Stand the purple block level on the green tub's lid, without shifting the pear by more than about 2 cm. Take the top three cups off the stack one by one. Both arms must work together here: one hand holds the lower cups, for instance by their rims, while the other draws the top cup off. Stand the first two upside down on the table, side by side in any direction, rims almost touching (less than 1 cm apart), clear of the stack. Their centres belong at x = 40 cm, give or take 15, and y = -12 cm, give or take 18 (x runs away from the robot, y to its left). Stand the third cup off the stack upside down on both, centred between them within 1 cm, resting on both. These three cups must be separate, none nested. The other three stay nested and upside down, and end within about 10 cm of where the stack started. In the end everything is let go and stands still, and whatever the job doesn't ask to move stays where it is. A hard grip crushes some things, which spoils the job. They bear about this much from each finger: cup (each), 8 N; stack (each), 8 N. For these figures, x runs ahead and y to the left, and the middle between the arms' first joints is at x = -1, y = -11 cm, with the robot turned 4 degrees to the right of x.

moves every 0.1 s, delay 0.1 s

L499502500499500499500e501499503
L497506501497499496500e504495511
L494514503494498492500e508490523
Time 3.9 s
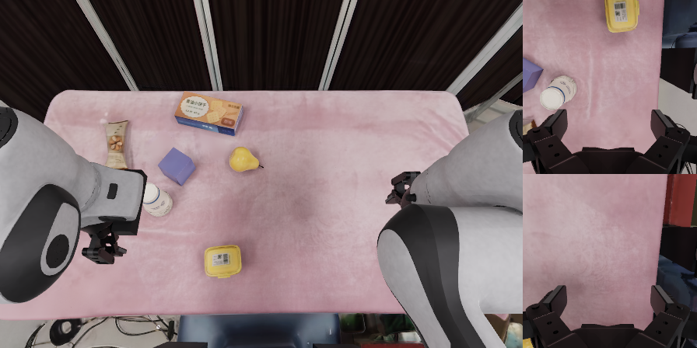C566 R559636285502600501501501400085e558553166 L435639287499600499497499400085e434552171

L489523506490497486500e512484540
L483532510487496480500e513479559
L478538515486495474500e509476577
L473543520487493469500e500477591
L469546524490491465500e488482600
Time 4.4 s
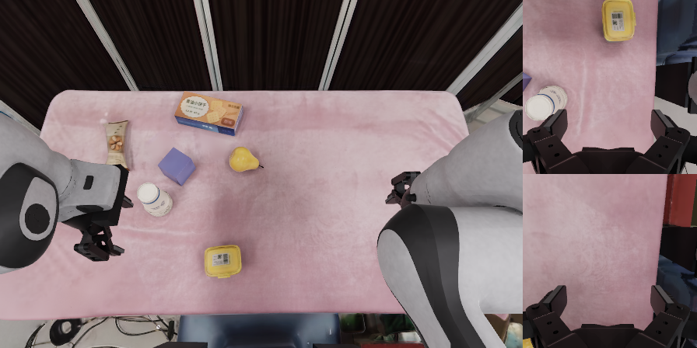C566 R559636285502600501501501400085e558553166 L431647288519598490501490401085e437549182

L464549527494488463500e474489605
L458551529500486461500e460498604
L451552530505483462500e446507598
L446552529510481464500e435516589
L441551527513479468500e429524577
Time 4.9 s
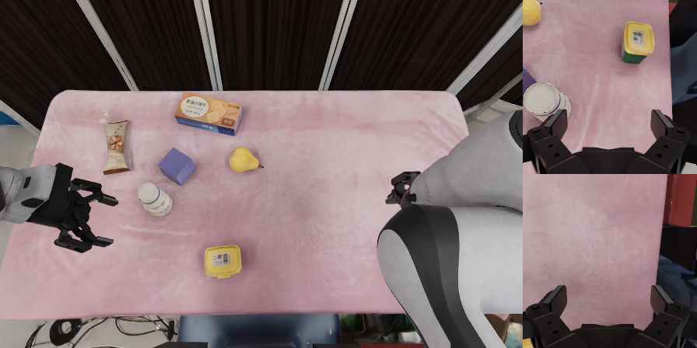C566 R559636285502600501501501400085e558553166 L416664296560580497514486402085e429545212

L441550523515478473500e428530563
L443546519516479477500e429533548
L451540516515481482500e435533535
L461532513513485486500e446529524
L475521512510490490500e462522516
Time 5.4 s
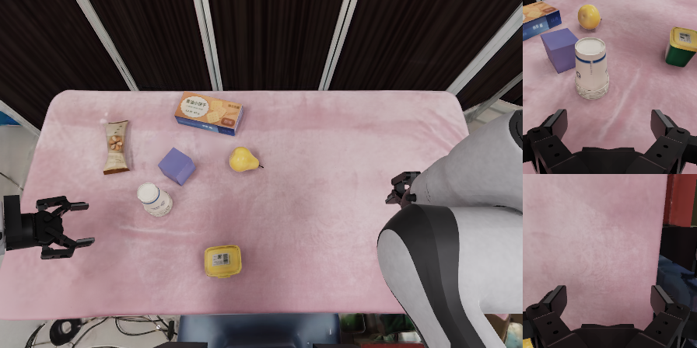C566 R559636285502600501501501400085e558553166 L395682300576558530539496408085e408553231

L488510510507495493500e477515510
L496503510505498496500
L500498509504500497500
L501497507503500498500
L502498505503500498500
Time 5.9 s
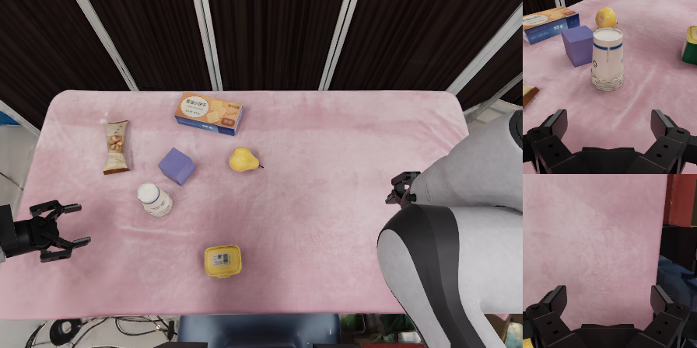C566 R559636285502600501501501400085e558553166 L389686302576552538545499411085e400558234

L502499504502500497500
L502500502
hold
hold
R493502504500498500500
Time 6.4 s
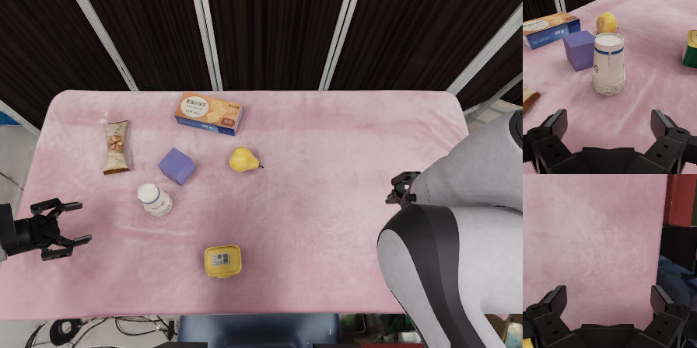C566 R559636285502600501501501400085e558553166 L390685303577550538545500411085e399558235

R486505507500496500500
R474510513500493500500
R463514518499491500500
R458516521499490501500
R455517523498489501500
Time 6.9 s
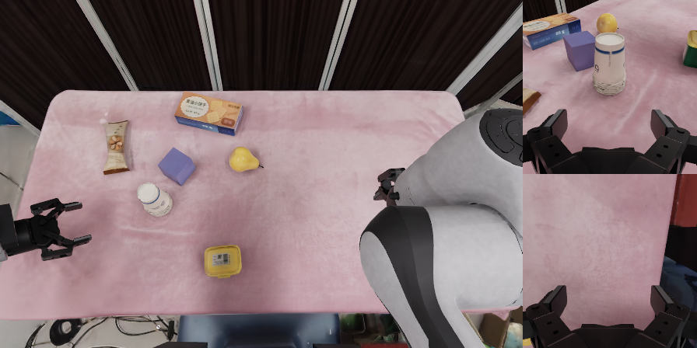C566 R553638288503600502507502400085e559552169 L390686303578550539545500411085e398559235

R454516525498489501500
R453516526498489501500
R464512521498492502500
R464512520498491502500
R463513521498491502500
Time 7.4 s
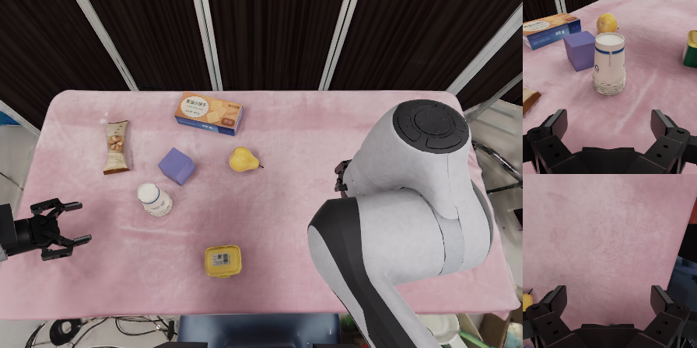C566 R539644295503600502520502402085e559548180 L390686303578549539545500411085e398559235

R458514524498489502500
R465512519498491501500
R463513520497491501500
R462514521497490501500
R457515524498489502500
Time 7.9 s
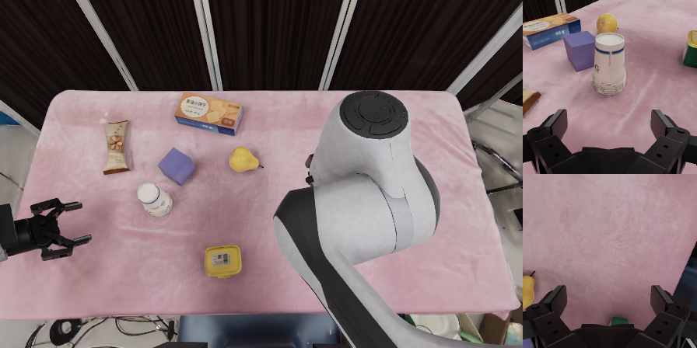C566 R527648301503600502530501404085e557545191 L390686303578549539545500411085e398559235

R465513520498491502500
R464514521498490501500
R463515522498490501500
R458516525498488501500
R466513520498491500500
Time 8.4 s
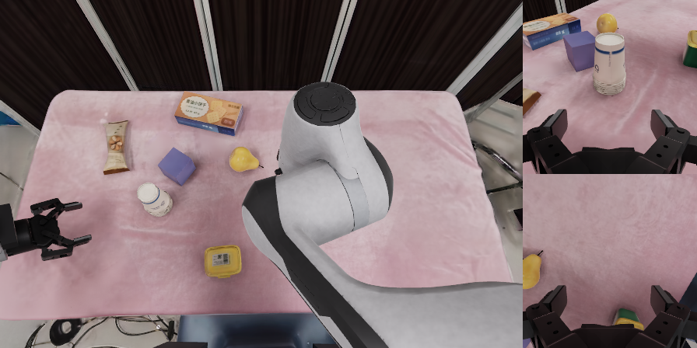C566 R516652306501600502539501408085e555545202 L390686303578549539545500411085e398559235

R465515521498490500500
R464516523499489500500
R460517526499488499500
R468514522499490499500
R466516523499490499500
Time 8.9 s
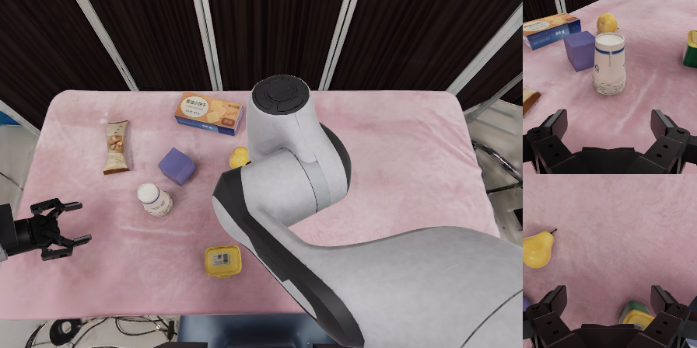C566 R502657313500600502550501413085e551546215 L390686303578549539545500411085e398559235

R464517524499489500500
R460518527499488500500
R467515522499490499500
R465517523499490499500
R463518524499489499500
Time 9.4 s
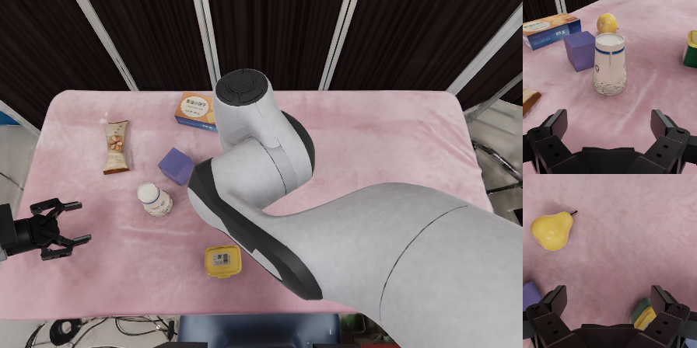C566 R490662319500600501559501419085e547549226 L390686303578550539545500411085e399559235

R459519526499488500500
R467516522499490500500
R465517523499490500500
R464518525499489499500
R459519527499488499500
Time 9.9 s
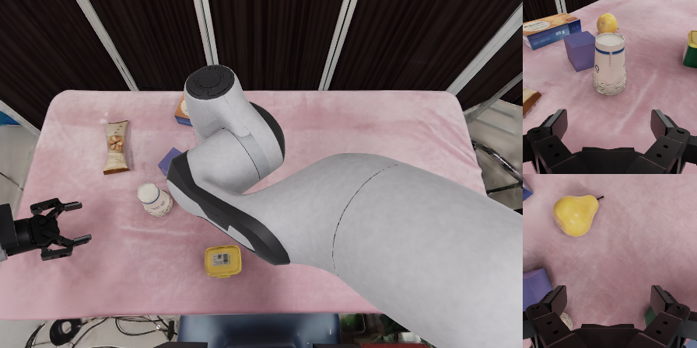C566 R479667326500600501567501426085e542554237 L390686303578550539545500411085e399559235

R466516521499490499500
R465518521498490499500
R464519522498489498500
R460520525498488498500
R468517520498490498500
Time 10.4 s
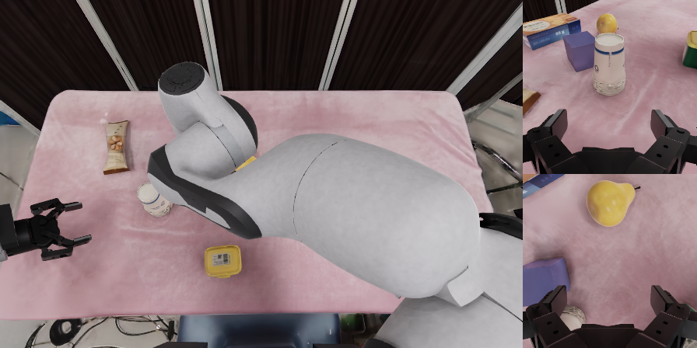C566 R466672332499600502576502435085e537561247 L390686303578550539545500411085e399558235

R466519521498492498500
R465520522498493498500
R460521525498493498500
R468518521498495498500
R469519521498496498500
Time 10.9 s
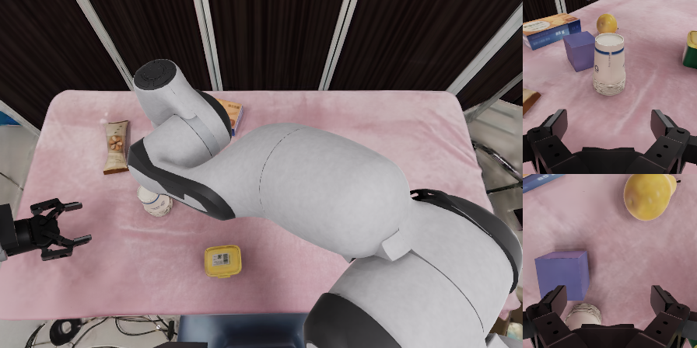C566 R454677338499600502581502441085e530571255 L390685303578550539545500411085e399558235

R473519520498497498500
R475519519499498498500
R477518518
R481516516
R485514514
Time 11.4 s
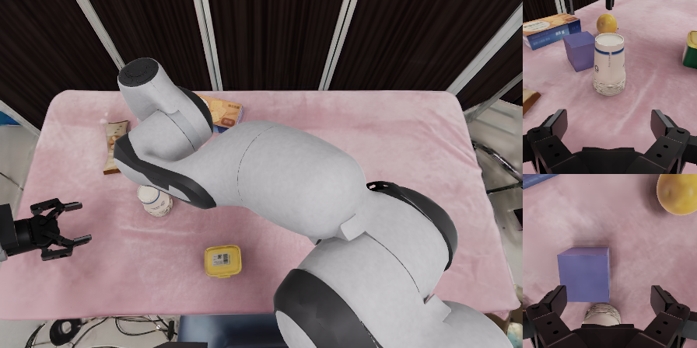C566 R445682343498600500582502442085e525580261 L390685303578550539545500411085e399558235

R488511512
R490510511
R491510510
R492510510
R492510509
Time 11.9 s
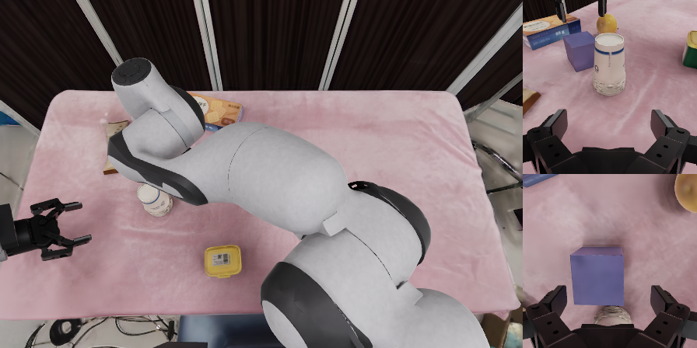C566 R441685345498600500582502443085e521586263 L390685303578550539545500411085e399558235

R494509508
R496508507
R498506506
R499505505
R500504504500499497500
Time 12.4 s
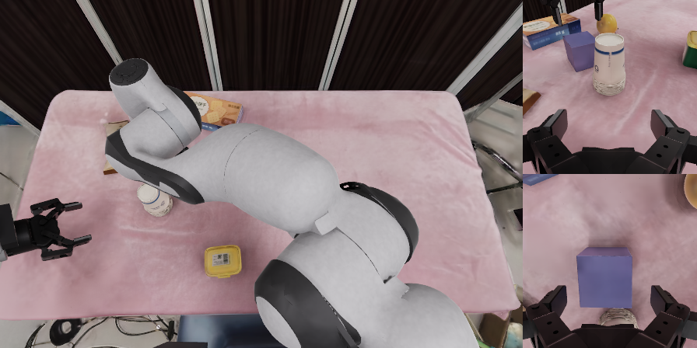C566 R439686346498600500582502443085e520589264 L390685303578550539545500411085e399558235

R500504504500499497500
R499504503
R499503502
R499502502
hold
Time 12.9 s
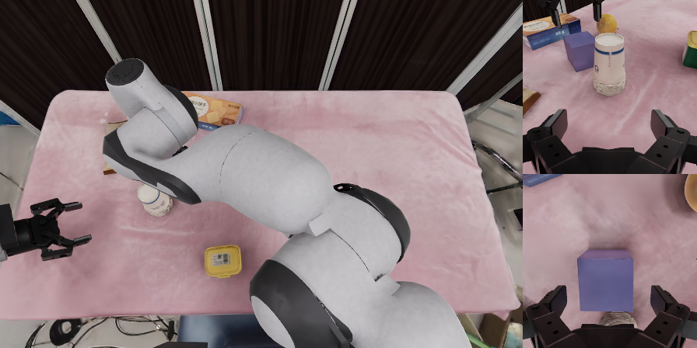C566 R439688347500600500582500443085e518591264 L390685303578550539545500411085e399558235

hold
hold
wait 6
R499505497
R496510495500498500500
R495518495
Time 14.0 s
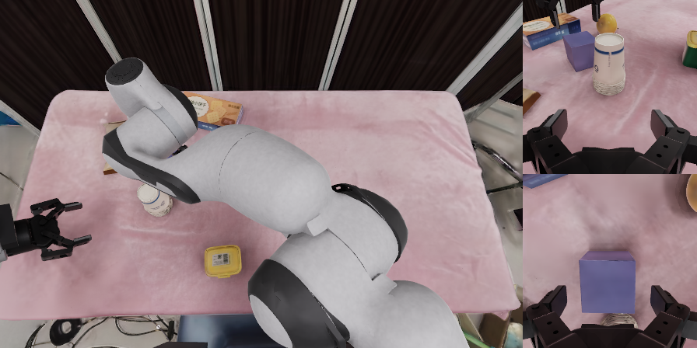C566 R438688348501600500583500443085e518592264 L390686303578550539545500411085e399558235

R494525495
R495529497
R496531500
R497530502
R497529503
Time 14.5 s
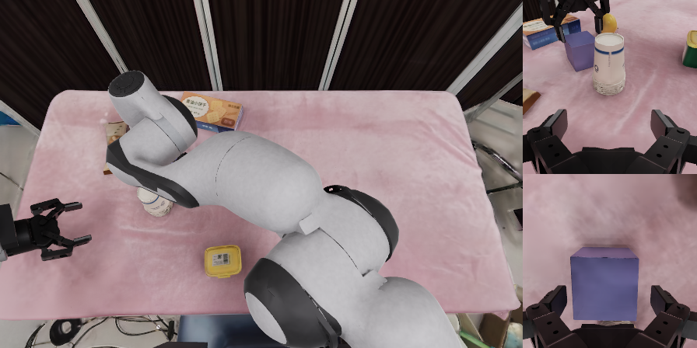C566 R438696345502600498584498445085e517595265 L390686303578550539545500411085e399558235

R497525504
R496521504
R496514504
R495508504
R495503504502500502460
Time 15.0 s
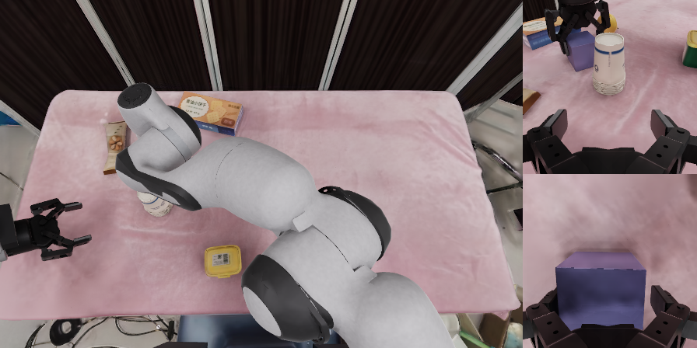C566 R438704345502600498584497445085e516599266 L390686303578550539545500411085e399558235

R495501505502500502460
R495501505502500502460
R497501504502500501468
R498502502501500501478
R499503501501500500480
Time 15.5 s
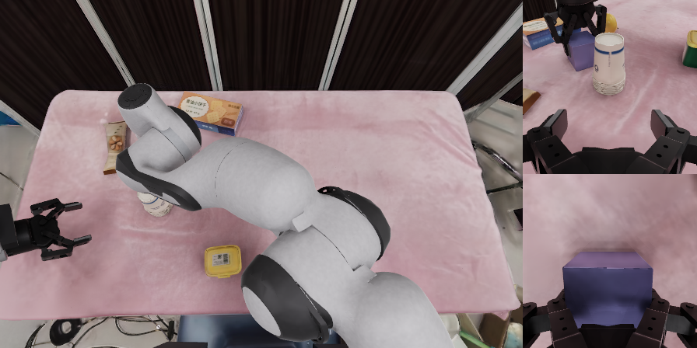C566 R437704346500600500584499445059e516599266 L390686303578550539545500411085e399558235

R500494500500500500480
R500484500500500500480
R501462498500501500490
R503441496500502500490
R510426482499507499490
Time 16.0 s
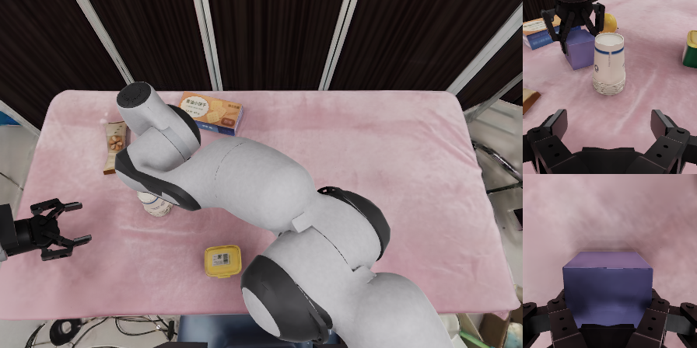C566 R436701347499600502584501445060e516598266 L390686303578550539545500411085e399558235

R517419468498512499490
R518440464496511499490
R524457454495511499490
R529472448495512498490
R533479443495513499490
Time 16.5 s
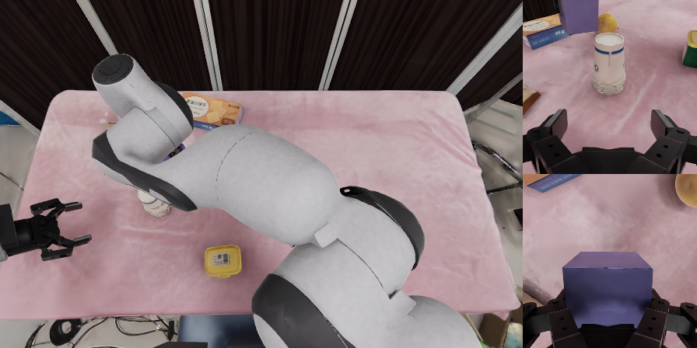C566 R437679344499600504579503438060e520584260 L390686303578550539545500411085e399558235

R529483451496511499490
R531484448497511500490
R533486446497511501490
R535488441497513501490
R532490448497511501490
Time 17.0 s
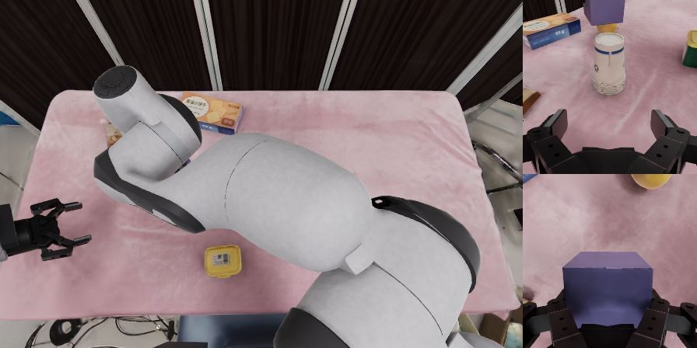C566 R444674332501600502572501430060e525572252 L390686303578550539545500411085e399558235

R532492446498511500490
R533494444498511500490
R535496439498513501490
R531497447498511501490
R533498446498511501490
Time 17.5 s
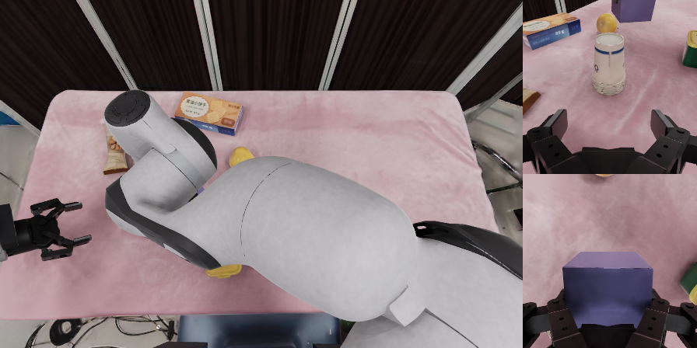C566 R451674318501600502564501423060e530562243 L390686303578550539545500411085e399558235

R534500445498512500490
R536502442498513500490
R532502450499511500490
R532504449499511500490
R533506448499511500490
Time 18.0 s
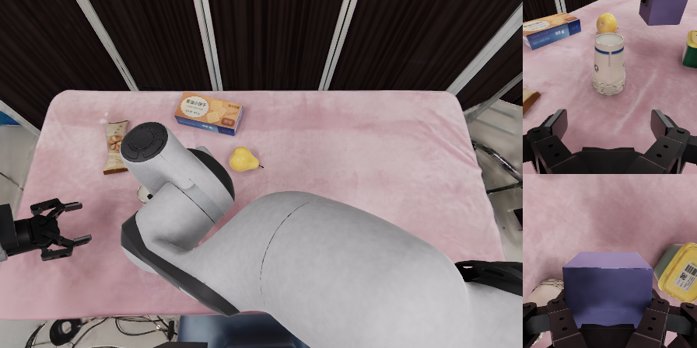C566 R458675305501600501556500417060e535555235 L390686303578550539545500411085e399558235

R535508444499512500490
R531506451499510500490
R531508453499508500490
R529509457500506500490
R527510459500506500490
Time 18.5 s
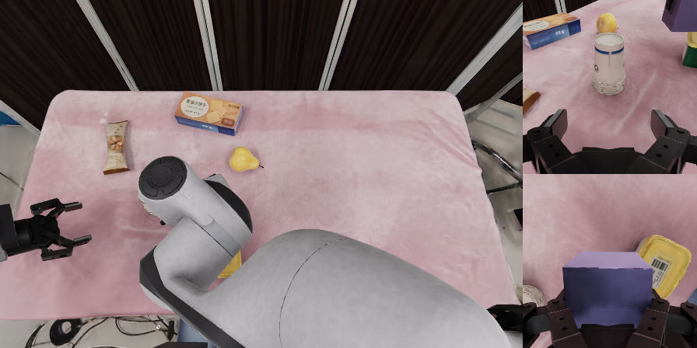C566 R464679292500600500549500413060e538551227 L390686303578550539545500411085e399558235

R525510462500505500490
R523508465499505500490
R521505470499504500490
R519504474499504500490
R517504477500504500490
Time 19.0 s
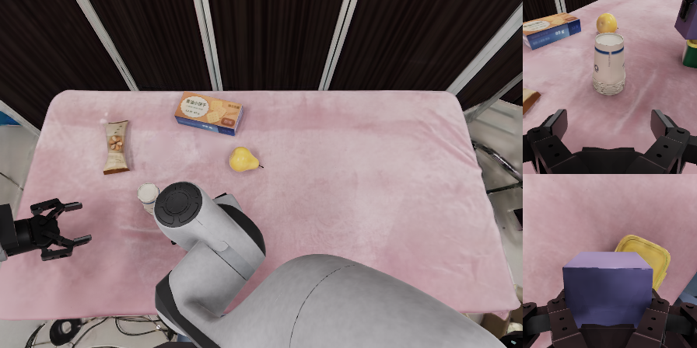C566 R469683285500600500547500412059e540550224 L390686303578550539545500411085e399558235

R516504478500504499490
R515505478500504499490
R515505478500504499490
R515504480500503499490
R515503482500503499490
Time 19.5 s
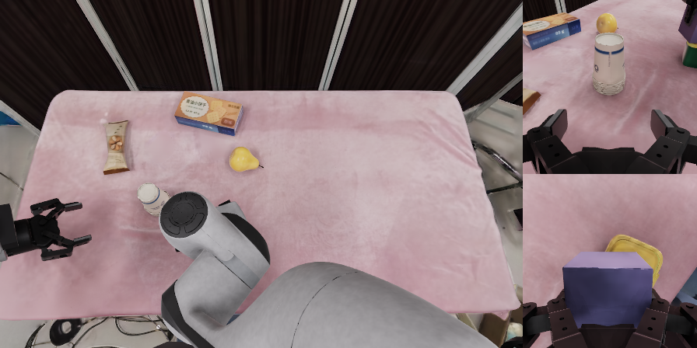C566 R470685282500600500547500412059e540550223 L390686303578550539545500411085e399558235

R514501485500503499490
R513499486500503499490
R513498487500503499490
R513498487500503499490
R513498487500503499490
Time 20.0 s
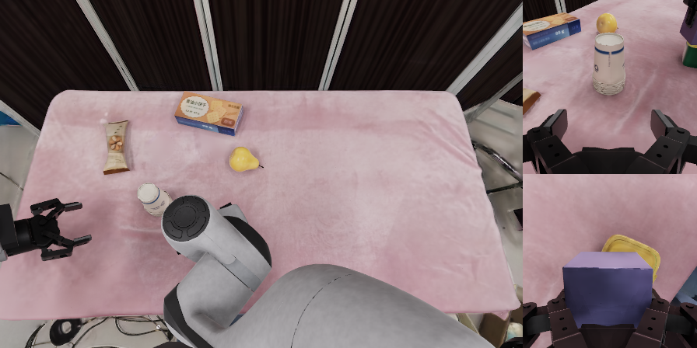C566 R470686281500600500547500412059e540549223 L390686303578550539545500411085e399558235

R512498488
R509498491
R506498495
R502499499
hold
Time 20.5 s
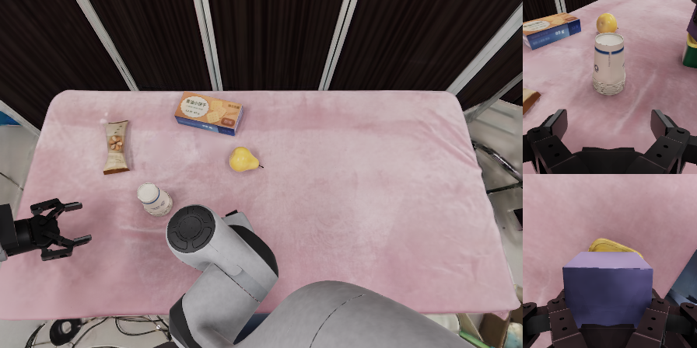C566 R474685277501600501545500411059e542548219 L390686303578550539545500411085e399558235

R498502502
R498502502
R498502501
R497502501
R497502501
R497502501
R498502501
R498502501
R498501501
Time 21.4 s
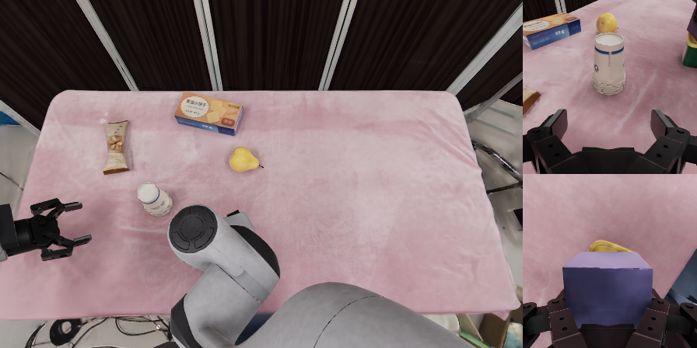C566 R474685277501600501544500410059e542548219 L390686303578550539545500411085e399558235

R498501502
R498500502
R498499501
R499499501
hold
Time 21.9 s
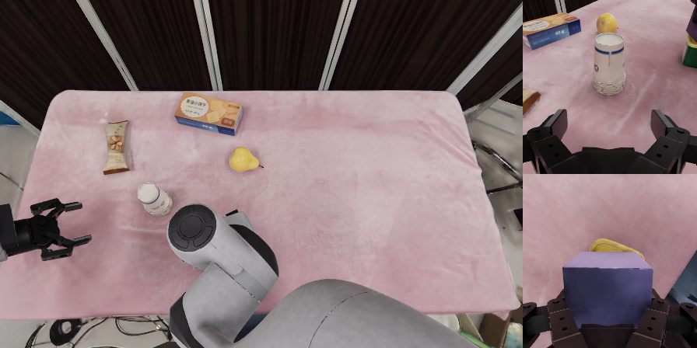C566 R473686278500600500544500410059e541548220 L390686303578550539545500411085e399558235

hold
hold
hold
R501500499499500500525
R501500499499500500525
R501500499500500500525
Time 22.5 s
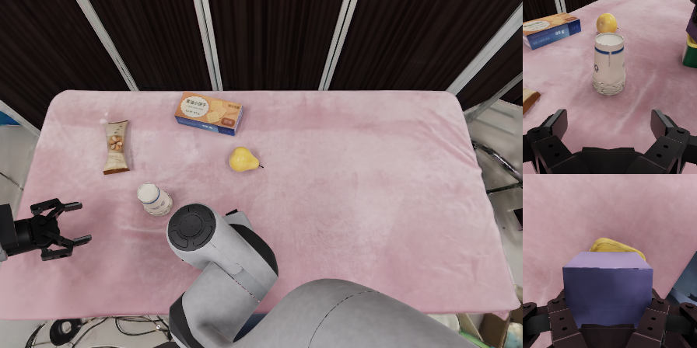C566 R473686278500600500544500410064e541548220 L390686303578550539545500411085e399558235

R502500500500500499517
R502491500500500499508
R502482500
R499468502 L503502502
R496455505500499500500 L507504504
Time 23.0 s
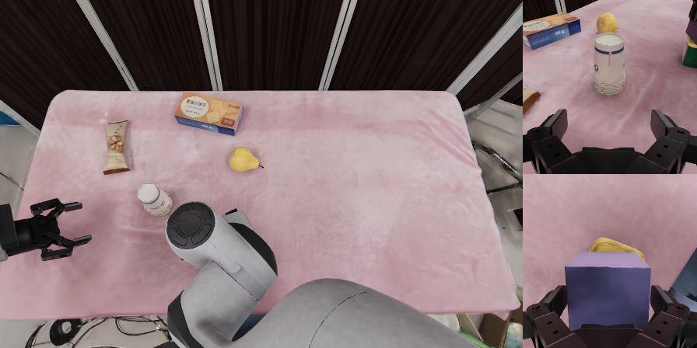C566 R473685278500600500544499410085e541548220 L390686303578550539545500411085e399558235

R494449506 L510506506
R485457513501498500500 L517510509
R477468520501497500500 L523513512
R470480526500497500500 L527515515
R475490522 L522512514
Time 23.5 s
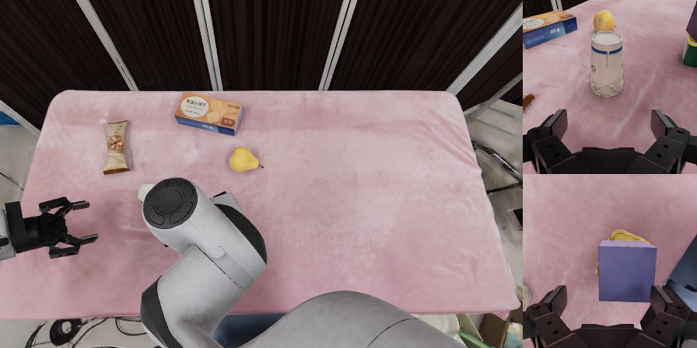C566 R468670283499600500546500411085e544547215 L394688304578551537543499410085e399559236

R473499526500497498500 L522512514
R471504530500497498500 L521512514
R466505534500496498500 L524514515503498500500
R471504529500498498500 L520512513503499500500
R469505531500498498500 L521513513503499500500
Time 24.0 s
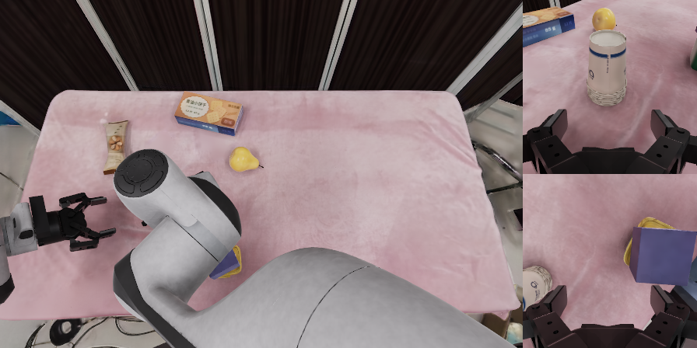C566 R458668291498600499549500413085e539550224 L403692309578551536543498410085e400560240

R467506532501498497500 L522513514503499500500
R463507535501497497500 L524515515503498500500
R468507529501498498500 L520513512503498500500
R467509530 L521513512503499500500
R466510532501499498500 L522514513503499500500
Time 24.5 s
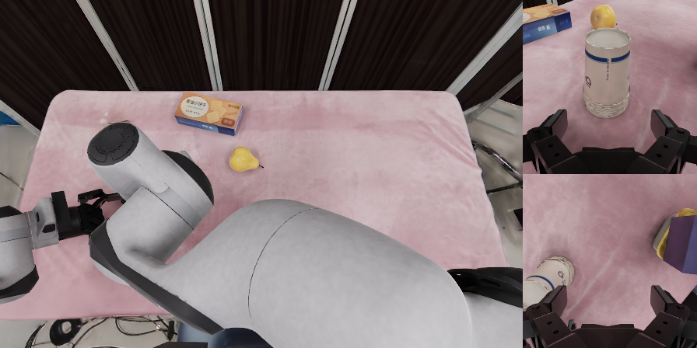C566 R447669301498600499552500415085e533556235 L410697312578551536543497410085e401562243

R463511535502498497500 L524515515503499500500
R469509530502499497500 L520513513503499500500
R469512530502499497500 L520513513503499500500
R472513529502500497500 L518512512503498500500
R474513528502500497500 L516512512503498500500
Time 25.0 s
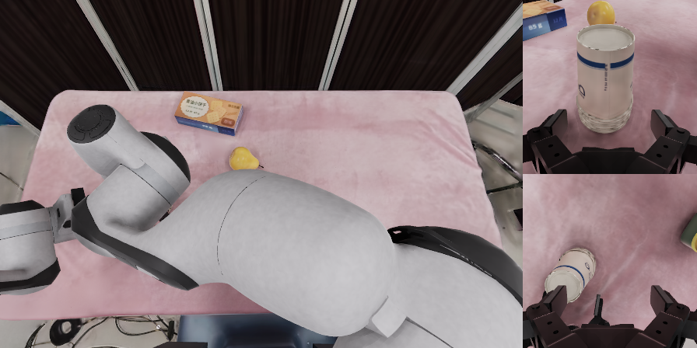C566 R436672310498600498555499416085e526564244 L418701316578551535542497409085e401564247

R476512526502501497500 L515511512503498500500
R479510523503501497500 L513509511503499500500
R483508520503501497500 L510507510503499500500
R486507516503501497500 L508506510503498500500
R489507514503501497500 L506506510503498500500
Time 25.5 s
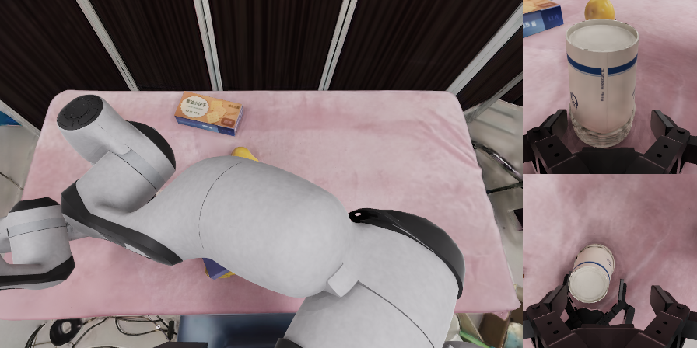C566 R429676316498600497555499417085e521572250 L423704318578551535542497409085e402565250

R491507513503501497500 L506506510503498500500
R492508512503501497500 L506506510503499500500
R492508512504501497500 L507506511503499499500
R493507511504501497500 L506505511504498499500
R494505509504501497500 L504505511504498500500
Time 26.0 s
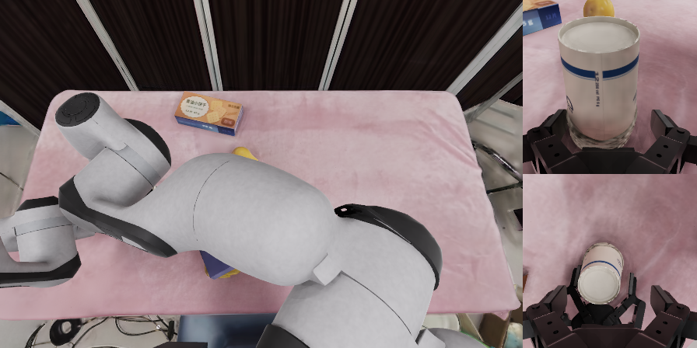C566 R427678318498600497555498417085e518576252 L425705318578551535542497409085e402566251

R496503508503501497500 L502504510503498500500
R497501507503501497500 L501503509503498500500
R498500507504501497500 L500502509503499500500
R498500506504501498500 L500502509503499500500
R498501506504501497500 L500502508
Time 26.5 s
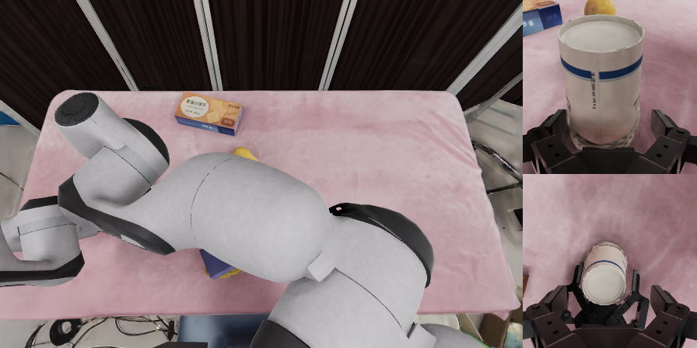C566 R426679319499600497556498417085e517577253 L426706319578551536543498410085e402567251

R498501504503501498500 L500502505
R498501503 L500501503
hold
hold
hold
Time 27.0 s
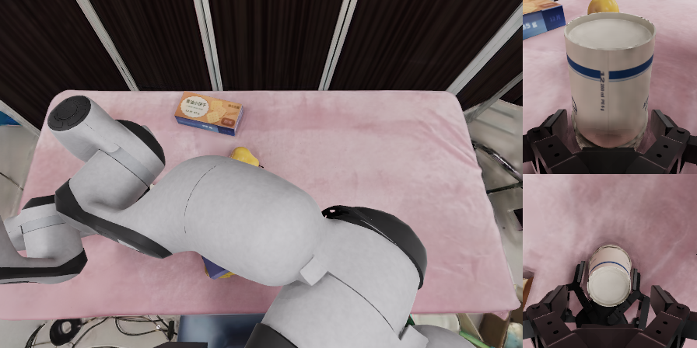C566 R425679320500600500555500417085e516578252 L426707321578550537543500410085e401568252

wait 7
R500502498500498500500 L499499499500502500500
R499505498500496500500 L499499499500504500500
R499510497500493500500 L500498498500509500500
R498515497499489500500 L500498497500514500500
R497520497499491501500 L501498498499514499500
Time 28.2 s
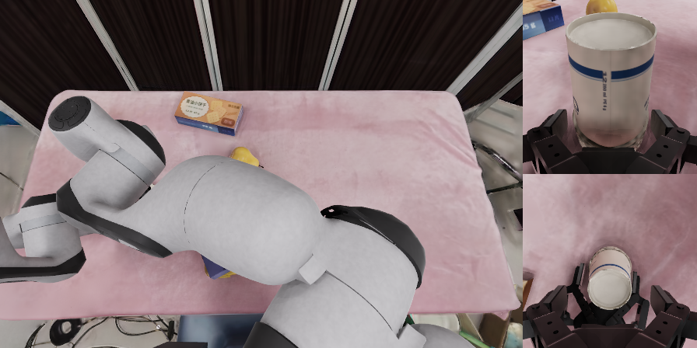C566 R426680321501600500557499418085e516578253 L426706321579551535540501408085e401568252

R497522498500493501500 L501499499498512498500
R496517500500495502500 L502501498498508497500
R495515500501496502500 L502502497498506497500
R495513500501496502500 L502503496497504497500
R495511501501497503500 L502502496497503497500
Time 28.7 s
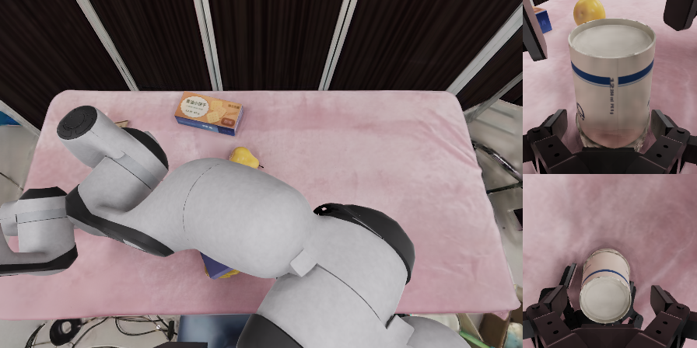C566 R426687320503600499560498420085e515581254 L426706322581551528531503405085e400569253

R495508501501497503500 L502502496497503498500
R496505501501497502500 L501501497498502498500
R497502501501497502472
R497501501501497502472
R496500501501497502475
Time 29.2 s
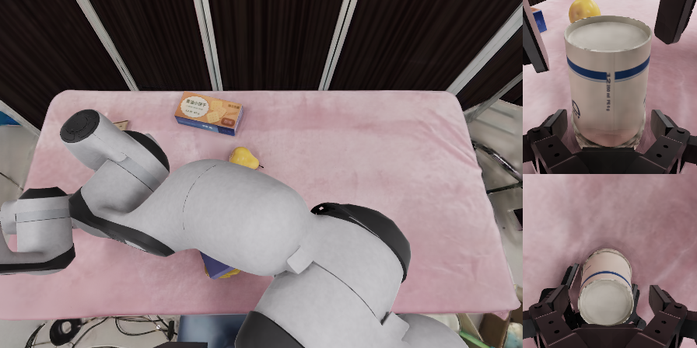C566 R426689320503600499561498420077e514582254 L426706320583550525529500404085e400570254

R496500501501497502485
R497501500501498502495
hold
R500504499
R501507498
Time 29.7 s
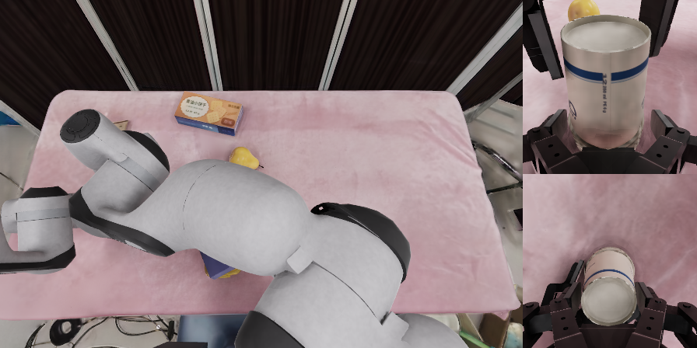C566 R425688320501600500562500422056e514582254 L426706321583550525529500404085e400570254

R502509498
R502511498
R502509498
R502508498
R502508498
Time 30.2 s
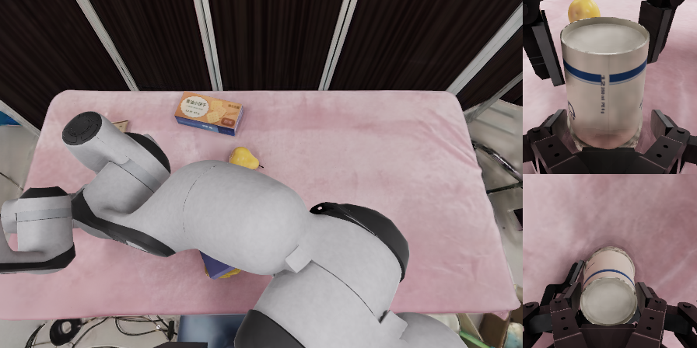C566 R424690320500600501563500422056e514582255 L426706321583550525529500404085e400570254

R502508498
R502507498
R502507498
R502506498
R502506498
R502506498
R502506499
R502506499
R502506499
R502506499
R502505499
R502505499
R502505499
R502502499 L500500500500501500500
R502499499 L500500500500502500500
R502498499
R502495499 L500500501500504500500
R502492499 L500500502500504500500
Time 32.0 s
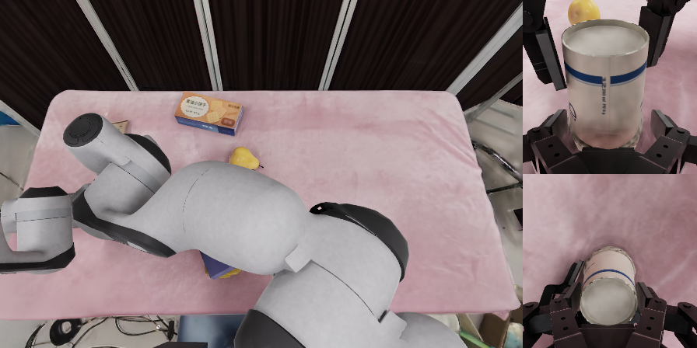C566 R424690320500600501563501422057e514582255 L426706320583550524528500404085e400570254

R502490499 L500500503500504500500
R502491499 L500501503
R502491498 L500501502
R502491498 L501502502
R502491498 L501502502
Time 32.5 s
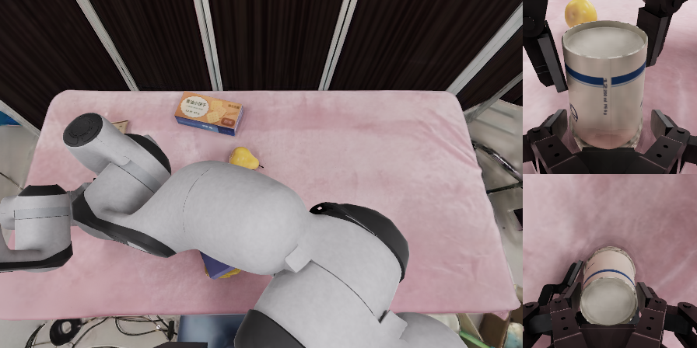C566 R424690320500600501563501422057e514582255 L426706321584550522525501403085e400570254

R502491498 L501502502
R502491498 L501503502
R503491498 L500503501
R503492498 L500503500
R502493498 L500503500
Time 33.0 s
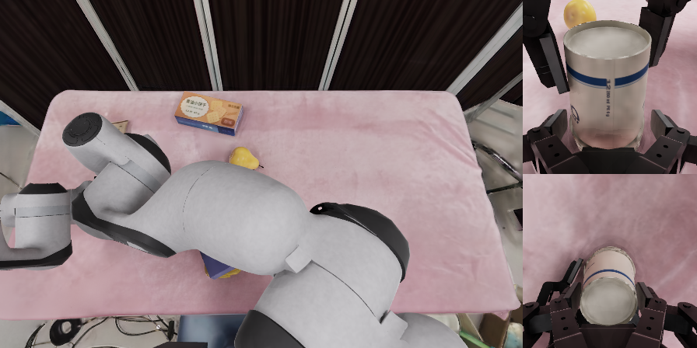C566 R424690320500600501563501422057e514582255 L426706321584550521524500403085e400570255

R502493498
R501494499
R500496499
hold
hold
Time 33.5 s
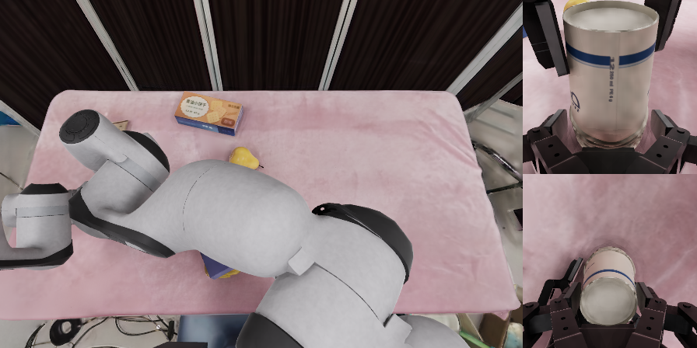C566 R425688320501600501562500422057e514581254 L426706321584550521524500403085e400571255

R500502499
hold
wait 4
L500499498
L500499497
L500499497500500500487
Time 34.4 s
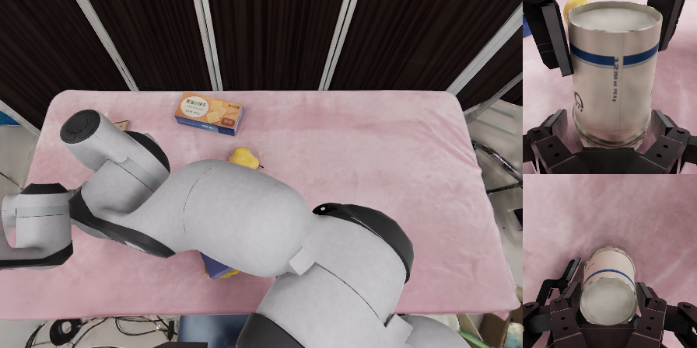C566 R425688320501600500562500422057e515581254 L426706321584550521524500403085e400571255

L501499497500500500487
L501499497500500500491
L501499497
R499496500 L501499497
R499492500 L501499497
R500479501 L501499498
R500467501 L501499498
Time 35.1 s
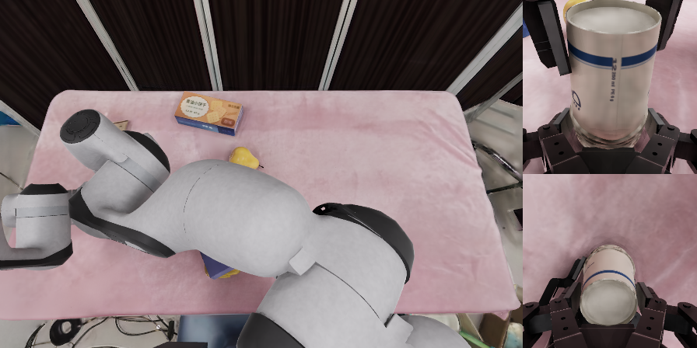C566 R425688320501600500562500422057e515581254 L426706321584550521524500403073e400571255

R501458501 L500499498
R502455500 L500499498
R501459500
R501466501
R501474501
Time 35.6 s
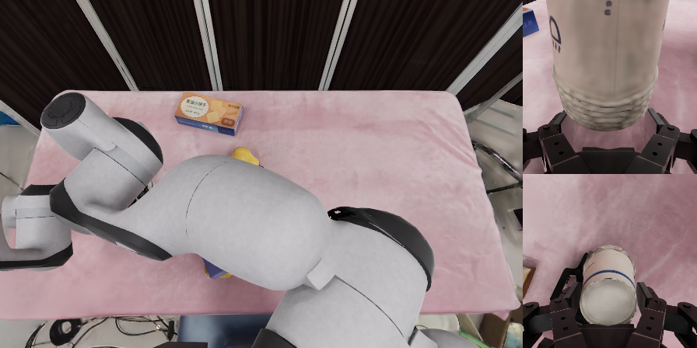C566 R425676320500600501562501421057e517576251 L426706320584550521524499403073e400571255

R500481502
R500485502
R500487502
R500487502
R500486502
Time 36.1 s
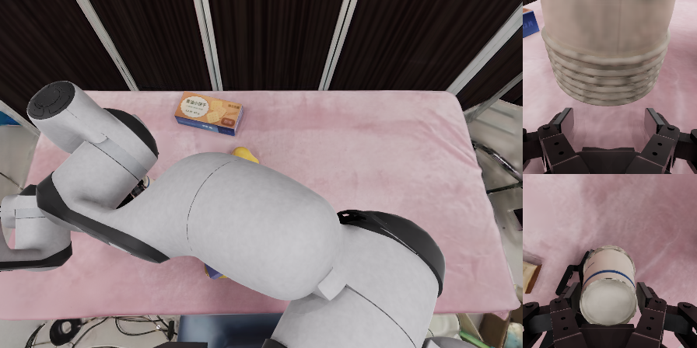C566 R425668319500600501561501421057e518574250 L426706320584550521524500403073e400570255

R500485502
R499486503
R499489503
R499493503
R500495502
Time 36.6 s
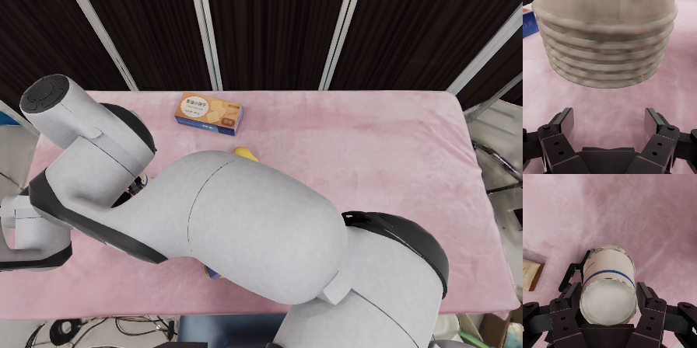C566 R425665319500600501561501421057e518573249 L426706320584550521524500403073e400570255

R500496502
R499497502
R499498502
R498500502
R499501501
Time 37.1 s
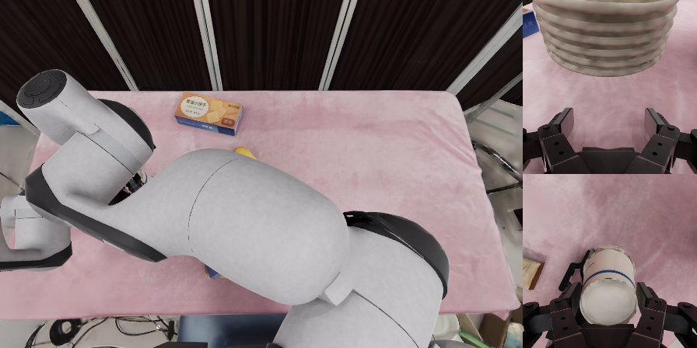C566 R425664320501600500562500422057e518573249 L426706320584550521524500403073e400570255

R499502501
R499503501
R499503501
R499502501
hold
hold
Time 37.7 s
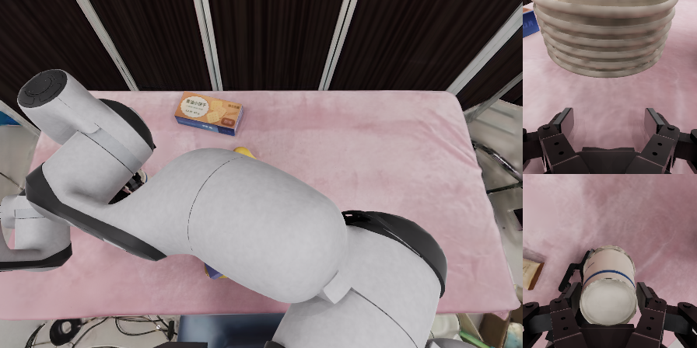C566 R425664320501600500562500422057e518573250 L426706320584550521524500403073e400570255

hold
hold
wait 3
R500508500 L501500501500500500512
R500517500499500500500 L501500501500500500512
R499531500499500501500 L502501502500500500509
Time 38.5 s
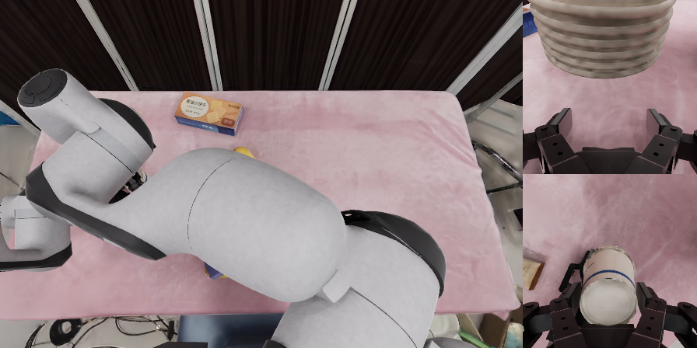C566 R425664320500600500562500422057e518574250 L426706320584550521524500403076e400570255

R499541500 L503501502
R499538501499500502500 L503501502
R501536501 L502501502
R503530501 L501500502
R503522501
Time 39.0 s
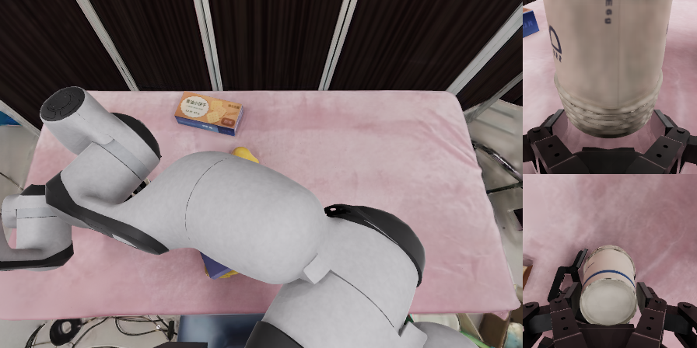C566 R424677320500600497562497422057e516578253 L427706320584550521524500403085e400571255

R503518501
R504516501
R504515501
R504513501
R504513501
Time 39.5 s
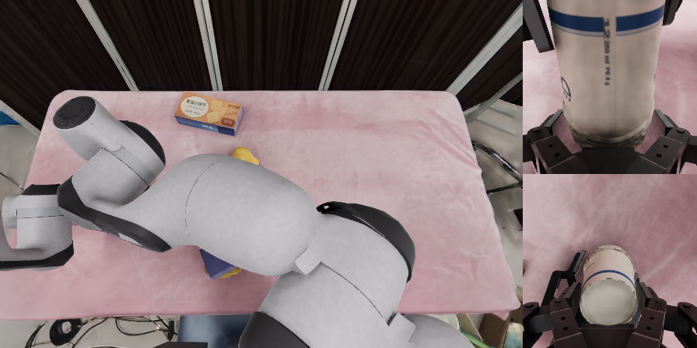C566 R424683320500600496562497422057e515581254 L427706320584550521524500403085e400571255

R504512501
R505512501
R505512501
R505510501
R504507501
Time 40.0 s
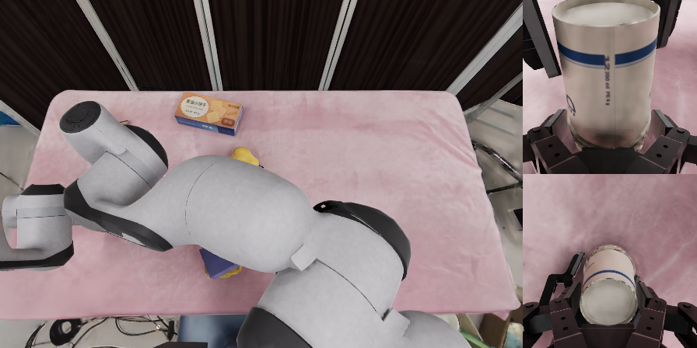C566 R424687320499600496562497421057e515582255 L427706320584550521524500403085e400571255

R504504501
R504503501
R504502501503499500500
R504502501
R505502501
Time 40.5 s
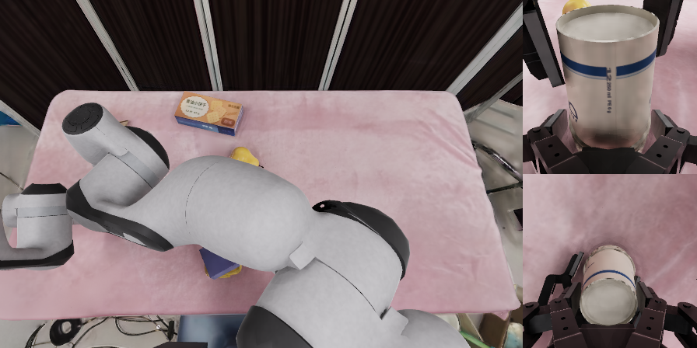C566 R424688320499600496562498421057e515583255 L427706321584550521524500403085e400571255

R505500500
R504498499
R503496499
R502496499
R501497499
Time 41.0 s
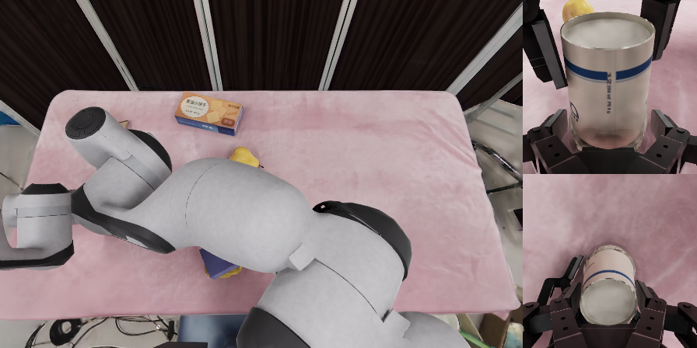C566 R425689320499600498563499422057e515582255 L427706321584550521524500403085e400571255

hold
hold
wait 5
L500501499
R499500501
L501501499500500500487
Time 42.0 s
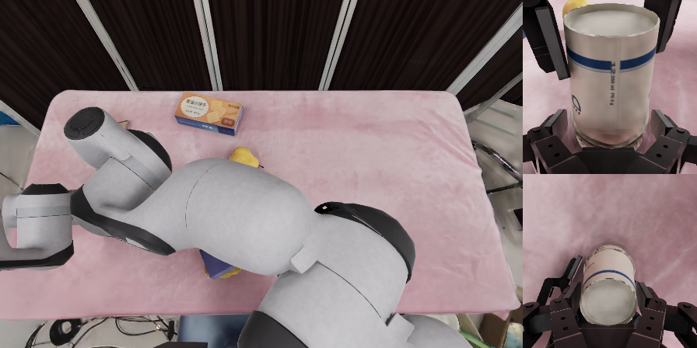C566 R425688320499600498563499422057e515581254 L427706321584550521524500403085e400571255

L501500499500500500487
L501500499500500500491
hold
R499496501
R499492501
R499479501
R499467501
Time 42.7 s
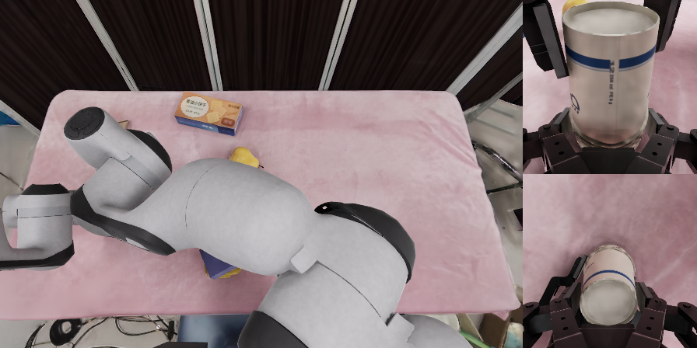C566 R425688320499600498562499422057e515581254 L427706321584550521524500403072e400571255

R499457500
R500453499
R500457497
R500464495
R500473494496500500500
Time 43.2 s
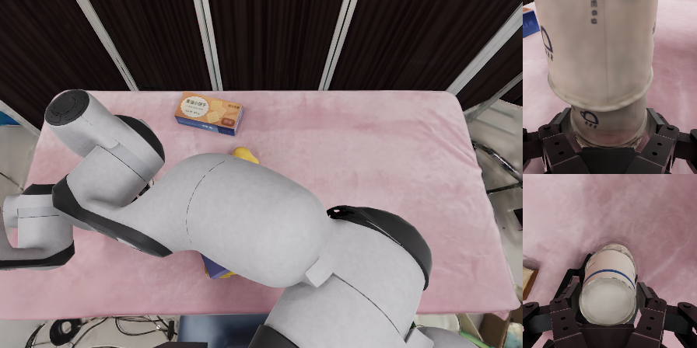C566 R425675322499600501562502422057e517577252 L427706321584550521525500403072e400571255

R500480493496500500500
R499484492495500500500
R499486492495500501500
R499486492495500501500
R499486493496500501500
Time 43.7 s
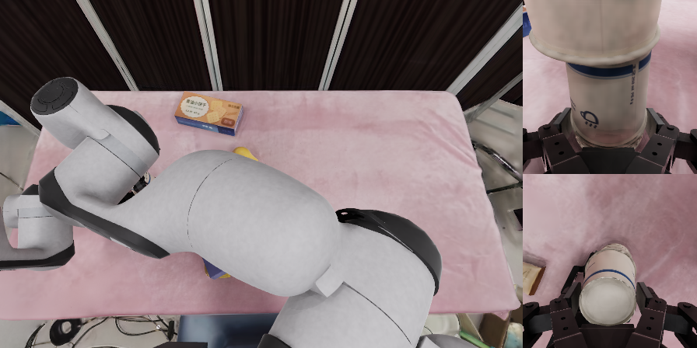C566 R425669322499600502562502422057e518575250 L427707321584550521525500403072e400571255

R499485493496499500500
R499486492496499500500
R499489492495499500500
R499492492495499501500
R499495493496499501500
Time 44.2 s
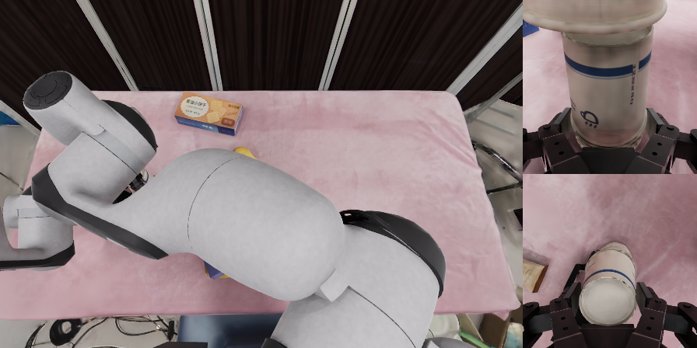C566 R425665322500600502562502422057e518574250 L427707321584550521525499403072e400571255

R499496493496499501500
R499496493496499501500
R499496493496499501500
R500496494496499501500
R501496496497499500500
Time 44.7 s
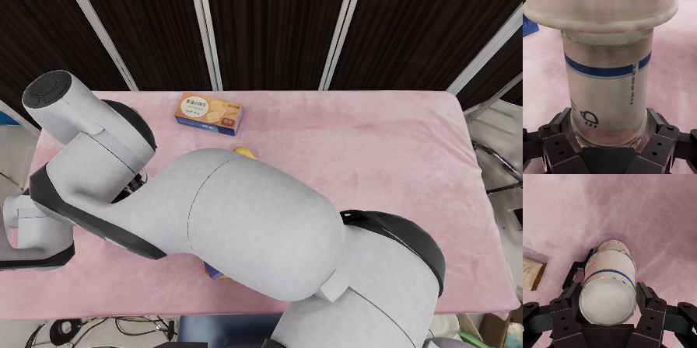C566 R425665320499600500562501421057e518574250 L427707321584550521525500403072e400571255

R501497499
hold
hold
hold
hold
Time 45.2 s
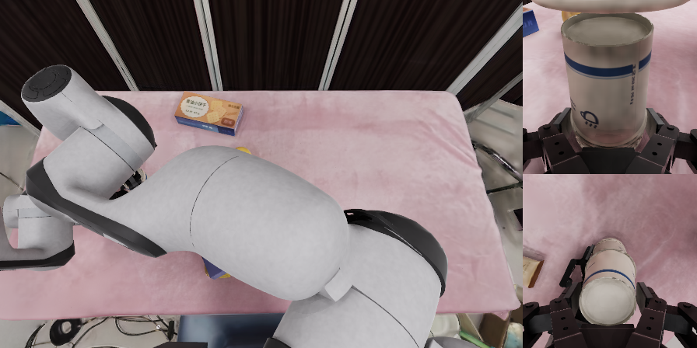C566 R425664320499600498562499422057e518573250 L427707321584550521524500403072e400571255

hold
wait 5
R507497502 L499500500500500500513
R514492502 L499500500500500500513
R528494504 L499500500500500500510
R542495504
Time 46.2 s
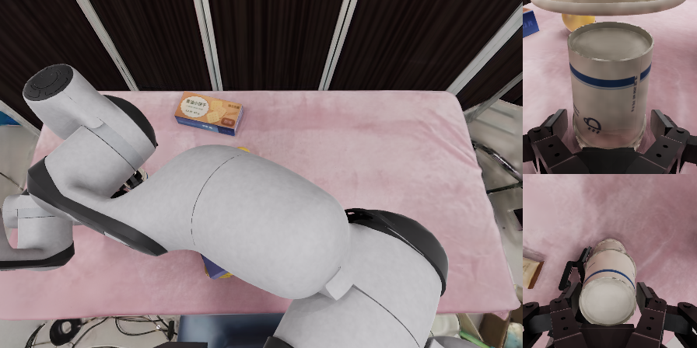C566 R426664321499600498562499422057e519573250 L427706320584550521524500403085e400571255

R553498501
R543499498
R543503496
R543507494503500500500
R548511495503500500500
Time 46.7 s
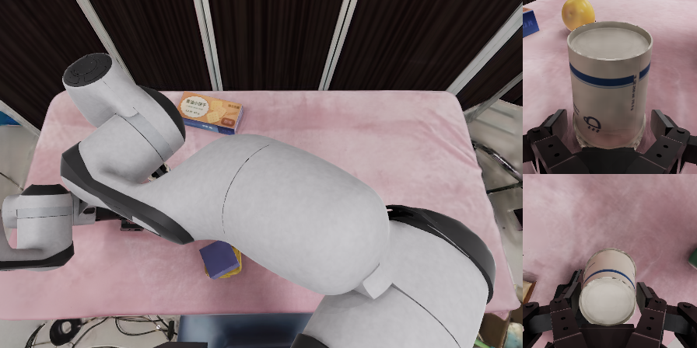C566 R439664324500600496562497422057e525568249 L427706320584550521524500403085e400571255

R542509495
R545512496
R546514497503500501500 L501501500
R550518497503500501500 L501502500
R542515496503500501500 L501502500
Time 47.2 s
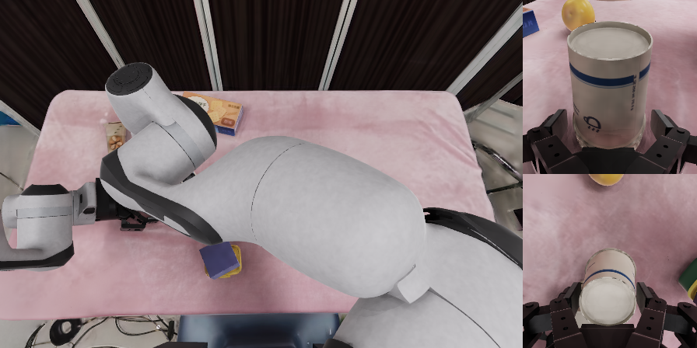C566 R451669325500600497562497422057e530564248 L427706320584550521524500403085e400571255

R542518496 L501503500
R540521496503500500500 L501504501
R543526497503500500500 L501505501
R536521497503500500500 L501505501
R532523497503500500500 L501505501
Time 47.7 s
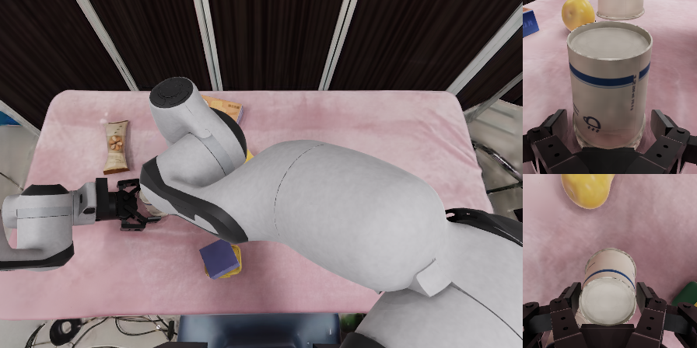C566 R465679326501600497562497422057e535563247 L427706320584550521524500403085e400571255

R526523497503500500500 L501505501
R522523497503500500500 L501505501
R520523498503500500500 L501505501
R518521499503499500500 L501504501
R516518500503499500500 L500503502
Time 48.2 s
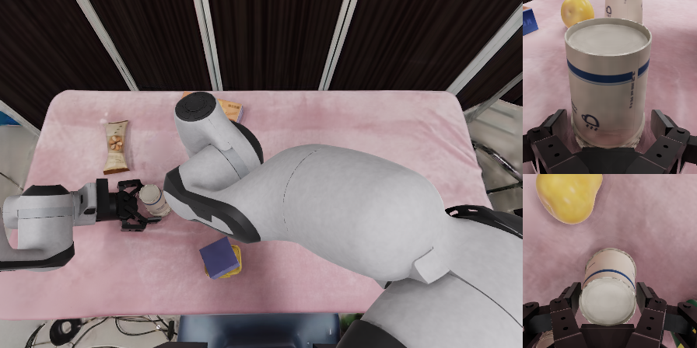C566 R471687325500600497562497421057e536563249 L427707320584550521524500403085e400571255

R513515501503499500500 L500501503
R511513501504499500500 L500500503
R509512501504499500500 L499499504
R509512501504499499500 L499499504
R509512501503499499500 L500499503
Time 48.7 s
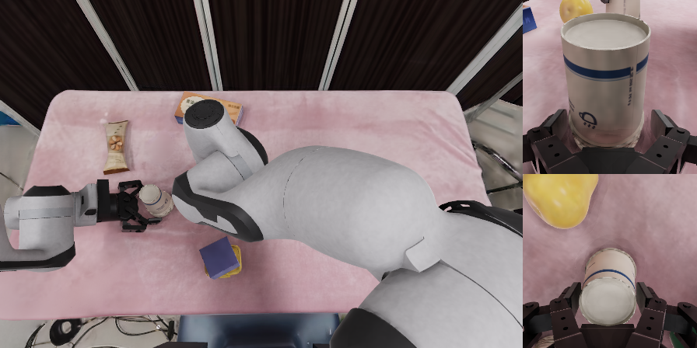C566 R473692325499600497562498422057e536564250 L427708320584550521524500403085e400571256

R509511501503499499500
R509508501503499499500
R508505502504499499500
R508503502504499499500
R508502502504499499500
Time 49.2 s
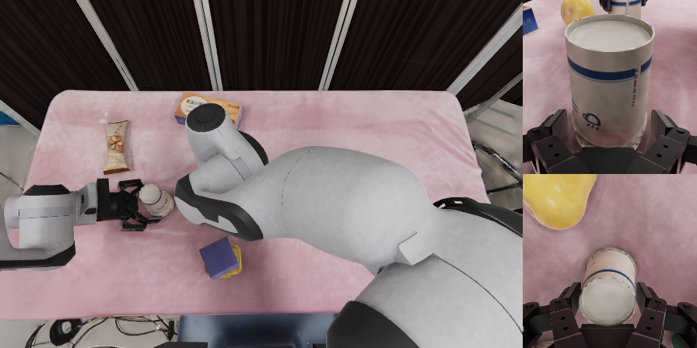C566 R473694325500600497562498422057e535565251 L427708320584550521524500403085e400571256

R508502501503500499500
R507502500
R505500499
R503499498
R501497498
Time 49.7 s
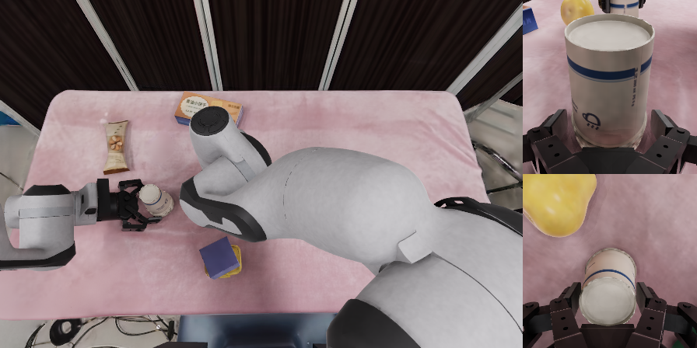C566 R475695326500600499563499422057e536565251 L427708320584550521524500403085e400571256

R500497498
R500497498
R500497499
hold
hold
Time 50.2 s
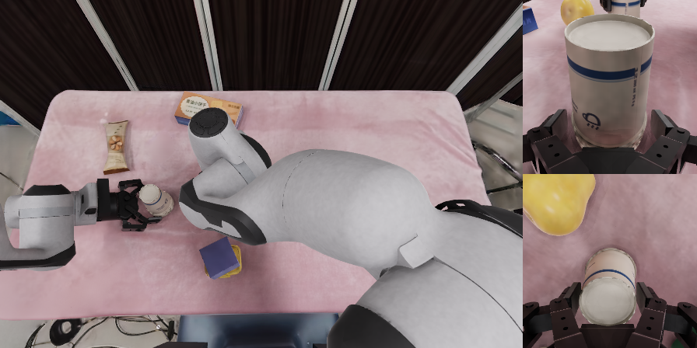C566 R475695325500600500562500422057e535565251 L427708320584550521524500403085e400571256

hold
hold
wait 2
R500501500500499500528 L500500500500497500500
R500501500500499500528 L500499500500495500500
R500493500500500500526 L500500498500493500500
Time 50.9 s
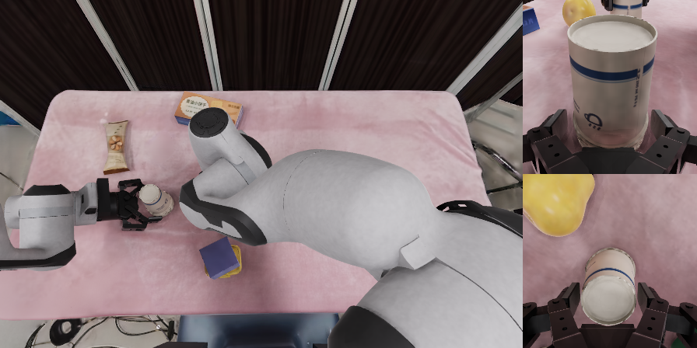C566 R475695325500600500562500422064e536564250 L427707321584550522526500403085e400571256

R500484500500500500516 L500500496500492501500
R490473499500499500507 L500500493500494501500
R481464497 L500499492501497501500
R475463495 L500497492
R463469494 L500497493
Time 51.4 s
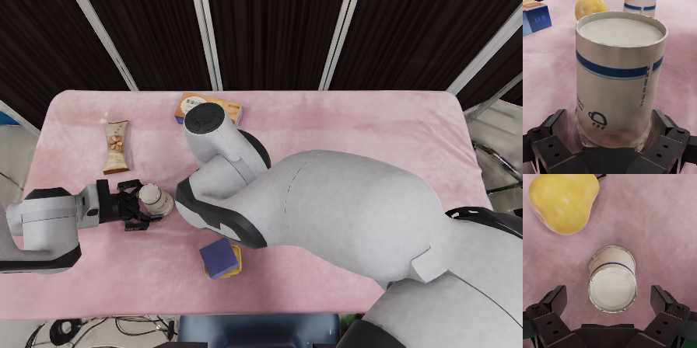C566 R474689326501600501563500422085e536562248 L427708322583549528533498406085e400571255

R455478494 L500497494
R449485494497499501500 L500497494
R459492497497499501500 L500497496
R457498499497499501500 L500497497
R455502501497500501500
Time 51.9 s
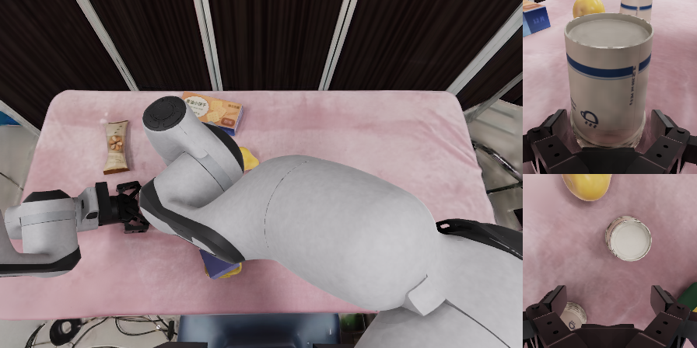C566 R461679322501600502564501423085e532562245 L427708320582549529533500406085e400570254

R449503501
R457504502
R454506502498499500500 L500502501
R453507503 L500502501
R447508503 L500502501
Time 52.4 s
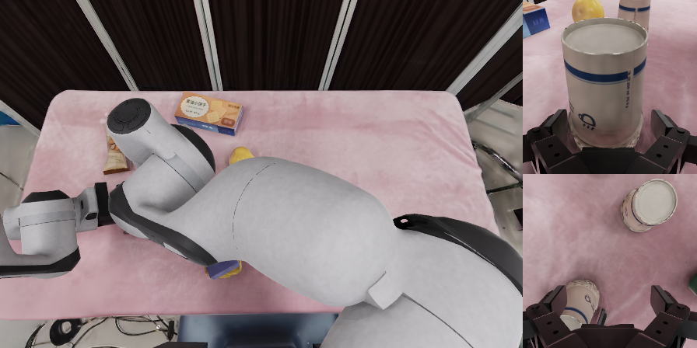C566 R447679320501600502565501424085e527566247 L427707320582550529533500406085e400569254

R456508503498499500500 L500502501
R457514504 L500502501
R461519504 L500502501
R462522505 L500502501
R465521505 L500502501
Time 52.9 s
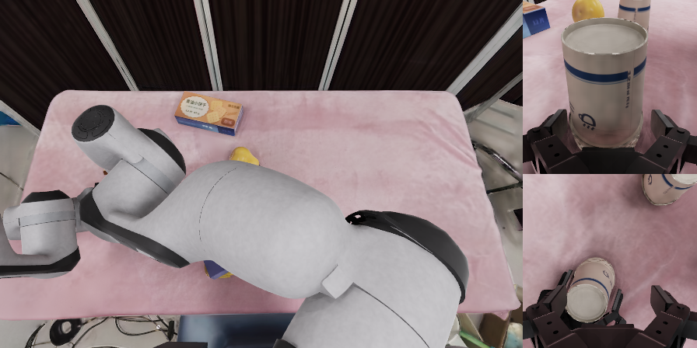C566 R435681319501600502566501425085e521571249 L427707320582550529533500406085e400569254

R473517506 L500502501
R482517507 L500502501
R488516507
R492517507
R493515507 L499500502
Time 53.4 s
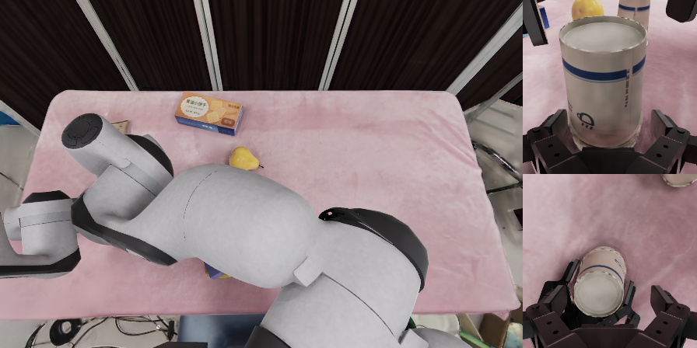C566 R427687318501600501566500425085e516578252 L427707320582550529533500406085e400570254

R493512507 L499500502
R492508507 L499500502
R492506507499500501470 L499500502
R492504507499500501470
R492504507499500501473
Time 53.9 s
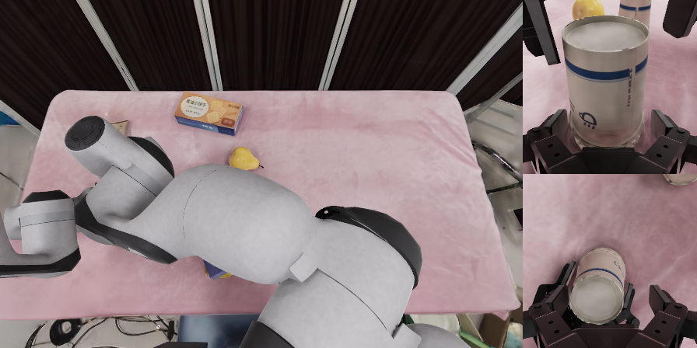C566 R428689318502600501566500425077e515579253 L427707320582550529533500406085e400570254

R492505507499500501483
R493505505499500501493
R495504503
R497505501
R498505499
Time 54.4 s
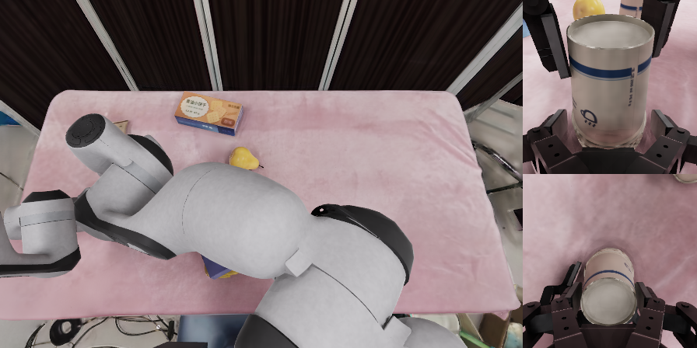C566 R426690320501600501565500424055e514581254 L427707320582550529533500406085e400570254

R499506498
R500509498
R500508498
R500508498
R500507498
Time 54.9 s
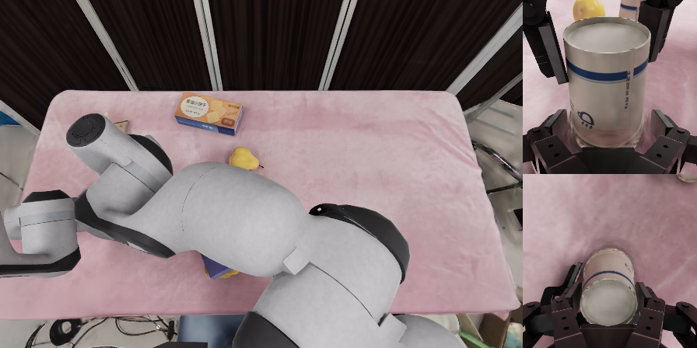C566 R426691320501600500565500424055e514582254 L427707320582550529533500406085e400570254

R500507498
R500507498
R500506498
R500506498
R500505498
R500505498
R500505498
R500504498
R500504498
R500504498
R500504498
R500504498
R500504498
R500504498
R500504498
R500504498
R500501498
R500497499
R499494499
R499491499
R499491499
R500492499
R500492499
R500492499
R500492499
R500492499
R500492499
R501493498
R502493499
R502494499
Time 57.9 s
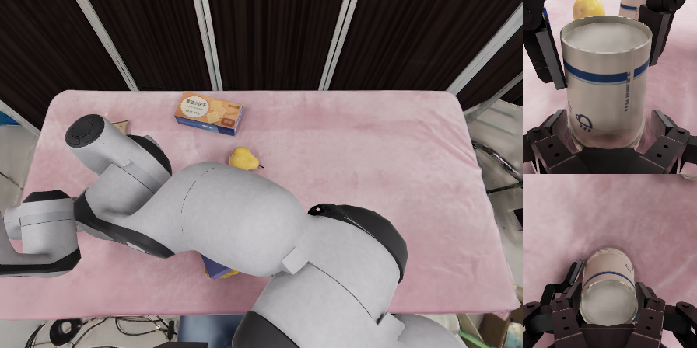C566 R425691320500600500566500425055e514582254 L427707320582550529533500406085e400570254

R503494500
R503495500
R503497499
R502499499
R501501498
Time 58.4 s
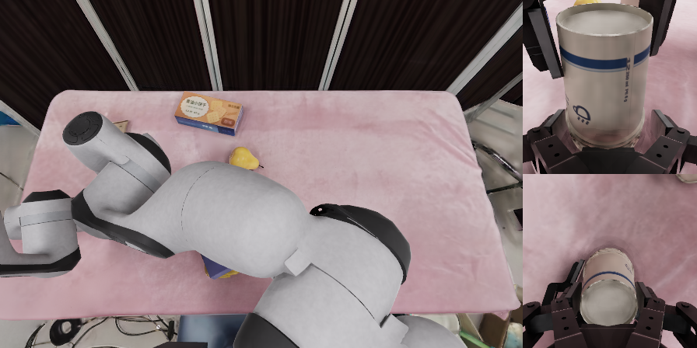C566 R425689320501600501566500425055e514582254 L427707320582550529533500406085e400570254

R501502498
R501502498
R500502498
R500502498
R500502498
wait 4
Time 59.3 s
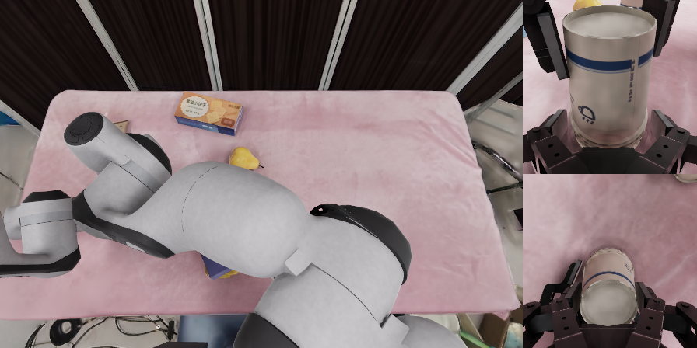C566 R426690320501600500566499425055e514582254 L427707320582550529533500406085e400570254

hold
R499499501
R500498501
R500498501
R500498501
R499498501
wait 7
L501500500500500500487
L501500500500500500487
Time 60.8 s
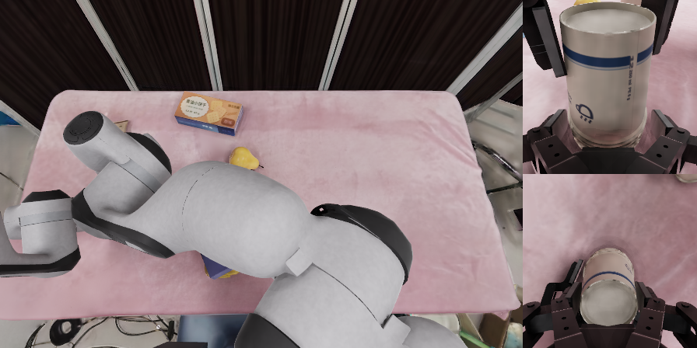C566 R425689320500600500566500425055e514581254 L427707320582550529533500406085e400570254

L501500500500500500491
hold
R500496500
R500492500
R500479500
R501467500
R501458500
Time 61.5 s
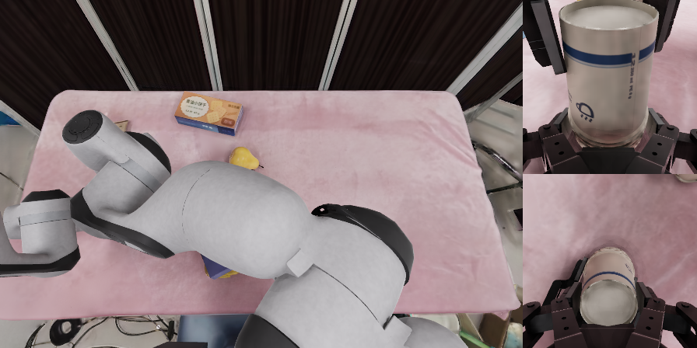C566 R425687320500600500566500425055e515580253 L427707321582550529533500406072e400570254

R502456499
R503460499
R503468498
R503476499
R502483499
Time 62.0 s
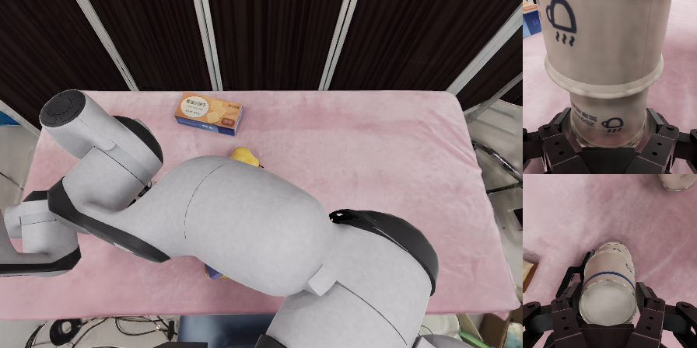C566 R425673320499600502566502425055e517575250 L427707321582550528533500405072e400570254

R501487500
R501489500
R501489500
R501488500
R501487501
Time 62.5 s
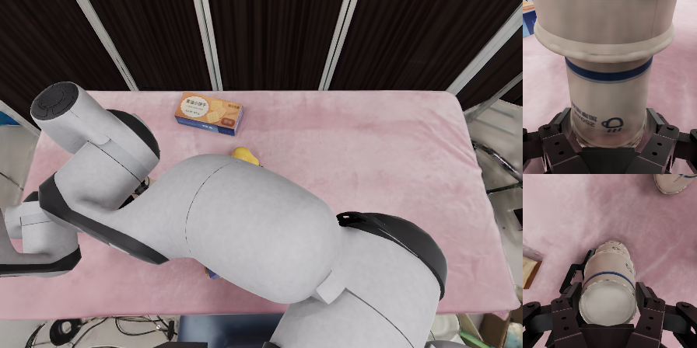C566 R425669320499600502566502425055e518573249 L427707320582550528533500405072e400570254

R501488501
R500491501
R500494500
R500497500
R501498500
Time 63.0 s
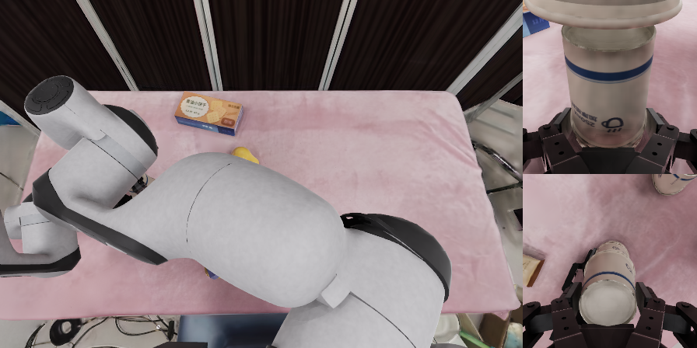C566 R425666320499600502566502425055e518573249 L427707320582550528533500406072e400570254

R501498500
R501498500
R500498501
R499499502
R498500502
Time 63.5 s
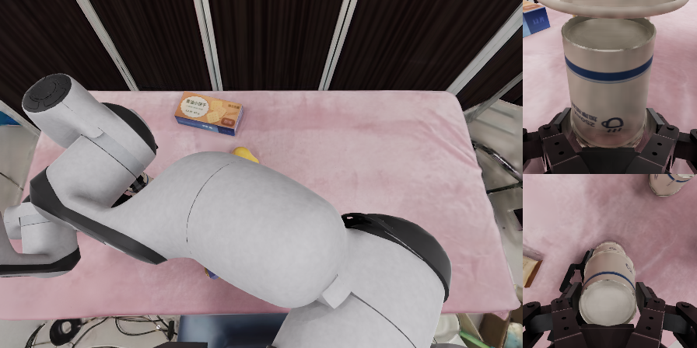C566 R426665319500600501566500425055e518573249 L427707320582550529533500406072e400570254

R498502502
R498503501
R498504501
R498503501
hold
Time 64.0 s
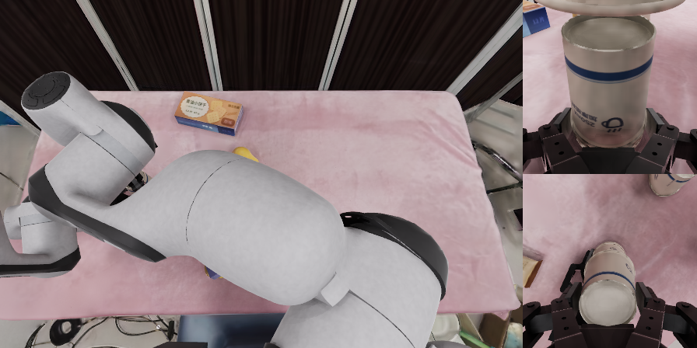C566 R426665320501600500566500425055e518573249 L427707320582550529533500406072e400570254

hold
hold
hold
hold
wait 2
R505494498 L499500500500500500513
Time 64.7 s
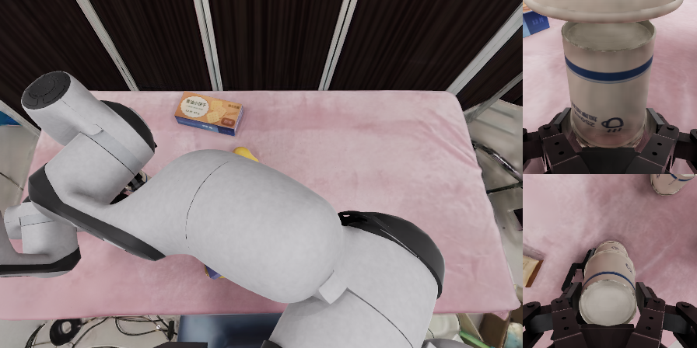C566 R425666320500600500566500425055e518574249 L427707320582550528533500405072e400570254

R510489498 L499500500500500500513
R524488495 L499500500500500500510
R539487492500501500500
R545490488
R551498485
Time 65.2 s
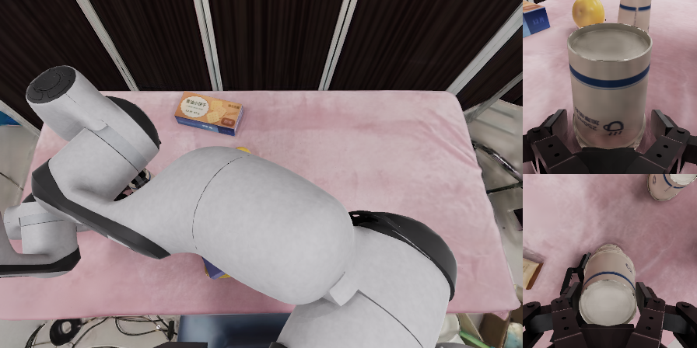C566 R428664321500600500566500425055e519572249 L427707320582550529533500406085e400570254

R553506483501502500500
R553512481
R552521481
R550526482
R547529483502502501500
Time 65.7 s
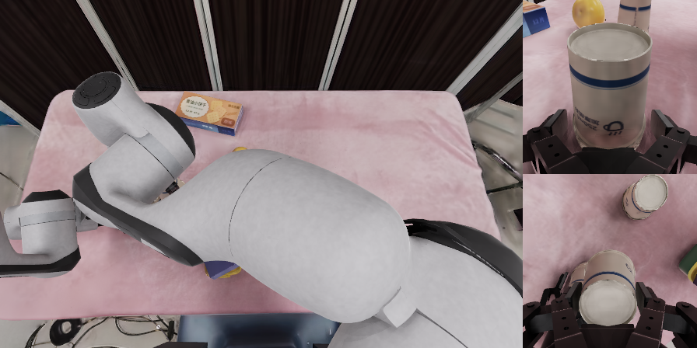C566 R444667318501600498565498424055e528564245 L427707320582550529533500406085e400570254

R542534484
R538537486502502501500
R534538487
R528537490
R522533493
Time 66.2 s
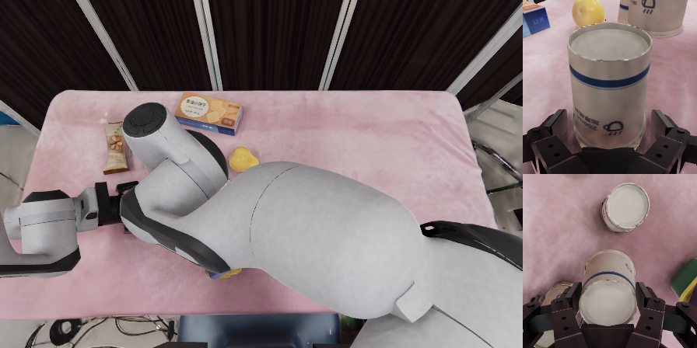C566 R455680315501600498564498423055e531562244 L427707320582550529533500406085e400570254

R516528495
R513525498503501500500
R511521499
R511518500503501500500
R510515500503501499500
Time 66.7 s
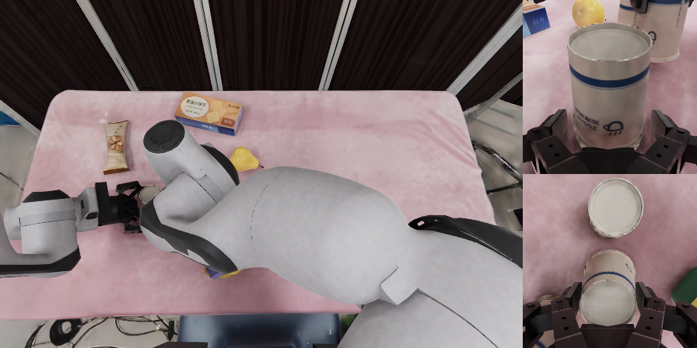C566 R458690313500600497563498422055e531563246 L427707320582550529533500406085e400570254

R509514501503500499500
R509513501503500499500
R508513501503500499500
R508512501504500499500
R508509501504501499500
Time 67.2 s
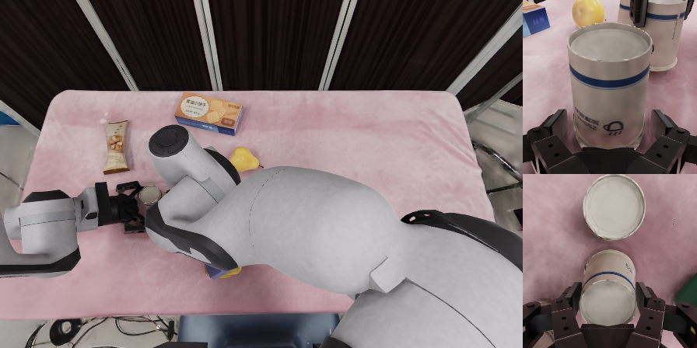C566 R459693313500600497563498422055e530565248 L427707320582550529533500406085e400570254

R508507501504501499500
R508505500503501499500
R507503500503501499500
R507503500503501499500
R507503500503501499500
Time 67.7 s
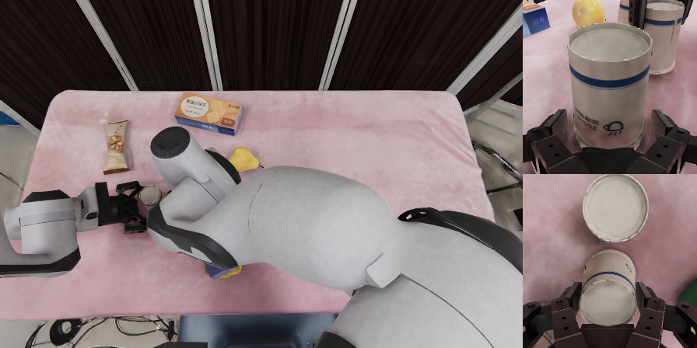C566 R459695313500600497563498422055e530565248 L427707320582550529533500406085e400570254

R507503499503501499500
R505501498
R503499498
R502497498
R502497499
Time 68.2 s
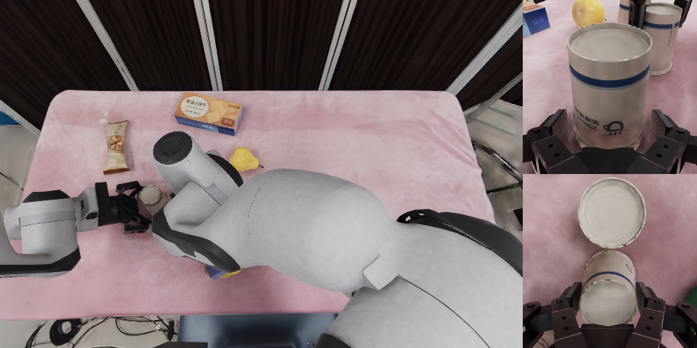C566 R460696313500600499563499422055e530565248 L427707320582550529533500406085e400570254

R502497500
R501497500
R501498500
hold
hold
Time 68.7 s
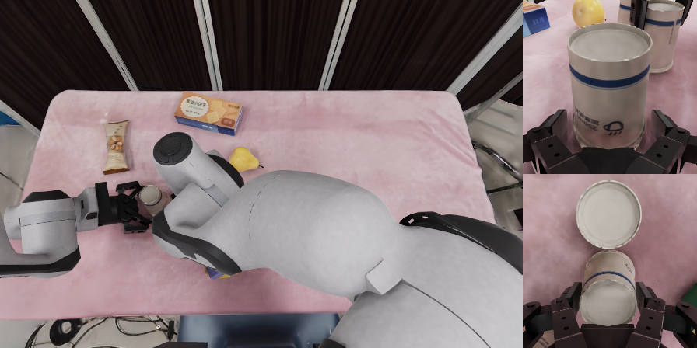C566 R461695313501600500562500422055e530564247 L427707320582550529533500406085e400570254

hold
hold
R499500500500500500530 L500500500500498500500
R499500500500500500530 L500500500500496500500
R499493500500500500527 L500500500499494500500
R499485500500500500518 L500500500499492500500
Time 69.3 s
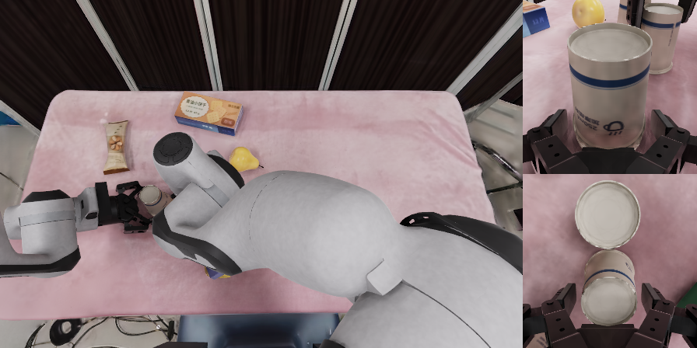C566 R461695313501600500562500422072e530564247 L427707320582550529533500406085e400570254

R491473502500499500509 L500500499499493500500
R484463502499498500500 L500501498500494501500
R480462501499497500500 L500501498500495501500
R467468503498496500500 L500500498500496502500
R458477504497496500500 L500500498500496502500
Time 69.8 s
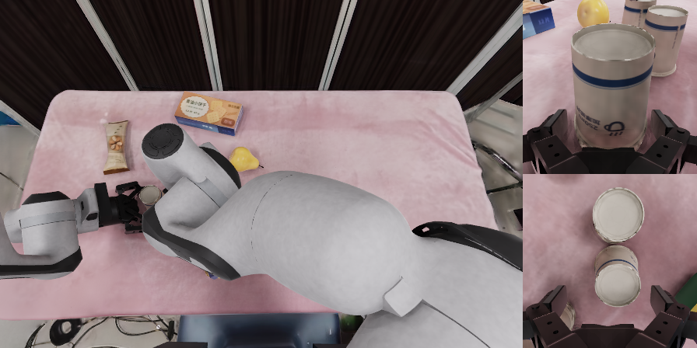C566 R458686315500600503563502423085e531562244 L427707321582549532536499407085e400570254

R450485506497495500500 L500500498500497502500
R459494506496496500500 L500498498
R456503508496497500500 L499497498
R454508511496497500500 L499497499
R448510513497496500500 L499497500
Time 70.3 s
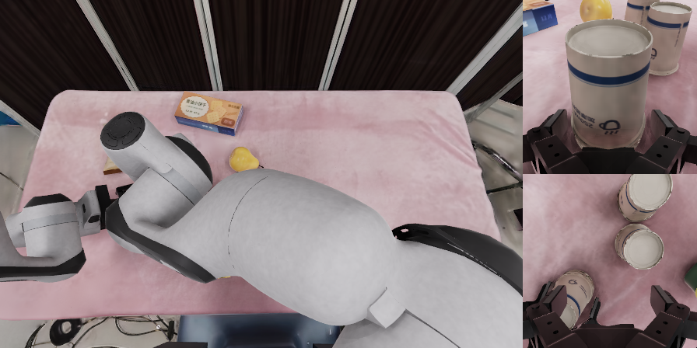C566 R445679315500600503567502426085e527564244 L427708320580550534539500408085e400569253

R457510512497497499500
R459517511497498499500
R463522511497498499500
R466524512497498499500
R469524511
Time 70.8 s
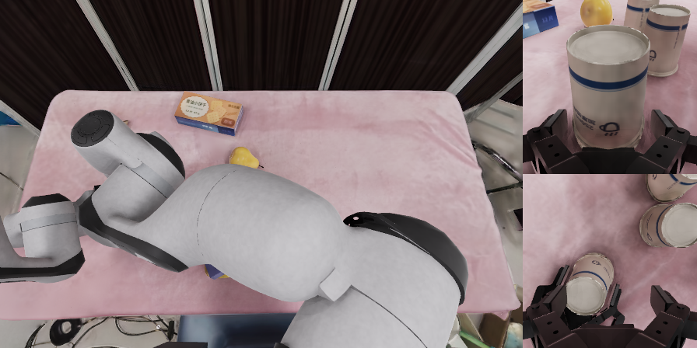C566 R433682317500600502570501429085e520572249 L427707320580550534539500408085e401568253

R476524510
R483522509
R489520508
R492516507
R493511507
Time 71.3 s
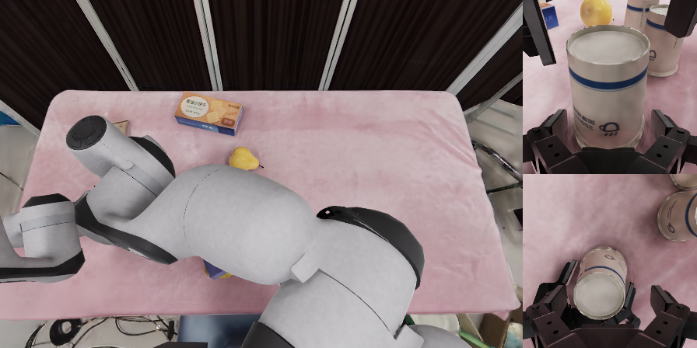C566 R427689318500600501571500430085e515579252 L427707320580550534539500408085e401568253

R493507506
R493505506500500500468
R493505506500500500468
R493505505500500500471
R494504505499501500481
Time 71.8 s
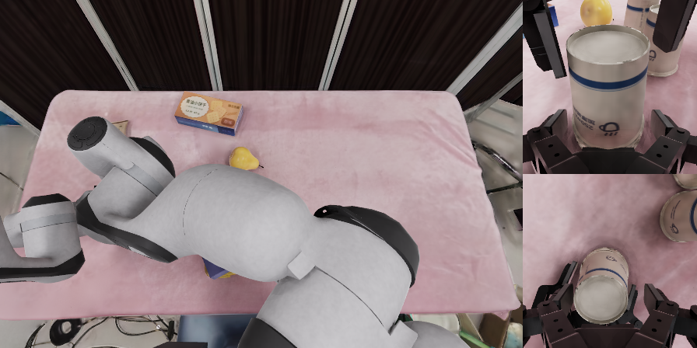C566 R427690318501600501571500430067e515580253 L427707320580550534539500408085e401568253

R496503504499501500491
R498502502
R499503501
R500505499
R500507499
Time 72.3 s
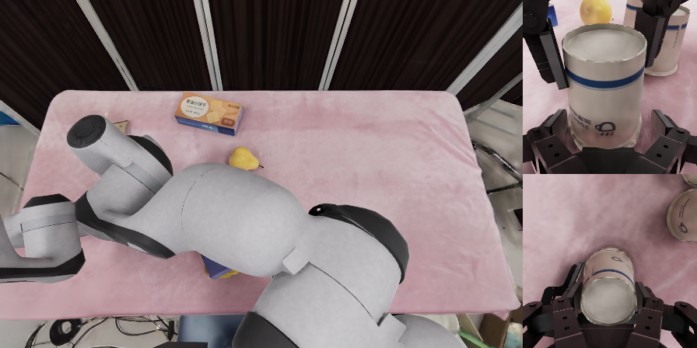C566 R425692320500600500571500429053e514582254 L427707320580550534539500408085e401569253

R501510498
R501509498
R501509498
R501508498
R501508498
R501508499
R501507499
R501507499
R501506499
R501506499
R501506499
R501506499
R501506499
R501506499
R501506499
R501506499
R501506499
R501501499
R501496499
R501491499
R501486499
R501486498
R501487498
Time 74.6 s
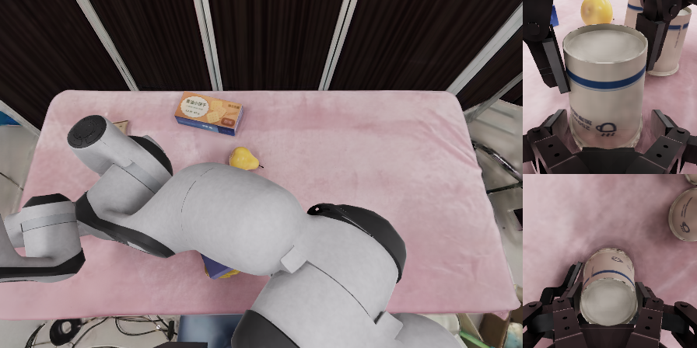C566 R425692320500600500570500429053e513583255 L427707320580550534539500408085e400569253

R502487498
R502487498
R502487498
R502487498
R502487498
R502489498
R502492497
R502496497
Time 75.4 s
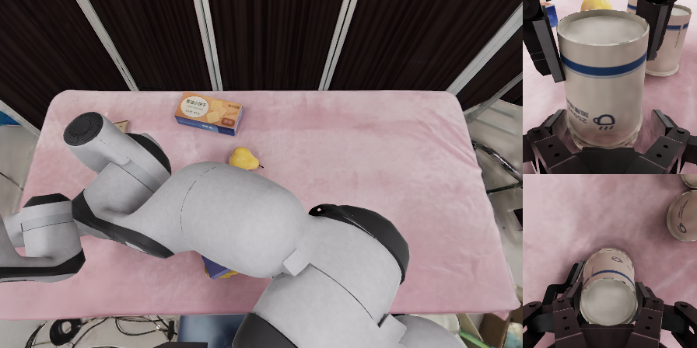C566 R425689320501600501571500429053e514582254 L427707320580550534539500408085e400569253

R502501497
R501503496
R501503496
R501503497
R500501498
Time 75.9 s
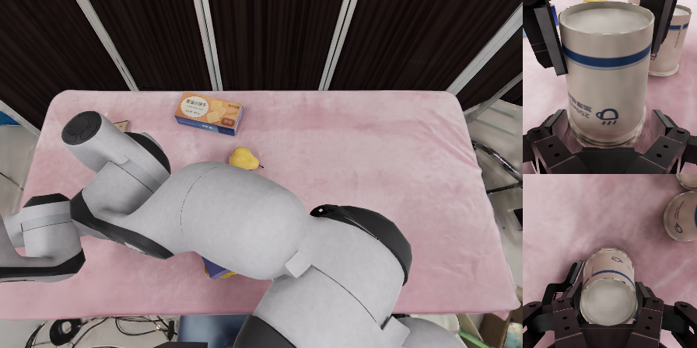C566 R426689320501600500571499429053e514581254 L427707320580550534539500408085e400569253

hold
hold
hold
hold
hold
hold
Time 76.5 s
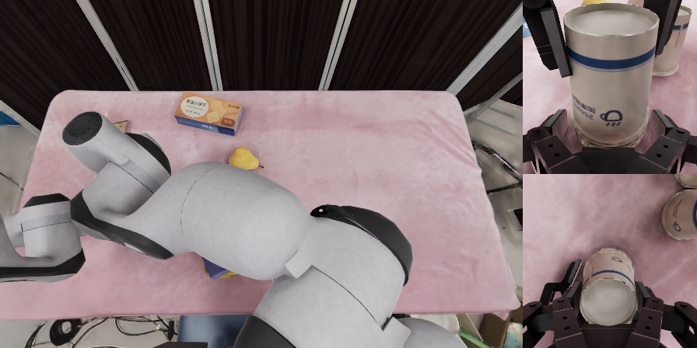C566 R426689319501600500570499429053e514581254 L427707320580550534539500408085e400569253

hold
hold
hold
hold
hold
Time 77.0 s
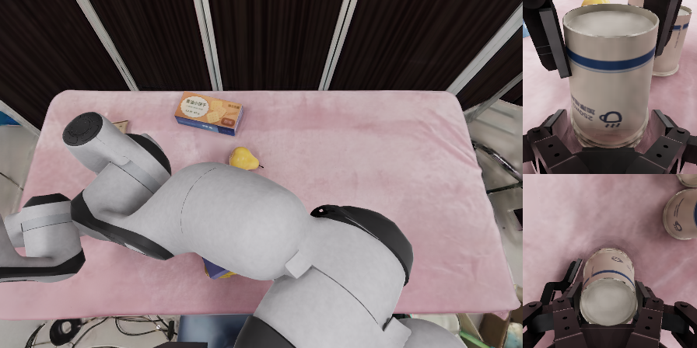C566 R425689319501600500570500429053e514581254 L427707320580550534539500408085e400569253

L500500500500500500487
L500500500500500500487
L500500500500500500490
hold
R500496500
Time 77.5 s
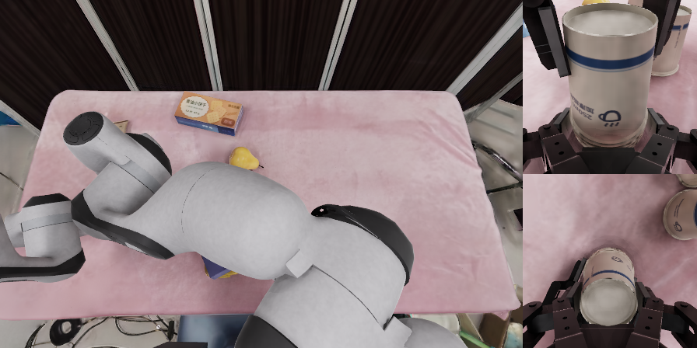C566 R426689319500600500570500429053e514581253 L427707320580550534539500408072e400569253

R500492500
R500479500
R501468500
R501459500
R502457499
R503462499
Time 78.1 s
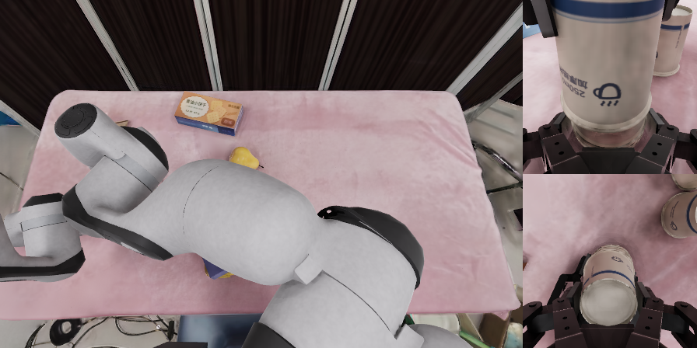C566 R425681320499600501570501429053e516578252 L427707321580550534539500408072e400569253

R502469499
R502477499
R501484500
R501487501
R500489501
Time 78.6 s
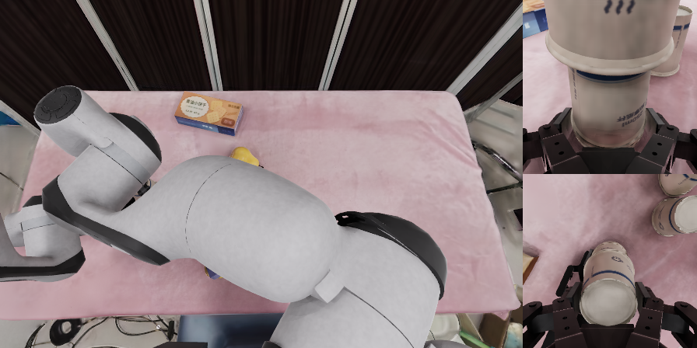C566 R425671319499600501570502429053e518573249 L427707321580550534539500408072e401569253

R500488502
R499488502
R499487502
R499488502
R499491502
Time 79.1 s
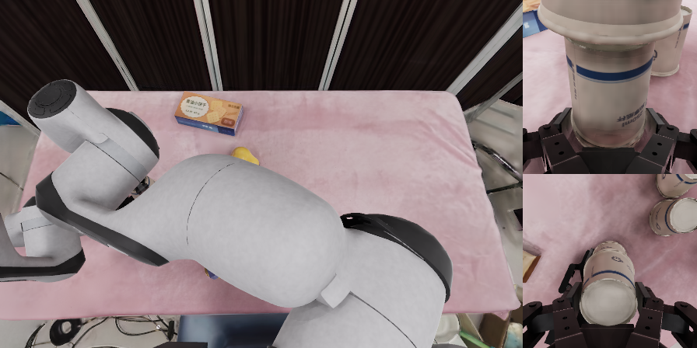C566 R426667319499600501571501429053e518572249 L427707320580550534539500408072e400569253

R499494502
R499497502
R499498502
R499498502
R497500503
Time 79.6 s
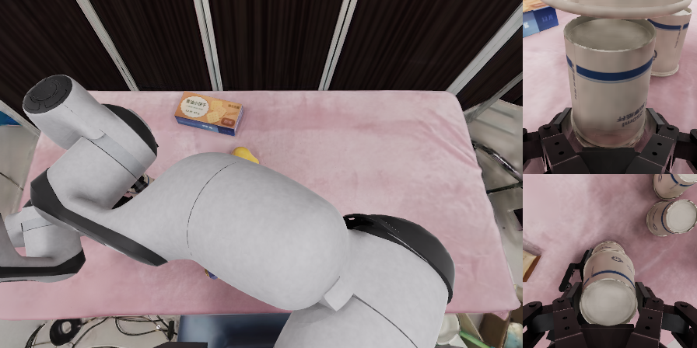C566 R426665319500600500571500429053e519572248 L427707320580550534539500408072e400569253

R497502502
R497504502
R497504501
R498503501
hold
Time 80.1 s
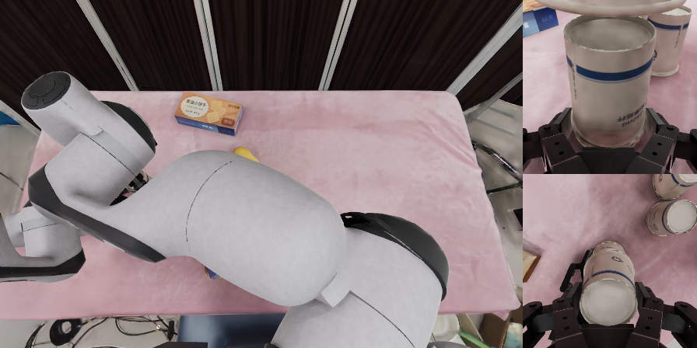C566 R426665319500600500570499429053e518573249 L427707320580550534539500408072e400569253

hold
hold
R501498499
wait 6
R508499499 L500500500500501500513
R515498499 L500500500500501500513
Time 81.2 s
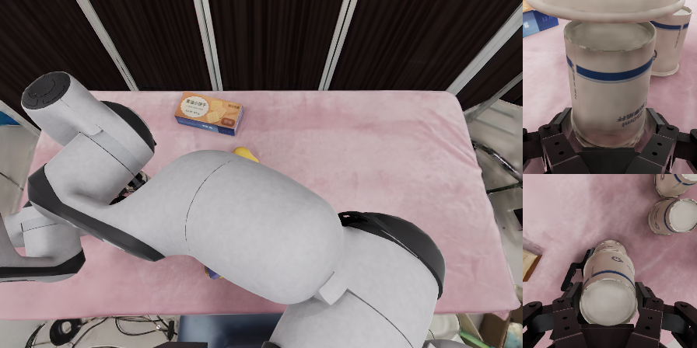C566 R425665320500600500571500429053e518573249 L427707320580550534539500408074e400569253

R530498499501502500500 L500499500500500500510
R544498499501503500500
R546498498501503500500
R551499497501503501500
R553500496501504501500
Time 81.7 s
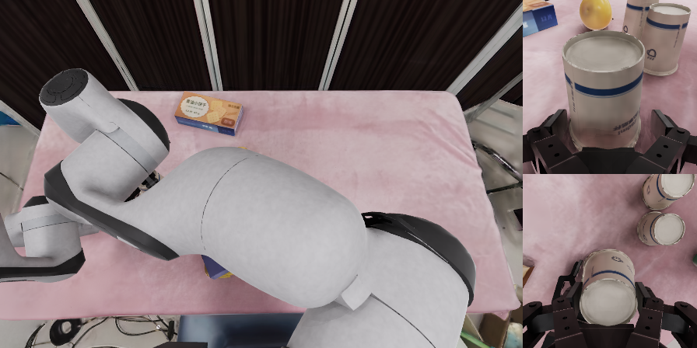C566 R432665320502600499569498428053e521570248 L427707320580550534539500408085e400569253

R552501495501504501500
R554504494501504502500 L496496499
R555506494502504502500 L492494497
R554507494502504502500 L489492496
R553512493502504501500 L482487492
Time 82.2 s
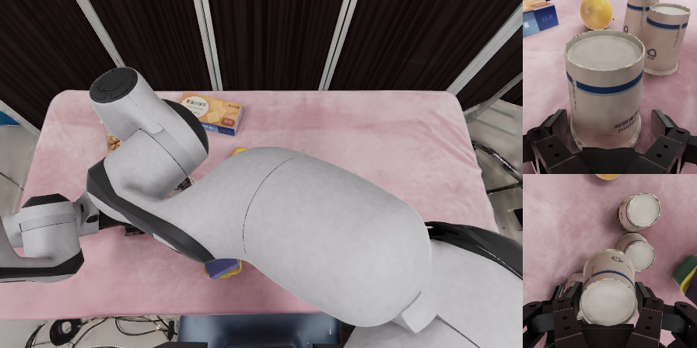C566 R451666321502600498566498425053e530562244 L426707320580550534539500408085e400568253

R552517493502503502500 L476483490
R543517493502502502500 L476482489
R533519493 L472479487
R522517494 L472479486
R513513495 L478482488
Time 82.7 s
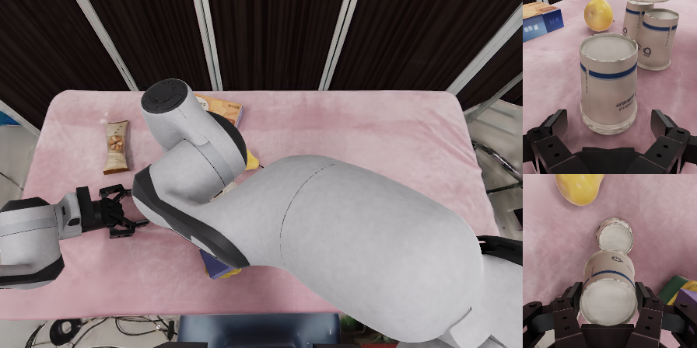C566 R465671320502600499564498423053e536558240 L417702317580550534539501408085e400566249

R508507496 L481484489
R506503498 L484486490
R505501499 L486487491
R505500499 L487488491
R505500499 L489490493
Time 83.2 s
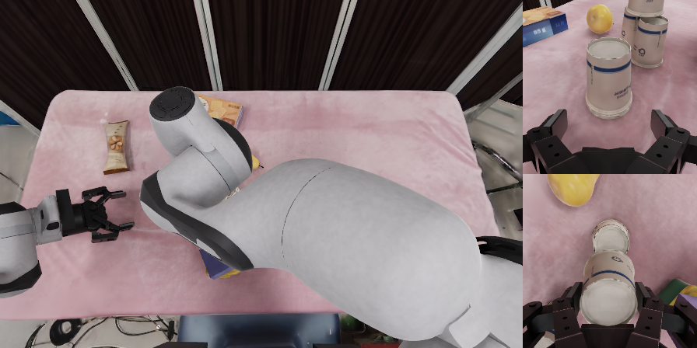C566 R467674319502600499564498423053e536557240 L410698314580550534539501408085e400563245

R505500499 L490491494
R505500499 L491492495
R503500499 L491492495
L491493495
L491493496
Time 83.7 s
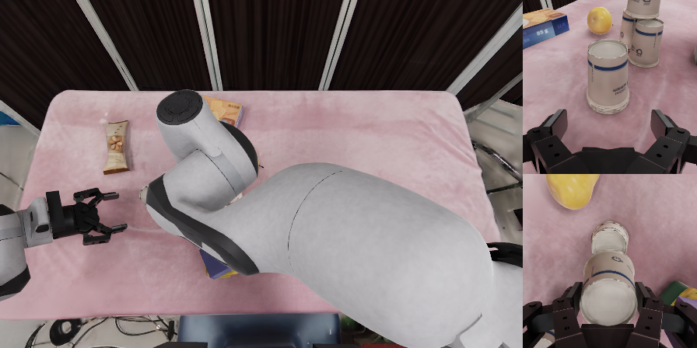C566 R468674319500600500563500423053e537556239 L407695312580550534539500408085e400562243

L493494497
L495495499
L497497500
L498497500
L498498500
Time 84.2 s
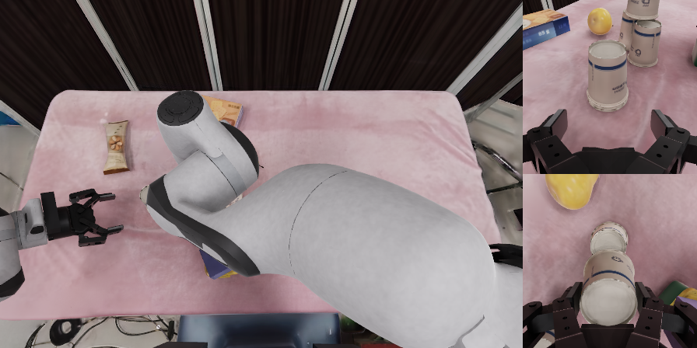C566 R468674319500600500563500423053e537556239 L405694311580550534539500408085e400562242

L498498500
L498498500
L498498501
hold
hold
hold
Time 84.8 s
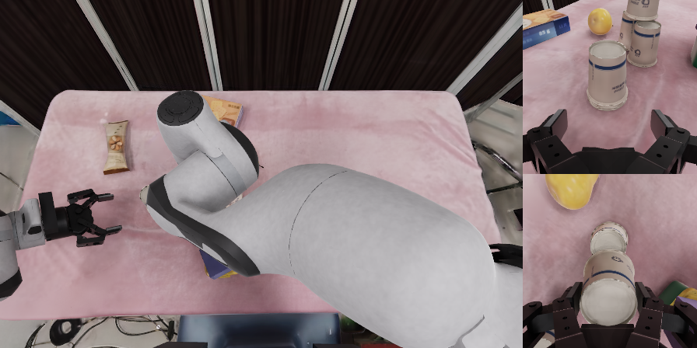C566 R468674319500600500563500423053e537556239 L405693311580550534539500408085e400562242

hold
hold
hold
hold
hold
R498500501500500500532
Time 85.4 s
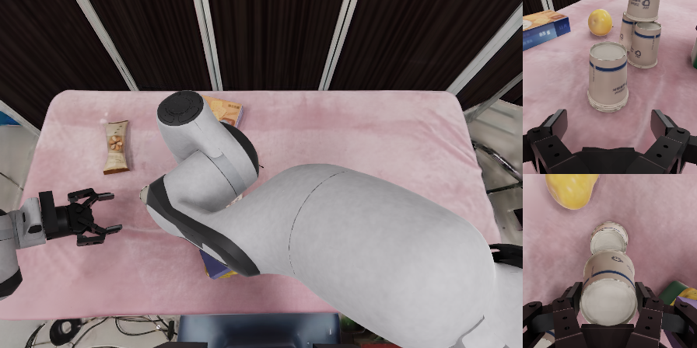C566 R468674319500600500563500423053e537556239 L405693311580550534539500408085e400561242

R499500501500500500532
R499500501500500500530
R499500501500500500520
R499500501500500500511
hold
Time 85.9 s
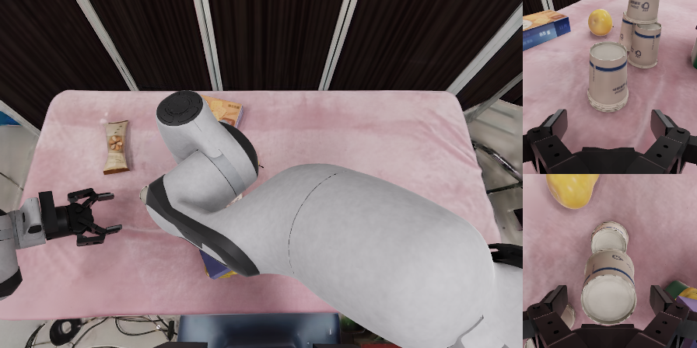C566 R468674319500600500564500423084e537556239 L405693311580550534539500408085e399561242

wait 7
R501493499
R501485499
R501468499
R502452498
R503440497
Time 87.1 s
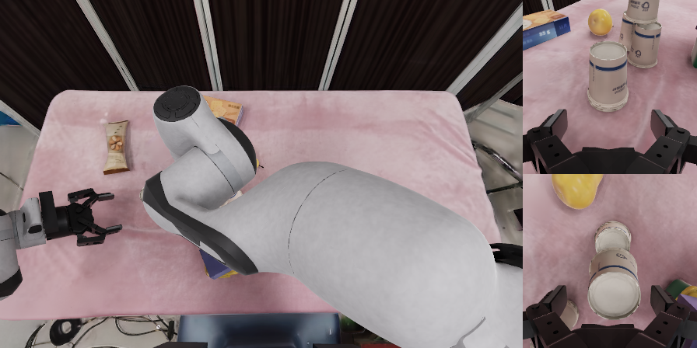C566 R467671320500600501564501423085e537556238 L405693311580550534539500408085e399562242

R504433496
R506443495
R506456494
R507475494
R507489495
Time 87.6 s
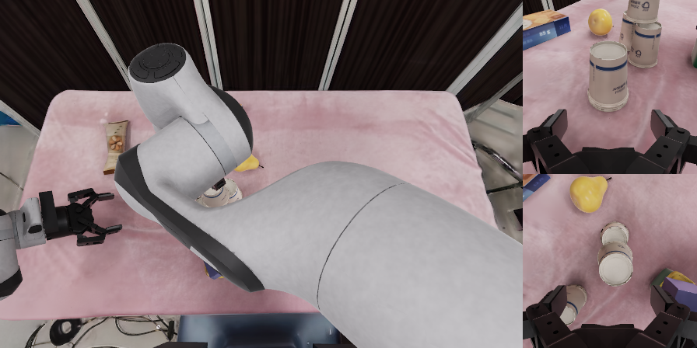C566 R466652320500600502564502423085e540552232 L405693311580550534539500408085e399562242

R506497496
R506499496
R506499496
R506499496
R505498497
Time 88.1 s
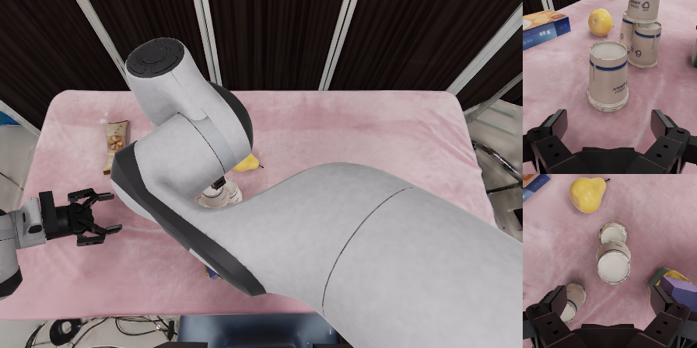C566 R467649320500600501564501423085e540552231 L405693311580550534539500408085e399562242

R504498498
R503498498
R502498498
R501498498
R501499498
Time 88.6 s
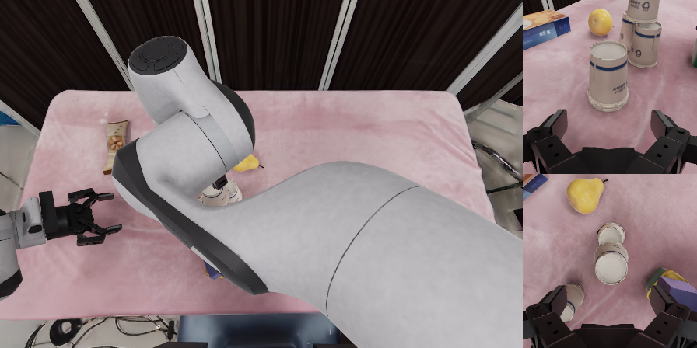C566 R468649319500600500564500423085e541552231 L405693311580550534539500408085e399562242

hold
R501501499
R501502499
R501502499
hold
hold
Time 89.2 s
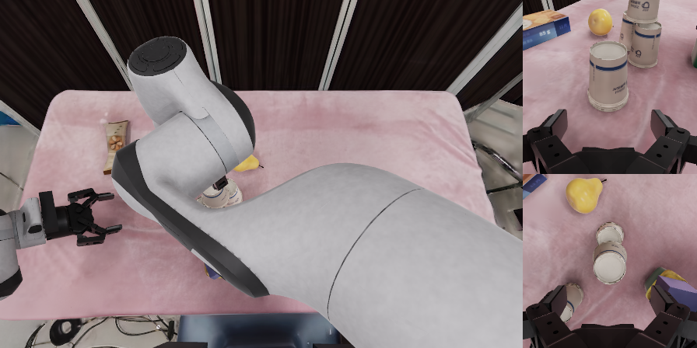C566 R468649319500600500564500423085e541552230 L405693311580550534539500408085e399562242

hold
hold
hold
hold
hold
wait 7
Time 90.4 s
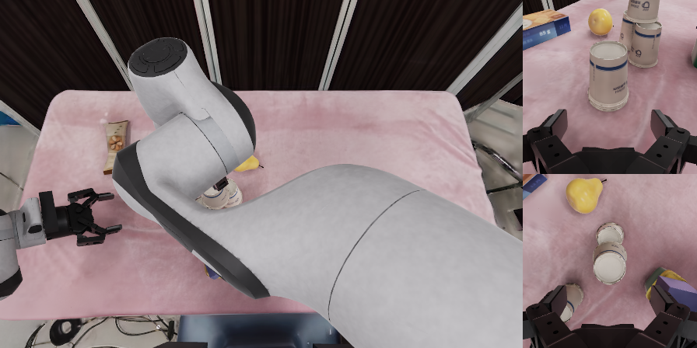C566 R468649319500600500564500423085e541551230 L405694311580550534539500408085e399562242

hold
hold
hold
hold
hold
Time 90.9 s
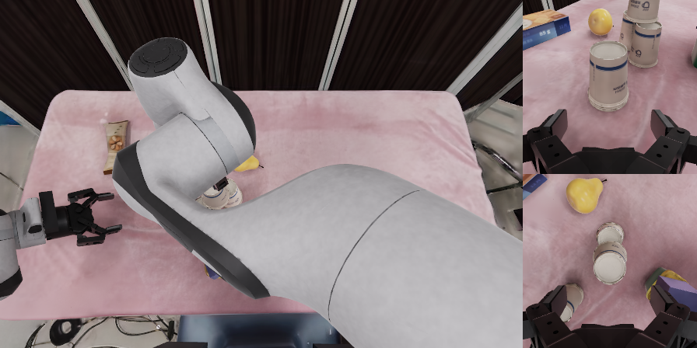C566 R468649319500600500564500423085e541551230 L405694311580550534539500408085e399562242

done
